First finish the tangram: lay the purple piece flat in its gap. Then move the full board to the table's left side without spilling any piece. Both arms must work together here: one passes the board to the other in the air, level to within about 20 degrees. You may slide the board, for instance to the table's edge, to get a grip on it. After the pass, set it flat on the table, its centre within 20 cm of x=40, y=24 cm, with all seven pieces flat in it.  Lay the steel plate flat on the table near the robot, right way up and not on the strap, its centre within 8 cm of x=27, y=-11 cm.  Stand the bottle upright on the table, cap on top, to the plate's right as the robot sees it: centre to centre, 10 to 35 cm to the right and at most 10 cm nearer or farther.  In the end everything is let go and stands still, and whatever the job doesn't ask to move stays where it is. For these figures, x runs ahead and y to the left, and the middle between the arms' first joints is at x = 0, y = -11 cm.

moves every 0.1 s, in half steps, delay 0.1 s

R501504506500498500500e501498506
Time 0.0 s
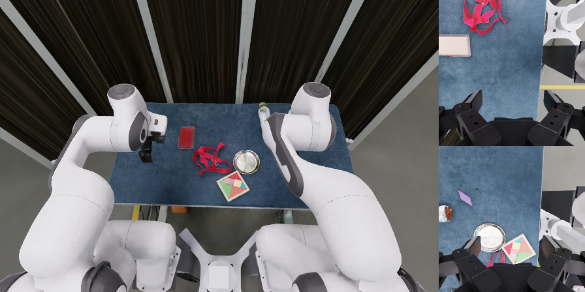C561 R556705355498600498495498400085e552619238 L431706357499600499497499400085e428621239

R501512520502490501500e503490524
R500528542501480503500e505478552
R503544563499470504500e508470583
R504558578501464506500e511468607
R507572585502460504500e510472619
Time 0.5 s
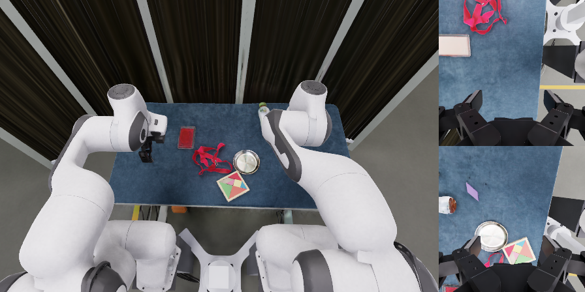C561 R557712363497600498513499401085e553616249 L431706357499600499497499400085e428621239

R508586586502456504500e510482629
R513600587503454502500e508492639
R518610583503454502500e506504643
R520616572503454499500e504516639
R520616563504454498500e501526632
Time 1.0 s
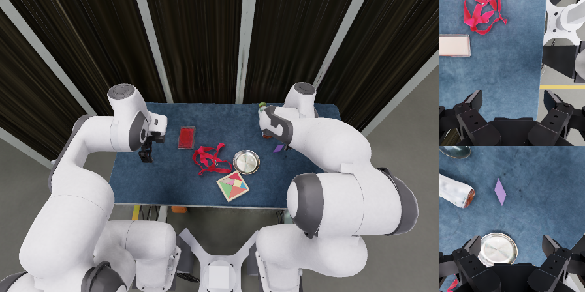C561 R560737384496600499552501415085e555613282 L431706357499600499497499400085e428621239

R522612552502458497500e500534619
R523604538502464497500e497538603
R521588529501470496500e496536583
R515564520502478497500e498530559
R510536510501486498500e499518533
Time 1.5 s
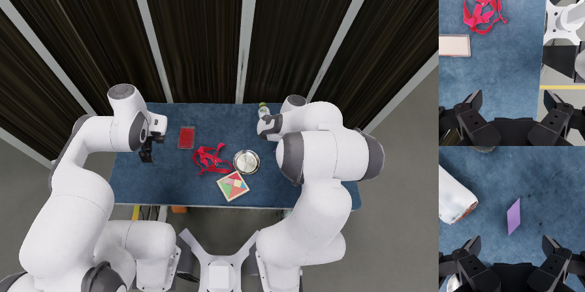C561 R565763394499600499578500437085e555621309 L431706357499600499497499400085e428621239

R505510503e500506510
R502500501
hold
hold
hold
R507514505500500500460
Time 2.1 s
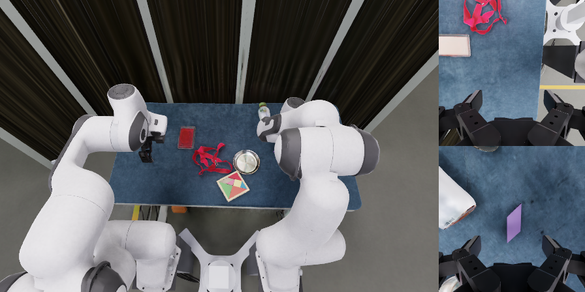C561 R566766395500600500581500441085e555623313 L431706357499600499497499400085e428621239

R512524508500500500460
R513522509500500500460
R508518506500500500470
R502512504500500500479
R503518502500500500488
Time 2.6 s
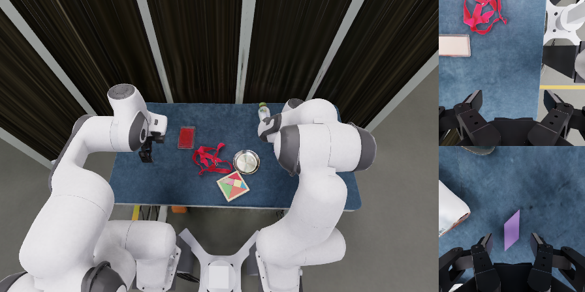C561 R568770396500600500580500441049e555625316 L431706357499600499497499400085e428621239

R504516505
R502512504
R499512502
R499516502
R502516501
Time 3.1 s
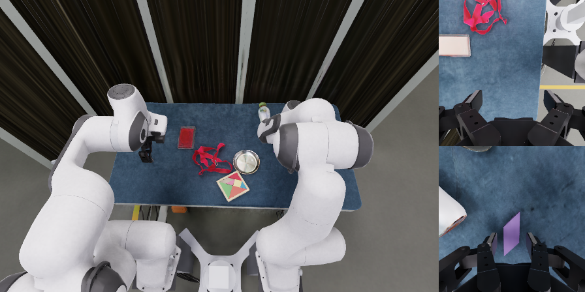C561 R568773396500600500580500441042e555627318 L431706357499600499497499400085e428621239

R501508503
hold
hold
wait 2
R502500501500500500460
R502500501500500500460
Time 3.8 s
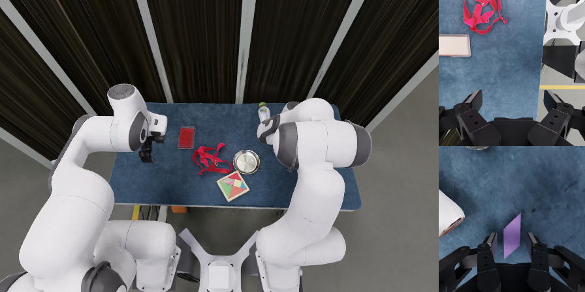C561 R569775396500600500580500441041e555628319 L431706357499600499497499400085e428621239

R500500500500500500461
R500500500500500500471
R500500500500500500479
R500500500500500500479
R485480490500502500479
R469458478500506500490
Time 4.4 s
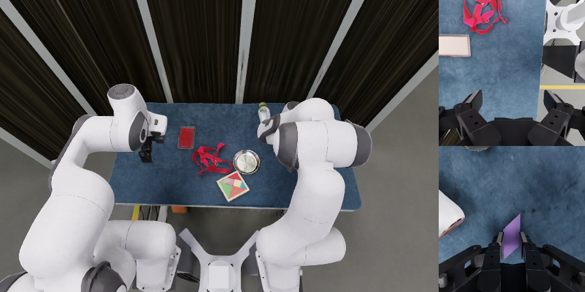C561 R568775396500600500580500440022e555627318 L431706357499600499497499400085e428621239

R451452466502510501490
R449462462503510499490
R451488459503510499490
R449496462504510501490
R446496462506510502490
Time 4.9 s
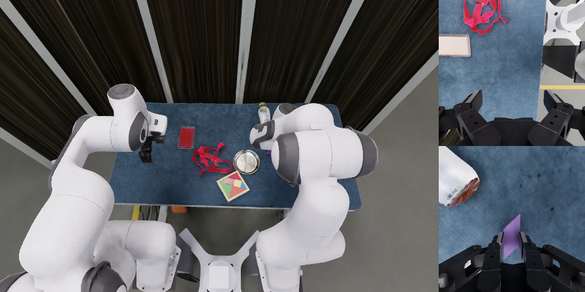C561 R556767388499600501575502434022e552621309 L431706357499600499497499400085e428621239

R444496461506510502490
R444496461504510501490
R444496461504512501490
R445496464506510502490
R444496461506510502490
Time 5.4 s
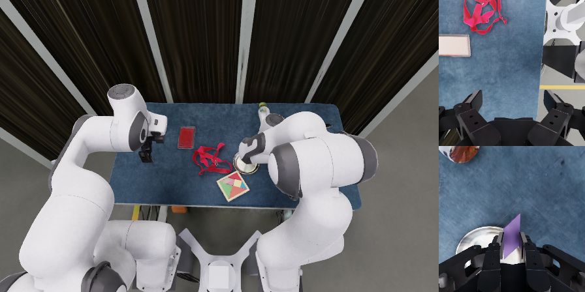C561 R541767379498600506568506427022e549618302 L431706357499600499497499400085e428621239

R445496460506510502490
R444496461506510502490
R446496462506510502490
R446496462504510501490
R444496461504510501490
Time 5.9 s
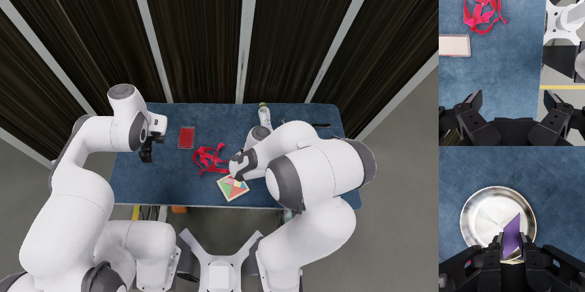C561 R527767369497599510561510422022e546617297 L431706357499600499497499400085e428621239

R444496461506510502490
R444498461506510502490
R446496462506510502490
R469496478504506501490
R475500480503506499490
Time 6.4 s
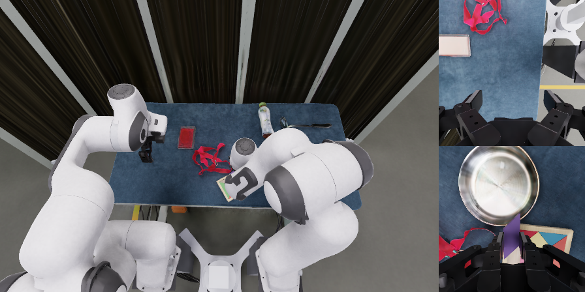C561 R512766360496599515554514417022e544616293 L431706357499600499497499400085e428621239

R475504480503508499490
R461504475503506499490
R479502488
R491506496502504501490
R490510493
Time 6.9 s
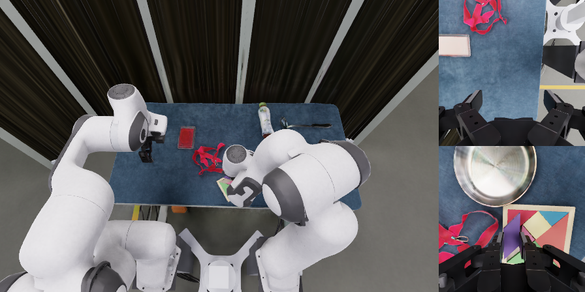C561 R506767356497599517550516415022e543616293 L431706357499600499497499400085e428621239

R482512487502504501490
R486508493
R489504495
R490506493499502502490
R487508494
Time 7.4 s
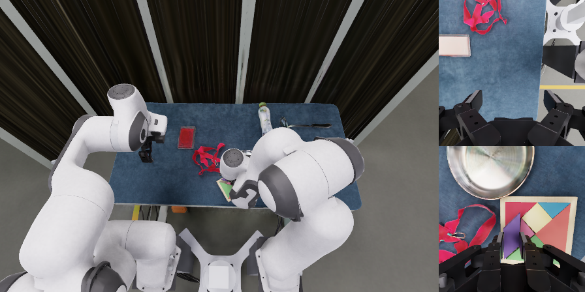C561 R503769354497598517548516414022e541617295 L431706357499600499497499400085e428621239

R489508495500502500490
R492504497
hold
hold
hold
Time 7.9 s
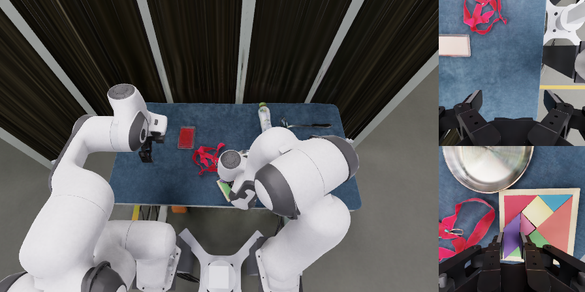C561 R501771353497599517547516413022e540617297 L431706357499600499497499400085e428621239

hold
R500502500
R498504499500498500490
R497506501
R497508501
R497508501
R497506501
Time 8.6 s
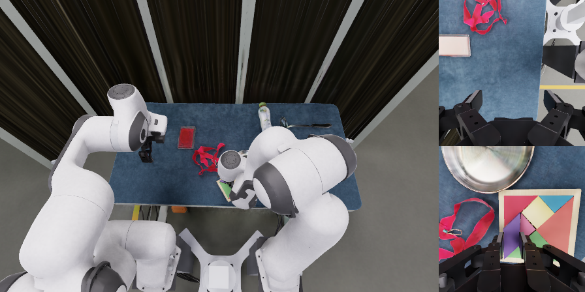C561 R502772353497599517548516414022e539618298 L431706357499600499497499400085e428621239

R497504501
R498504499
R499504494
R499502494
R499502497496500499490
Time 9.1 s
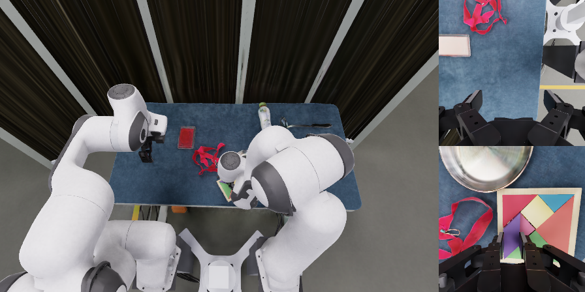C561 R501772352497599517548516414022e538618298 L431706357499600499497499400085e428621239

R499502497490500498490
R499504497476500496490
R498506499467500494490
R497504501475500497490
R493502503492498502490
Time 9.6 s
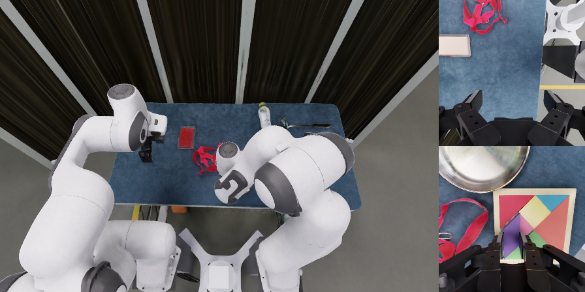C561 R502773352501600501548501412022e539618299 L431706357499600499497499400085e428621239

R499502497
R502504494
R501500498
hold
hold
R500500500500500500514
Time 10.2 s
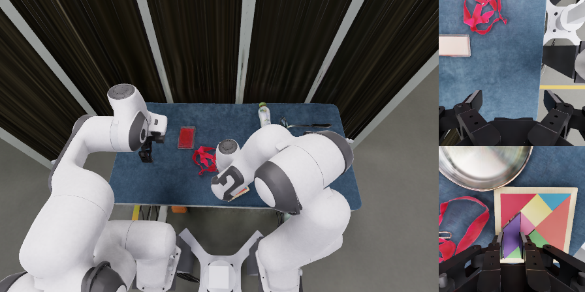C561 R501773352500600500549500413022e539619300 L431706357499600499497499400085e428621239

R500500500500500500513
R500500500500500500513
R500500500500500500506
hold
hold
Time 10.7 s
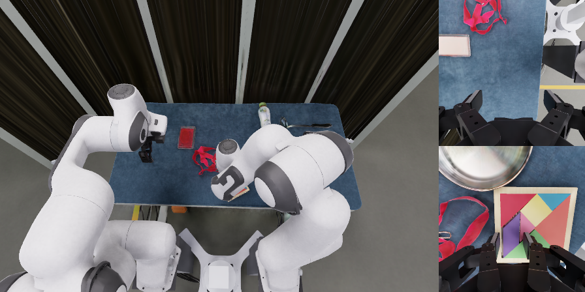C561 R501773352500600500549500413034e539618299 L431706357499600499497499400085e428621239

R497490501499516497526
R493480500499530494526
R488476499500534493523
R487482498501534491514
R487496498500534493505
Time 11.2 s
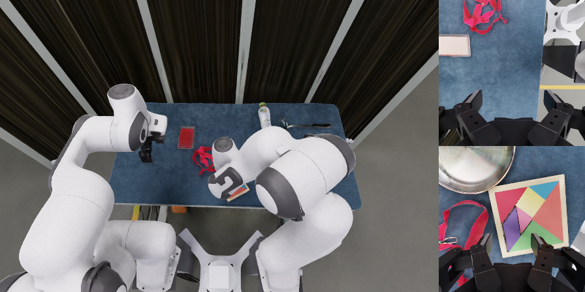C561 R500770352504600500529499404058e539618297 L431706357499600499497499400085e428621239

R480500501502534494500
R476504500502534494500
R477506498500534493500
R477506498500534493500
R476504500500534493500
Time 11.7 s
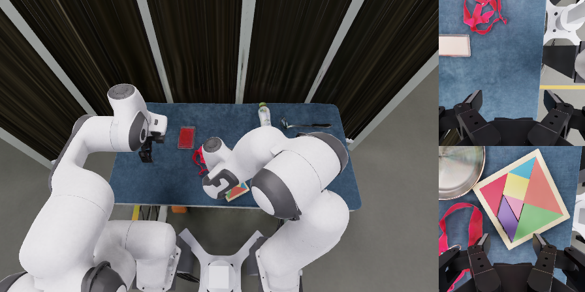C561 R495770351509600498497499400060e536618298 L431706357499600499497499400085e428621239

R478512500500532493500
R481518499499530494500
R492528502501518496500
R500534500501508498500
R508522498
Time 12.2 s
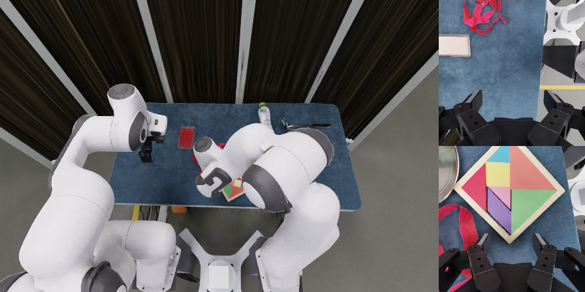C561 R491774351514599496473500404060e532621302 L431706357499600499497499400085e428621239

R516510499
R524498490
R531498480
R544498472
R552498470500504500500
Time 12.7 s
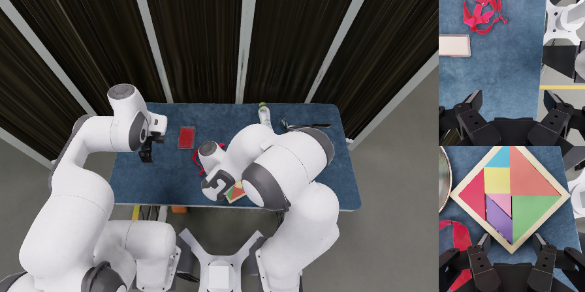C561 R496777348514599496472500404060e533621302 L431706357499600499497499400085e428621239

R563498473500506500500
R561500474501506503500
R563500476501504503500
R566498475502504501500
R565498477500504500500
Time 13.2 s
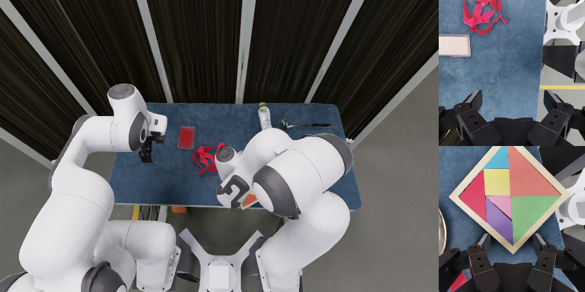C561 R512777341513599495467500406060e539618297 L431706357499600499497499400085e428621239

R564498478502504501500
R538500487
R532498488502502501500
R532498488
R544498486
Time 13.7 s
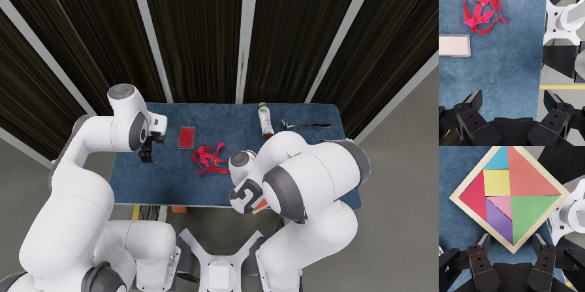C561 R524776337513599495464500407060e544616294 L431706357499600499497499400085e428621239

R527498492
R516500494500502500500
R516500494
R522500493
R519498494
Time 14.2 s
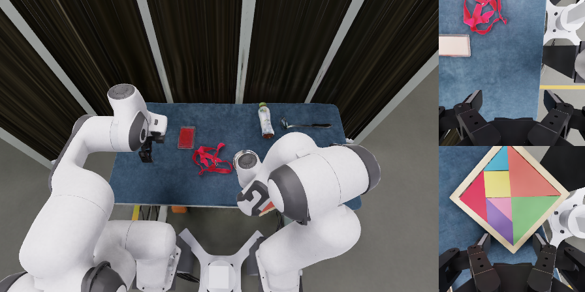C561 R531776335513599495463500407060e547615292 L431706357499600499497499400085e428621239

R513498495
R513500495
R516500494
R515500496500502500500
R508498498
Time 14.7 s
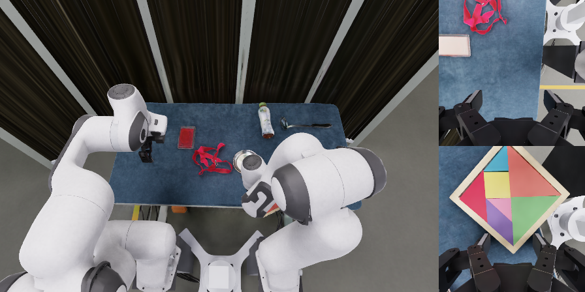C561 R534776334513599495463500407060e549615291 L431706357499600499497499400085e428621239

hold
hold
hold
R501474506496510512500 L504506501492492494460
R500448514493520524500 L508514498483486486460
R511440512490524535485e555486409 L509518504478484482460
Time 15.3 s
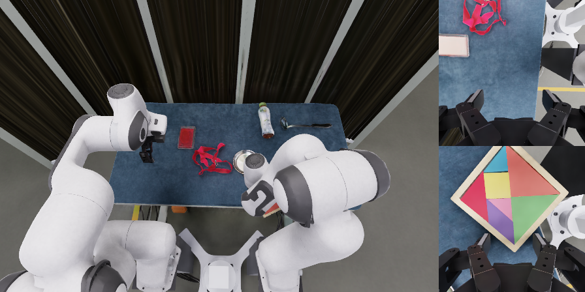C561 R535774335510599493458498409060e551614288 L431707357502600496501496400077e428620241

R521452505489524536485e560492427 L508516506480484484468
R540476501490522535488 L512512504481484485477
R552490502492522529500 L512512501481484482486
R551488504491522530500 L510516502481482482500
R550486505491522530500 L509516504480482484500
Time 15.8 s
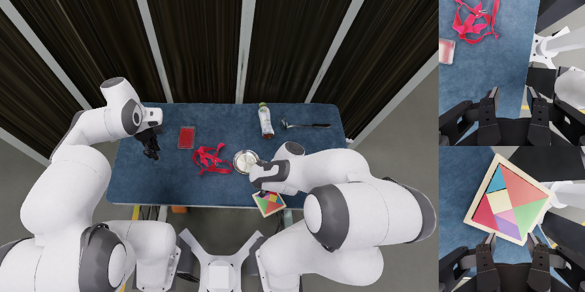C561 R544766336479597487443477421045e563613275 L434711357519596480514477404040e427615255

R551486506491522530500 L510514502481484485500
R554488506492524529500 L510512502480484484500
R554490503492522529500 L509514504480484484500
R551488504492522529500 L509516504480484484500
R544492499491522530500 L511516505480484484500
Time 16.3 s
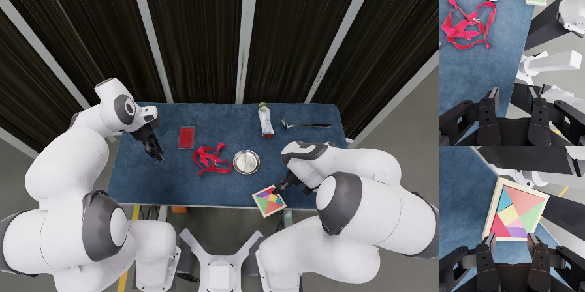C561 R559761337448585488437452439045e567614278 L437716357539586466524455414040e425613269

R541494497492522529500 L510514502481482482500
R536498491492522529500 L509514504481482482500
R529498486492522529500 L509514504481484485500
R523498482492524529500 L509514504481484485500
R519502479492524529500 L511514505480484484500
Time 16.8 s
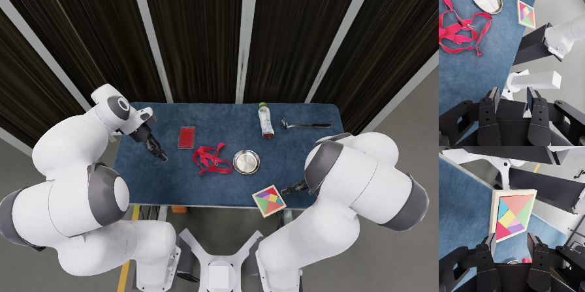C561 R566760334428569494440433455045e565616292 L439719357555574460528439426040e424613281

R513504475492522529500 L509514501481484482500
R512508472492522529500e513540587 L509516504480484484500
R504510469493522527500e526542574 L511514505481482485500
R501508464493524527500 L509514504480482484500
R499510460492524529500 L509514504481484482500
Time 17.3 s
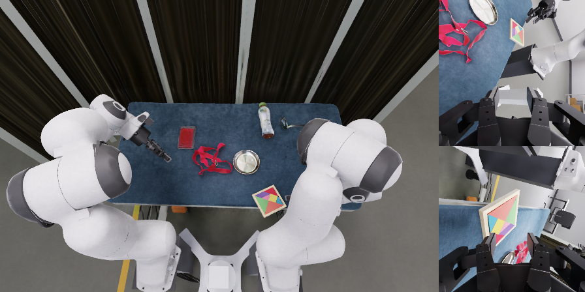C561 R568761326412547507452416473045e568625313 L442723357571557458528423443040e423614293

R495514462492522529500 L508514506481484482500
R496516461492522529500 L508516506481484485500
R496514461493524527500 L509516504481484485500
R495518465493524527500 L509514504480484484500
R494524467492524529500 L508514506480482484500
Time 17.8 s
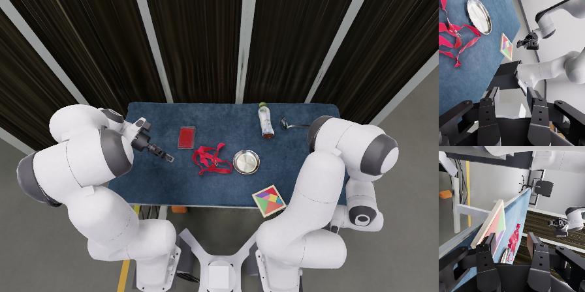C561 R566763315406525524472405489045e581641327 L445727358584538462523410462040e420618304

R490536476492522529500 L508516506481482482500
R489546480492522529500 L508516503483482483500
R481554496495520525500 L509516504480484484500
R474558509495518521500 L509516504481484485500
R462540520496510512500 L508514506483484486500
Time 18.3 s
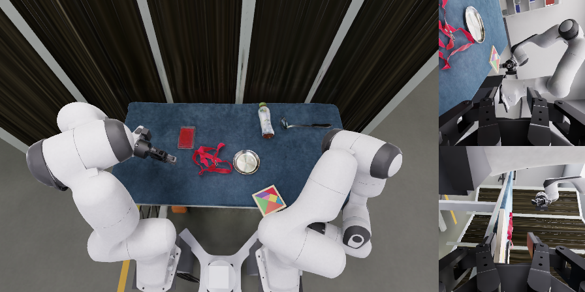C561 R562772310409503542496400499045e599664333 L447731358594518471513403482040e418623315

R460518523499504504500 L505512503485486487500
R464504521 L505508503488490489500
R479506510 L503506502493496495500
R483506507 L503506502495496497500
R484504509e502494497 L503504502493494495500
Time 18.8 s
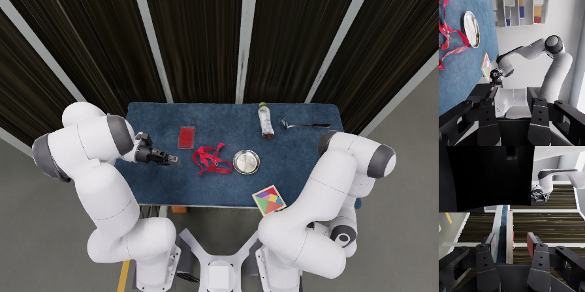C561 R554776314411500545500400500045e599670335 L449733359597507478505400493040e415627321

R479502510e499494497 L503506502492494494500
R483502507 L502506501493496495500
R488504506 L501502503496496495500
R487504508 L501504503496496495500
R484504509 L502506501495496497500
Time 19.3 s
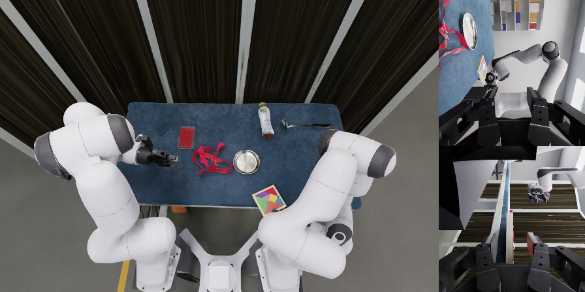C561 R550776316411500545500400499045e598669335 L449734359598502482501400498040e415629323

R485504507 L503506502497496498500
R492504504
R497502501
hold
hold
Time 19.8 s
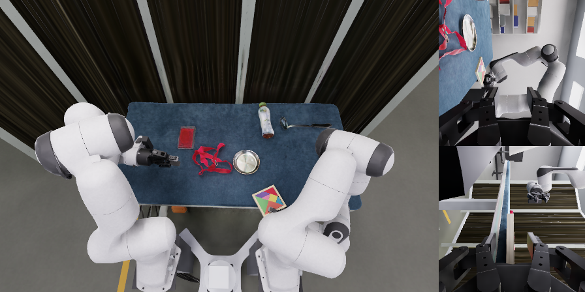C561 R548776317411500545500400499045e597668336 L449734359599500484500400500040e414629324

hold
hold
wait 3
R500500500499500502460
R500500500499500502460
R500500500500500500460
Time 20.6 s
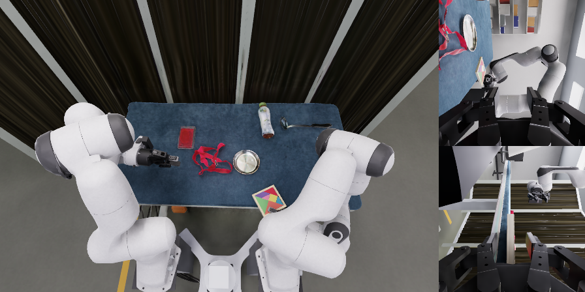C561 R548776317411500545500400500037e597668336 L449734360599500484500400500040e414630324

R500500500500500500468
R500500500500500500477
R500500500500500500487
R500500500500500500490
R500500500500500500490
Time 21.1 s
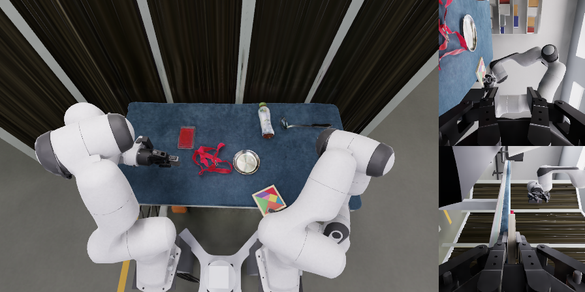C561 R548776317411500545500400500010e597667335 L449734360599500484500400500040e414630324

R498474503500500500490 L508504498
R497446505 L515506496
R490426508500496500490 L521508495
R487428508500494500490 L521508495
R478438514500486500490 L519508496
R474442516500480500490 L521508495
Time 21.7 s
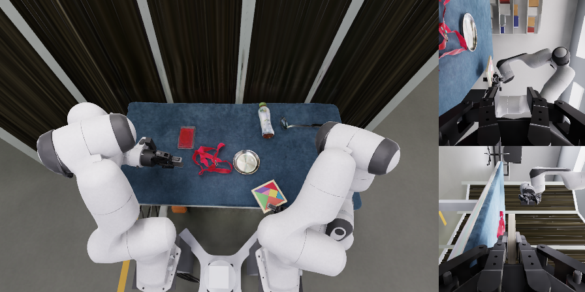C561 R546763319410500543500400500010e590653332 L453736359599500484500400500040e415630324

R467446523498472499490 L521508495
R463452525498470499490 L521508495
R457460526498468499490 L522508496
R455464527500466500490 L522508496
R452470527500464500490 L521506495
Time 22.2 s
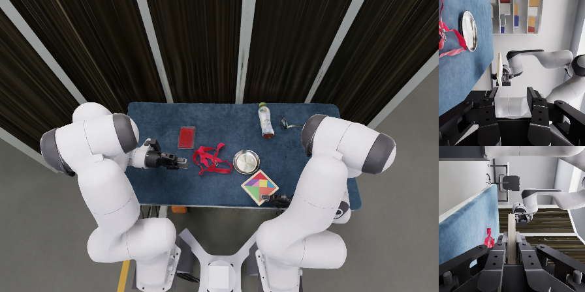C561 R537750325402500518500400500010e574636325 L458738358599500484500400500040e417630325

R451474529500464500490 L519506496
R450478531500464500490 L521504495
R450480531498464499490 L522504496
R448482532498466499490 L523504494
R448482530500470500490 L521502495
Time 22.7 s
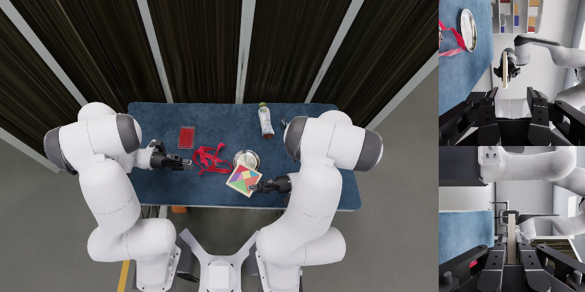C561 R523744333401501486499400500010e562630322 L463739357599500484500400500040e418630325

R446484528499472502490 L521500495
R446486528499474502490 L521500495
R442488531499480502490 L521500495
R442494528500484500490 L522500493
R445496523500488500490 L521498495
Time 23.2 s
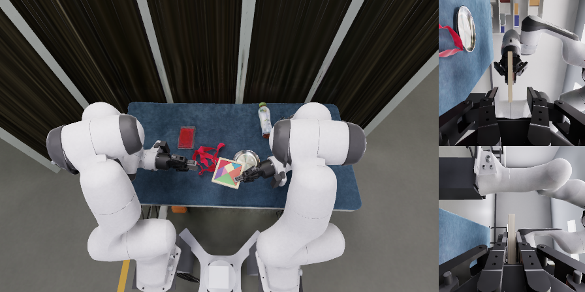C561 R509740340407500463500400500010e553630323 L469740356599500484500400500040e420630325

R455498520500490500490 L518498495
R464498517499492502490 L514500497
R482502509 L507500497
R484500509 L507498497
R483498507498498499490 L508498496
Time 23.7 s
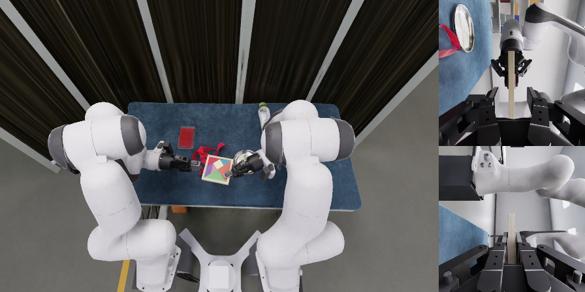C561 R499740344410500457500400500010e549632324 L472740356599500484500400500040e421629325

R478498507 L508498496
R480500508500496500490 L507500497
R485500507 L504500498
R488500506500496500490 L507500497
R484498506 L507500497
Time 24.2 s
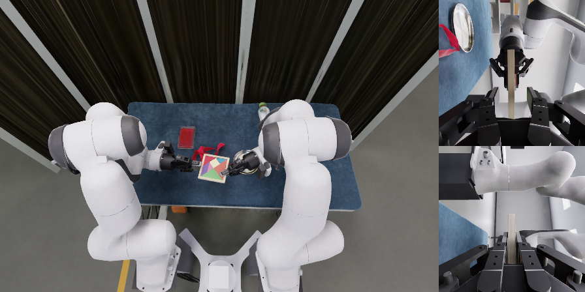C561 R495740346411500455500400500010e547632325 L473740356599500484500400500040e422629324

R485498504 L507500497
R493502503 L502498497
hold
hold
hold
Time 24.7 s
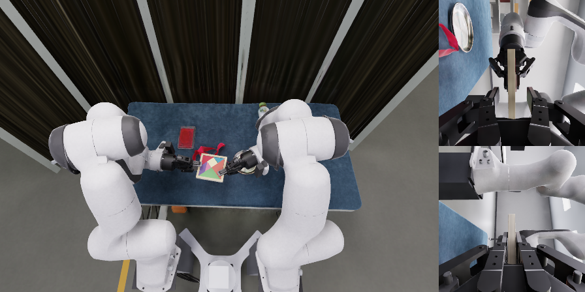C561 R493739346411501454499400500010e547632325 L474740356599500484500400500040e422629324

hold
hold
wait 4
L500500500500500500460
L500500500500500500460
L500500500500500500464
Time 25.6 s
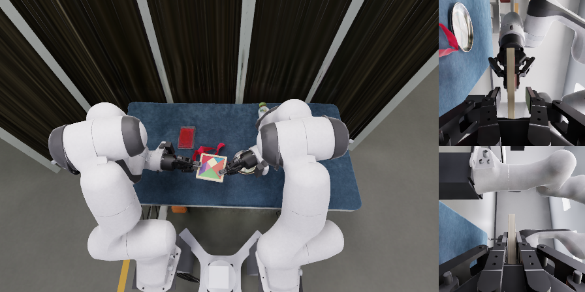C561 R493740346411500454500400500010e546633325 L474739355599500484500400500031e422628324

L500500500500500500473
L500500500500500500482
L502498501498500499490
L502498501498500499490
R500502500500500500530 L502498501500500500490
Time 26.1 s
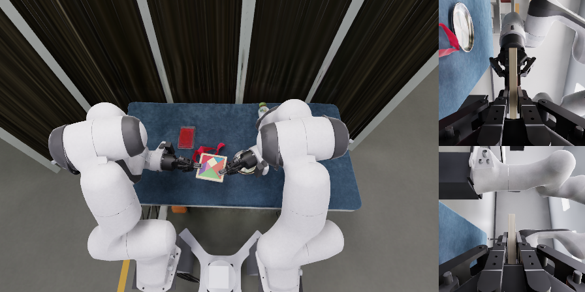C561 R493739346411500454500400500010e546633325 L474740355599500484500400500010e422628324

R500500500500500500530
R500500500500500500529
R500498500500498500520
R513498506500498500511 L471502504
R527498514 L442502506
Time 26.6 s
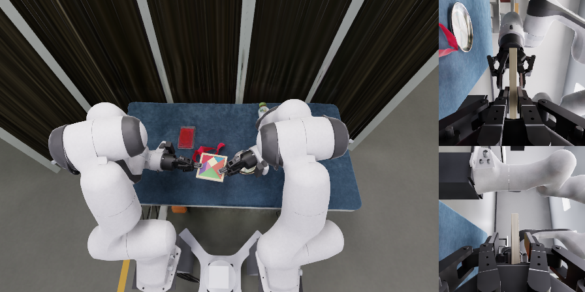C561 R494740347412501453500400500039e547633325 L474739356599500484500400500010e422628324

R538500519500502500500 L422500507
R539502517499502497500 L428502506
R534506514502502494500 L436504504
R530506516503504492500 L434504503
R532510517504506488500 L430504500499498497490
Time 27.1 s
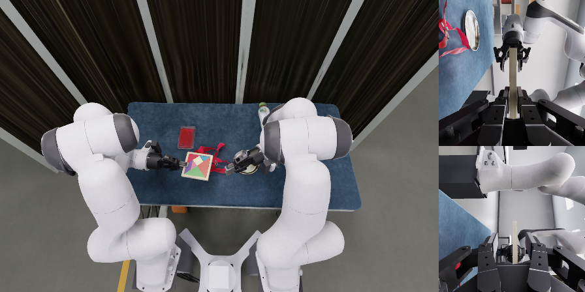C561 R502741351411504455496400499040e549633326 L457740357599501485501400500010e416631326

R534510514503506485500 L431506498
R532508513503506485500 L433508498
R531508512505506486500 L433508502502500501490
R531512512505506486500 L433506502
R531510514505508486500 L431506498500498500490
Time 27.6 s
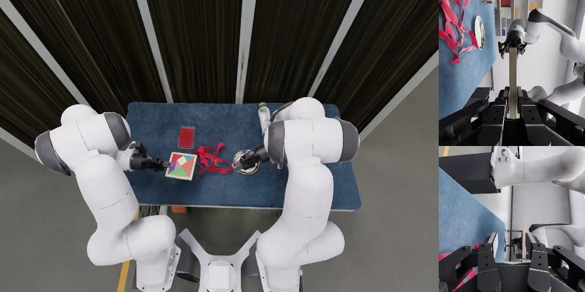C561 R510744356410517461483401496040e551631323 L439741358599500487500400500010e408635328

R531510514504508488500 L433506498
R532510513503506485500 L432506499501498498490
R531512512503506485500 L432506499
R530510513505506486500 L431508498500498500490
R531510512505506486500 L432508499
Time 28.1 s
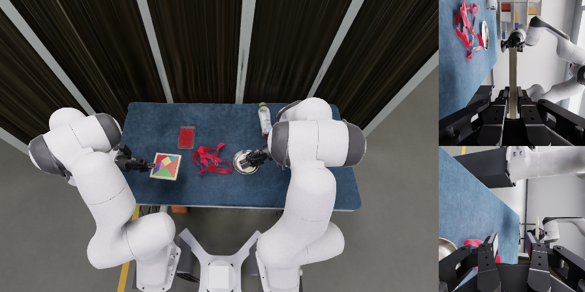C561 R519748361410531468470405494040e553628320 L420743358599500490500400500010e400640330

R532512513503506485500 L432506499500498500490
R530510513503508485500 L432506499
R530510513505506486500 L431506498
R531510512505506486500 L432506499501500498490
R531510514502506487500 L431506501501498498490
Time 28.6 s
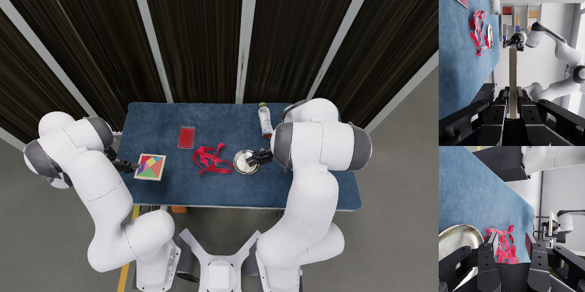C561 R527751365413542474458409493040e554626318 L404744358600500492500400500010e392646331

R531510514502506487500 L432508499
R531512512505506486500 L431506498500498500490
R531512514505506486478 L431506501
R531510512503508485478 L431506501498498499490
R530510513503506485481 L432508499
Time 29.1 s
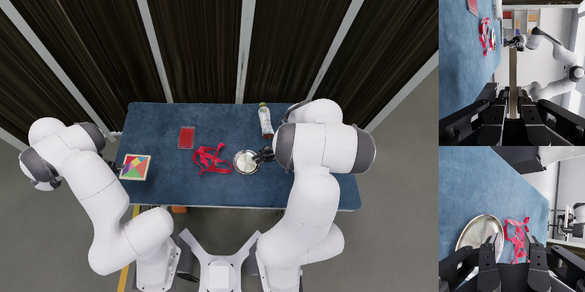C561 R535754369418554481447416493032e554625316 L387745358600500494500400500010e384654330

R530510513505506486491 L431510498
R530510513505506486500 L431512501500500500490
R532512513505508486500 L433516502
R531510512503506485500 L436524502500498500490
R530510513503506485500 L438530501
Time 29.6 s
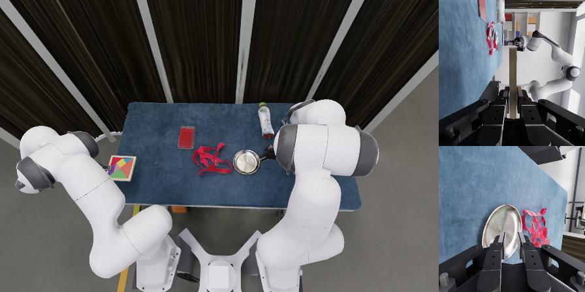C561 R543758374424565489436424494019e555624314 L370749358600500496500400500010e374665329

R528510512504506488500 L446534504
R525508510502506490500 L458530505
R520506506503504492500 L468526504
R508504503 L482514502
R506502502501502496500 L484512501
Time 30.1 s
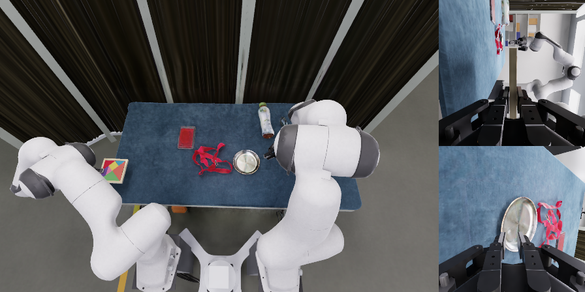C561 R550760377431572494428430495019e555624313 L359756358600500496500400500010e367678326

R509502501 L484512501
R509502504501502496500 L482516502
R508502503 L484512501
R508502503501502496500 L487510501
R509502501 L489508502
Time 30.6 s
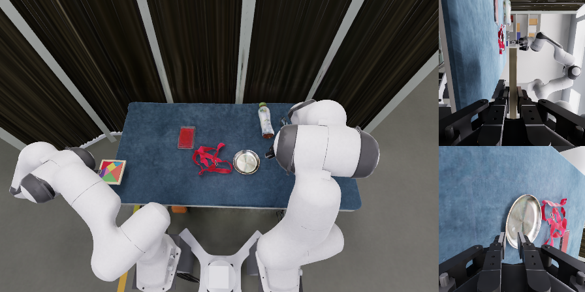C561 R552761378433574495426433496019e555624313 L356759358600500496500400500010e365683325

R507502500501502496500 L487510501
R506502499 L487510501
L492506502
hold
hold
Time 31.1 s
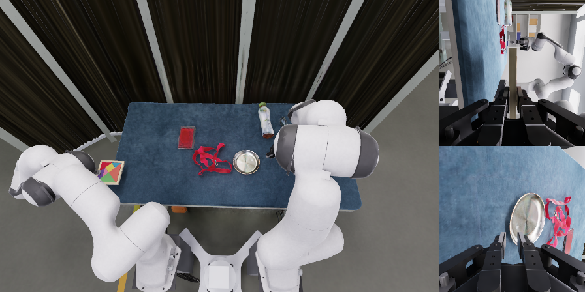C561 R553762379434575496425434497019e554624314 L353761358600500496500400500010e363687324

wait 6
R486516503 L500524500
R473532503 L500546500
R475532505 L501540498
R481528504 L500530500
R485516507 L496522502
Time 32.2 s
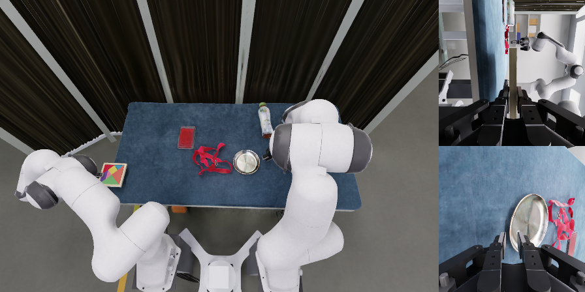C561 R549766378435576496425434497019e553626316 L354768358600499497499400500010e362693323

R482522505 L499530502
R489520502 L503524499
R492514504 L498514499
R492510504 L496508502
R488514504 L499514502
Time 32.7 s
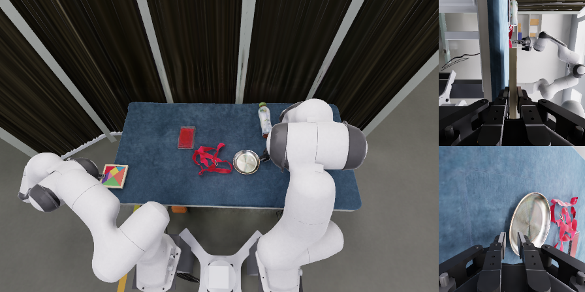C561 R546769379434575496425434497019e551627318 L353773358600500496500400500010e362698322

R489518502 L503518499
R491516503 L500514500
R491514503 L497512501
R492512504 L497510501
R495508504 L500506500
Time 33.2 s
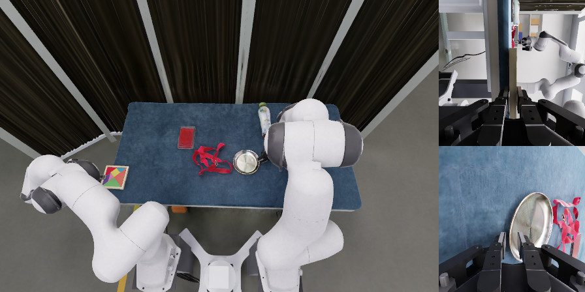C561 R543772378434575496425434497019e550628320 L353777358600500496500400500010e361701321

R499504504
R499502504
R499502504
hold
hold
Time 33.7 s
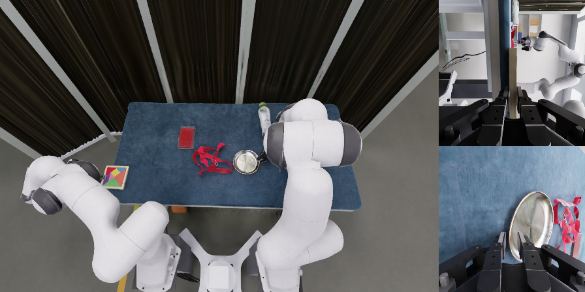C561 R543773379434575496425434497019e550629320 L353777358600499496499400500010e361702321

hold
hold
hold
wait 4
R496504499500500500492 L500504500500500500520
R491510499500500500492 L500504500500500500520
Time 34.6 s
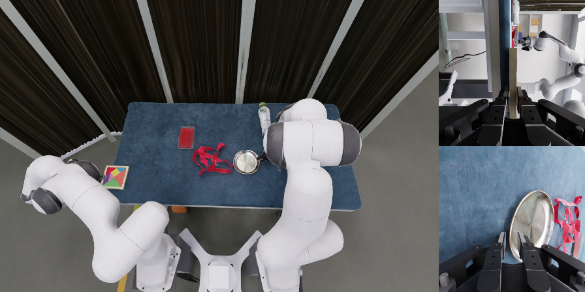C561 R543773379434575496425434497017e550629321 L353777358600500496500400500010e361702321

R494508498501500498484 L500502500500500500520
R498502499501500498490 L500494500501500498511
R498500499500500500493 L498490499
R499500497500500500495 L498494499
R501500498500500500495
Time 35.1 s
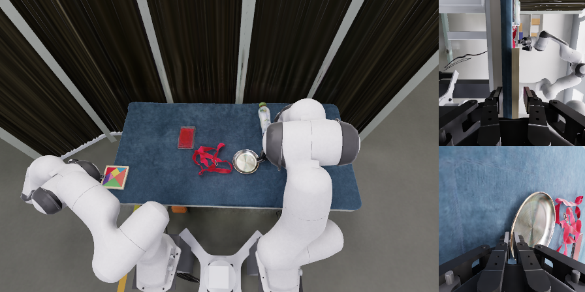C561 R542774379434575497425434496006e550629321 L353777358600500496500400500030e361701321

R501502498500500500495
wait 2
R500474493498500503495 L482498502500500510500
R500446490498500506495 L462498503501500520500
R497426486500500510495 L451492500501500527500
R496428485500500510500 L457490499501502527500
R482446470499496509500 L484492499500502534500
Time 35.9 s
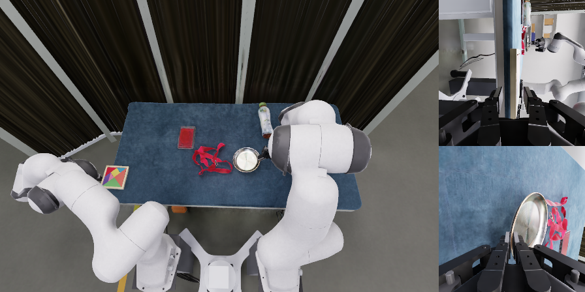C561 R541764377431572497428431496004e552624314 L346776359599514497514401499030e362695322

R472456463499494504500 L507486500500502539500
R459472454499494502496 L522476496500500542500
R455486452500494500496 L521478495501500540500
R455498452500494500496 L527492492502500526500
R457498453500494500496 L538496495500500514500
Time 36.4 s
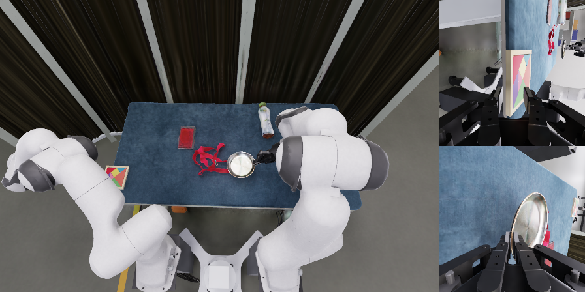C561 R533757367429570493430429493004e554618302 L346772359589546497546411499030e373668329

R456498455501494498496 L542504495
R453498455501494498496 L541502494
R453498455500494500496 L542498495
R453500455502494501496 L541502497
R456508458 L544502499
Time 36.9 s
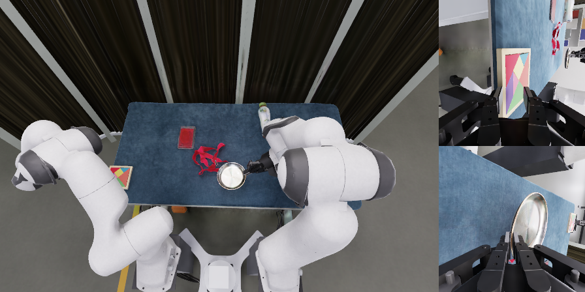C561 R522758354430571488430429489004e553616296 L357771358587549497549413499030e381657331

R455516459501496498496 L544502499
R462534471 L532500500
R469548486 L520500499
R479556495 L513500499
R486552500 L514502500
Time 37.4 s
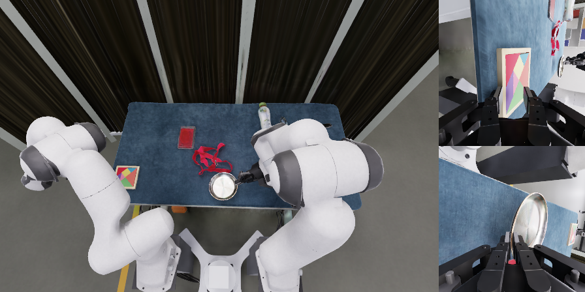C561 R513766345431571486430430487004e548617298 L365771358587549497549413499030e385653331

R490534508 L504500501
R494526505 L494496501
R497512505 L486474500502500501540
R499506504 L486456500500500500540
L490442500500502500540
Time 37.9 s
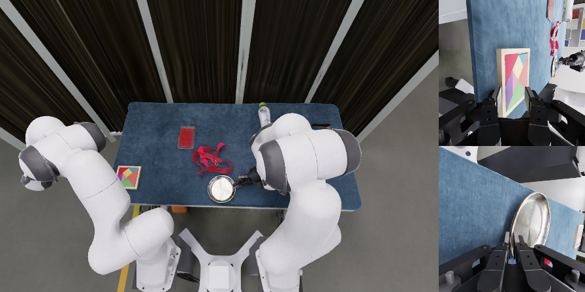C561 R511774345431571487430429487005e544621307 L365769358587550497550413498038e386651330

L496448499500502500540
L497460498500500500534
L498478496499500502525
L499482497497500501516
L500482500498500499507
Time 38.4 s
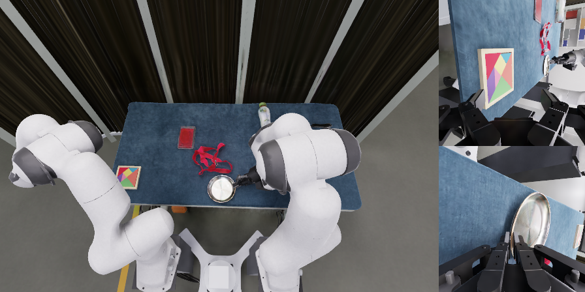C561 R511774346431571487430429487005e543621308 L363758358587550497550413498081e387645326

L498478499
L497480498
L498484499
L500486500
L498486499
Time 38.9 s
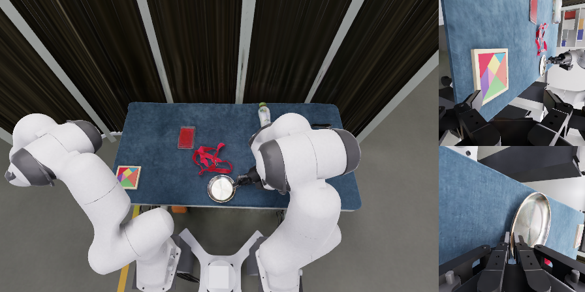C561 R511774346431571487430430487005e543621308 L363754358587549497549413498085e388643325

L498484499
L498490499
L499496497
hold
hold
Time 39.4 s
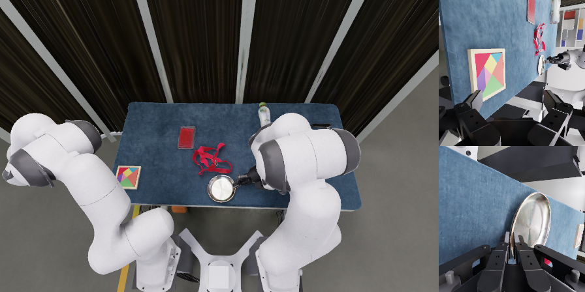C561 R511774346431571487430430487005e543621308 L363751358587549497549413498085e389642324

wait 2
R500500500500500500514
R500500500500500500513
R498498499500498500512
R497496498
R512482501
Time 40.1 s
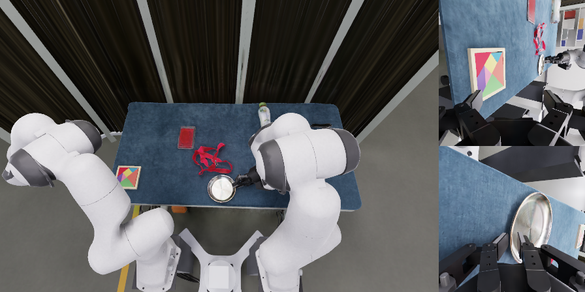C561 R511774346431572487430430487018e544621307 L363751358587549497549413498085e389642324

R525468505
R534456521498502499500
R530456531496500495500
R522462545495498489500
R520464555495498487500
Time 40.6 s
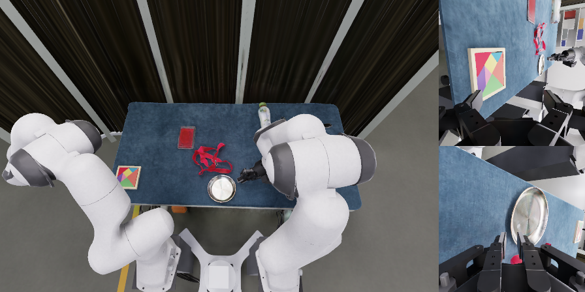C561 R518767351433573486428432488018e548618302 L363751358587549497549413498085e389642324

R522464556494500484500
R522464552494500484500
R521464554494498484500
R523464555493498485500
R523468558493498485500
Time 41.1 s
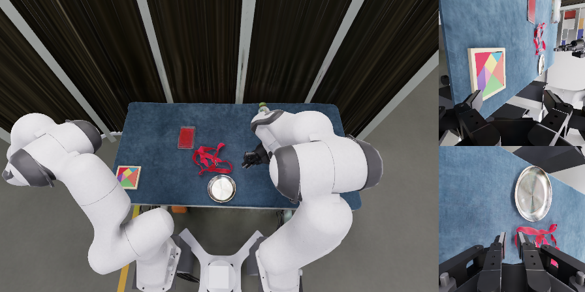C561 R524758366445581483419443490018e549618300 L363751358587549497549413498085e389642324

R525476559493500485500
R525484559493500485540
R526486561493498485540
R527492563493498485540
R526496564493498485540
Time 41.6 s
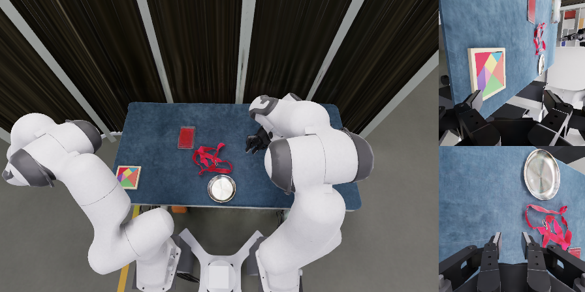C561 R530753383456587479412454493034e547620306 L363751358587549497549413498085e389642324

R526500564493500485540
R526500564494500484538
R527498563494498484529
R527500563493498485521
R528500565493500485512
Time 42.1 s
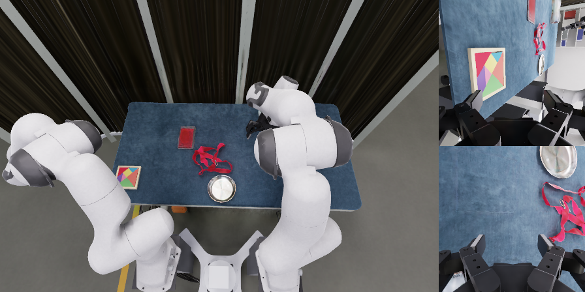C561 R537754399469591474406466494078e543628318 L363751358587549497549413498085e389642324

R529500567493500485500
R526498564493500485500
R526498564493500485500
R528498565494500484500
R528498565494498484500
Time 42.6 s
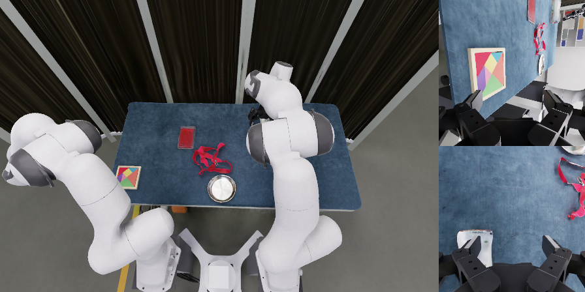C561 R543755416481593470402479496085e540639330 L363751358587549497549413498085e389642324

R528498565493498485500
R528498565491500484500
R528498561493500485500
R520494553495500487500
R516494540497500491500
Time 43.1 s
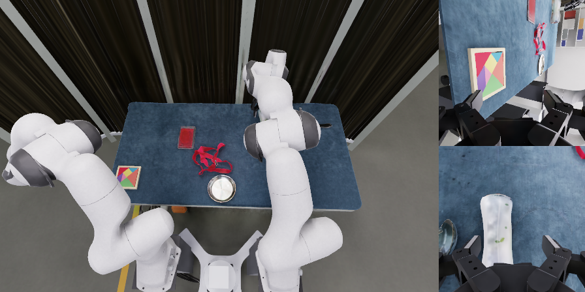C561 R550756432493594465400491496085e540655342 L363751358587549497549413498085e389642324

R511494522
R510496517498500496500
R509494518496500495500
R508494523497500493500
R509496518
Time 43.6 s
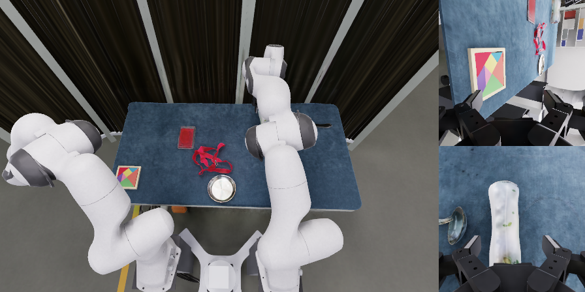C561 R552756439498593464400496496085e542665347 L363751358587549497549413498085e389642324

R508494513498500496500
R506492512
R505496513499500494500
R507496515
R504494508
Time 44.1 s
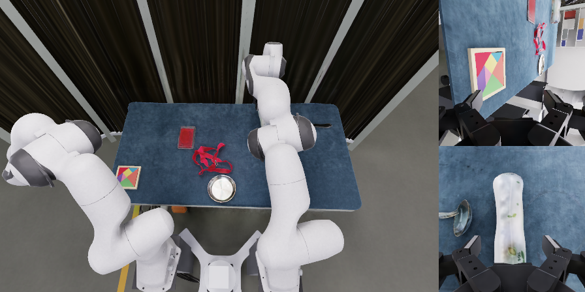C561 R554757443501593463400499496085e545673350 L363751358587549497549413498085e389642324

R503492502
R501494498
R498494499
R498494499
R501494498
R501496498
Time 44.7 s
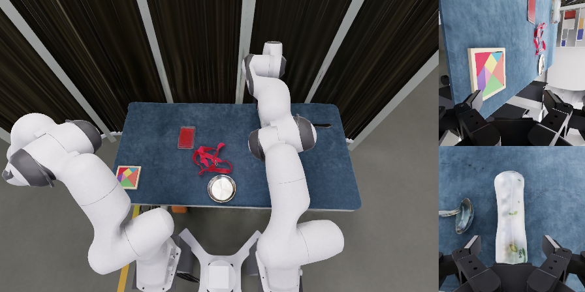C561 R554756443501593463400500496085e546675351 L363751358587549497549413498085e389642324

hold
hold
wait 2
R501524496500498500500
R501546488500494500500
R501558484
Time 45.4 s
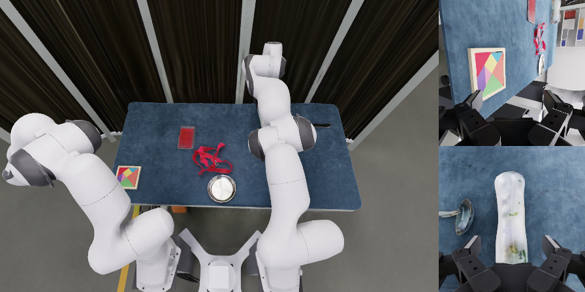C561 R554758443502593462400500495085e545674350 L363751358587549497549413498085e389642324

R501546484
R501528488
R502514494
R499514494
R499514494
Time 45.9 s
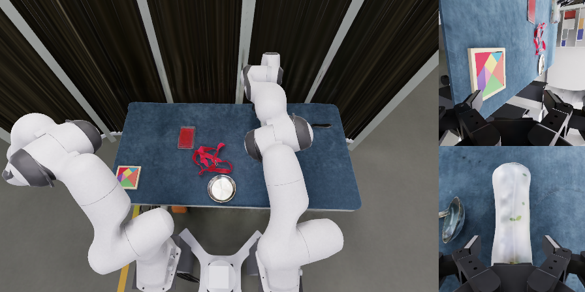C561 R555768439503593462400500494085e542673350 L363751358587549497549413498085e389642324

R500518493
R501516496
R499512497
R499512497
R499514494
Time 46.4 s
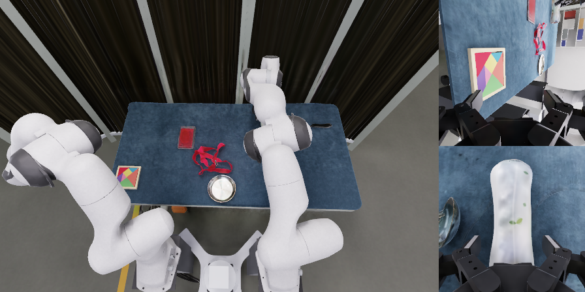C561 R555772438503593462400500494085e541672349 L363751358587549497549413498085e389642324

R499510497
hold
hold
hold
hold
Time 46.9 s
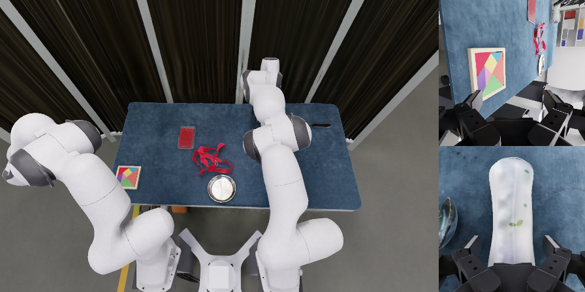C561 R555773437503593463400500494085e541672349 L363751358587549497549413498085e389642324

hold
hold
hold
R500502500500500500460
R500500500500500500460
R500500500500500500460
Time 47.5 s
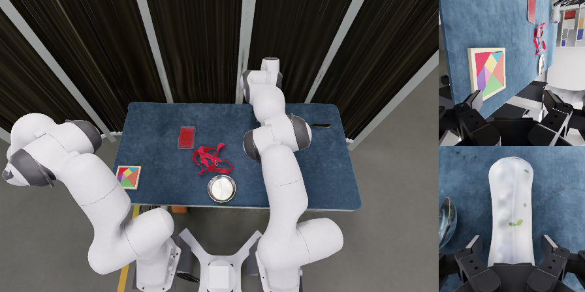C561 R555773437502593463400500494077e541672349 L363751358587549497549413498085e389642324

R500500500500500500460
R500500500500500500460
R500500500500500500460
R503500499498500499460
R503500499500500500460
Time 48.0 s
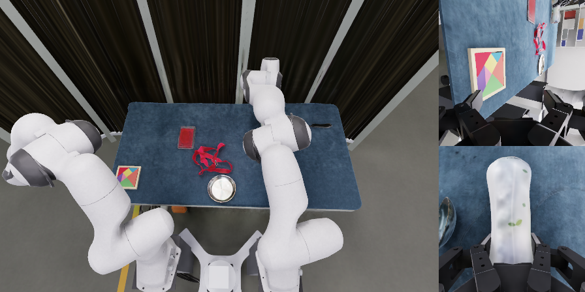C561 R554773437502593463400500494048e540671349 L363751358587549497549413498085e389642324

R502472494508496503460
R502444487516492509490
R497422473523490513490
R492422465523488516490
R495446455526486515490
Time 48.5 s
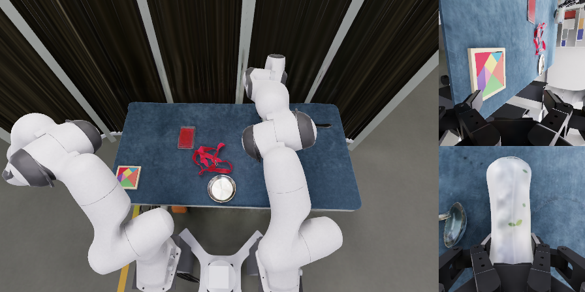C561 R555762435498596474401494487048e539656341 L363751358587549497549413498085e389642324

R494460445529486515490
R494466435532486517490
R491470433531486519490
R493476432531486519490
R492478434531486519490
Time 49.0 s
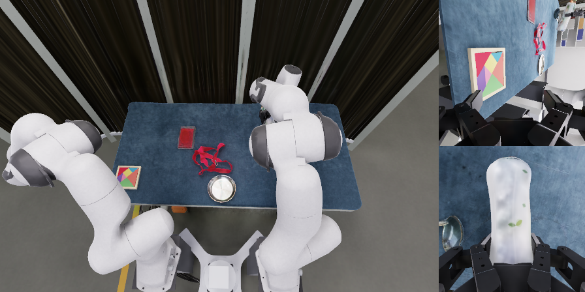C561 R554753421485599498405485471048e542631322 L363751358587549497549413498085e389642324

R490476434534484518490
R491476433532484520490
R491478435531486519490
R491480435531486519490
R492482438534486518490
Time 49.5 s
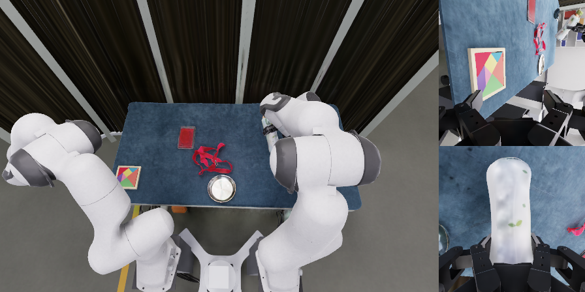C561 R553749403468593521413481454048e551619303 L363751358587549497549413498085e389642324

R491484435534486518490
R492488434534484518490
R491488435532484520490
R491490435532486520490
R496490436531486519490
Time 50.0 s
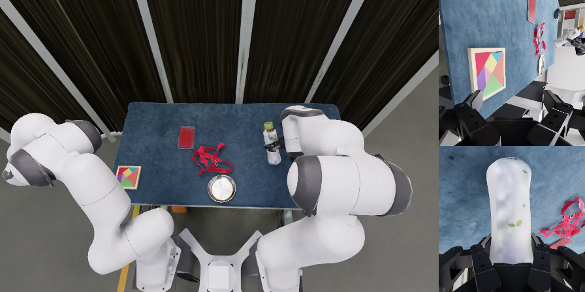C561 R552747386450578539424483437048e558614288 L363751358587549497549413498085e389642324

R494492435531486519490
R493494437532486520490
R496496436534486518490
R493496437532486517490
R495492465519492511490
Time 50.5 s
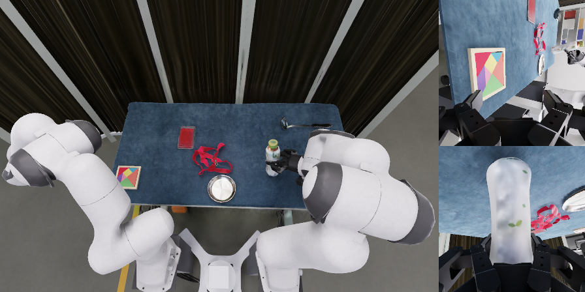C561 R551748368434556550435491424048e563613281 L363751358587549497549413498085e389642324

R497494469515492510490
R494494469518490510490
R497496462520490514490
R501498474512494508490
R497500491508496506490
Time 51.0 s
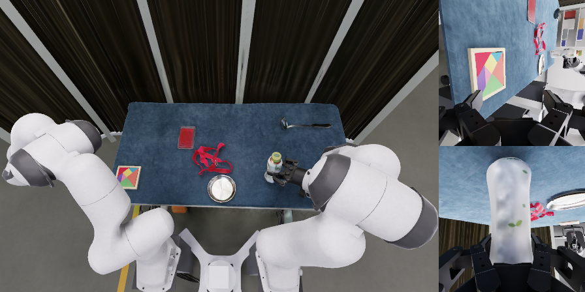C561 R550748358426543552441498419048e565614283 L363751358587549497549413498085e389642324

R496506495508496506490
R498510489507498507490
R500508493505498503490
R499500504
R498502506
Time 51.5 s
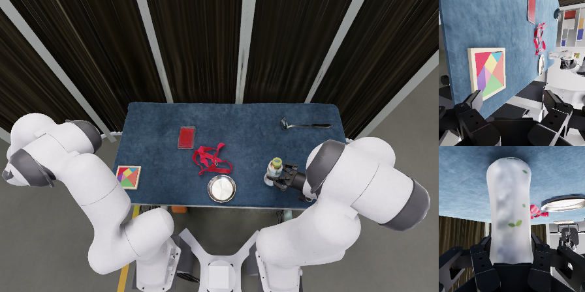C561 R550751355424539552444500417048e566616291 L363751358587549497549413498085e389642324

R497510505
R497512505
R495502507
R499502504
hold
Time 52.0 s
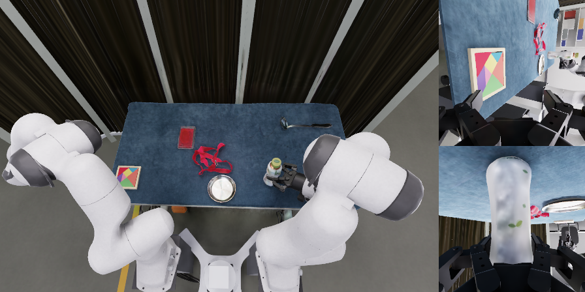C561 R550752355423537552444500417048e566617295 L363751358587549497549413498085e389642324

hold
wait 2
R499502502500500500537
R499500502500500500537
R500500500500500500537
R498498499500500500530
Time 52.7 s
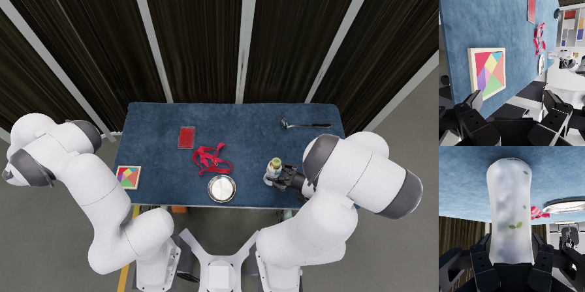C561 R550753356424538552444500417060e566617295 L363751358587549497549413498085e389642324

R498496499502500501521
R498496499502500501512
R515482489
R532470478
R542458471
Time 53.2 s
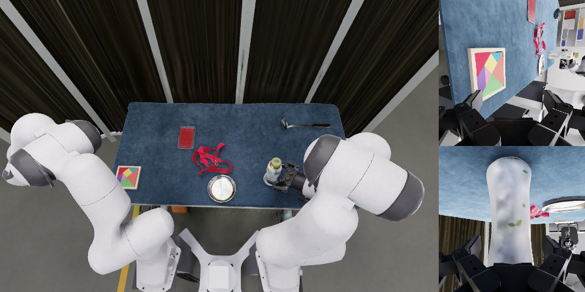C561 R551751355423537552444500417085e566616293 L363751358587549497549413498085e389642324

R538460470
R534464472
R535464473
R537462472
R535464471
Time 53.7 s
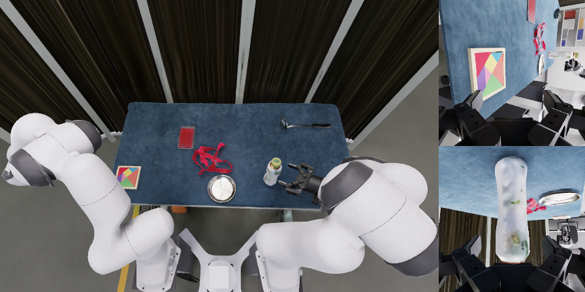C561 R562741348424537553443501418085e568614273 L363751358587549497549413498085e389642324

R520480482
R505494493
R494504498
hold
hold
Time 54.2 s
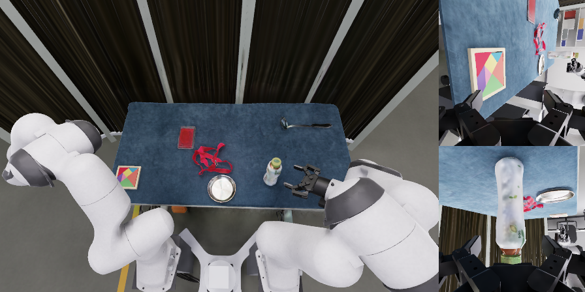C561 R565738345423537552444500417085e568614265 L363751358587549497549413498085e389642324

hold
hold
hold
hold
hold
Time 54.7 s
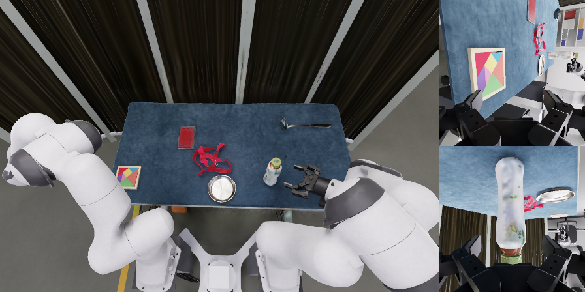C561 R565738345423537552444500417085e568614265 L363751358587549497549413498085e389642324

hold
hold
hold
hold
hold
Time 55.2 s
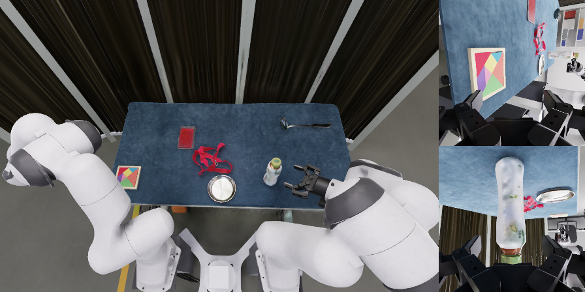C561 R565738345423537552444501417085e568614265 L363751358587549497549413498085e389642324

hold
hold
hold
hold
hold
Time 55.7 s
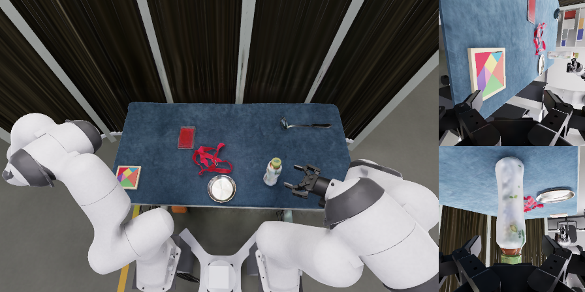C561 R565738345423537552444501417085e568614265 L363751358587549497549413498085e389642324

done
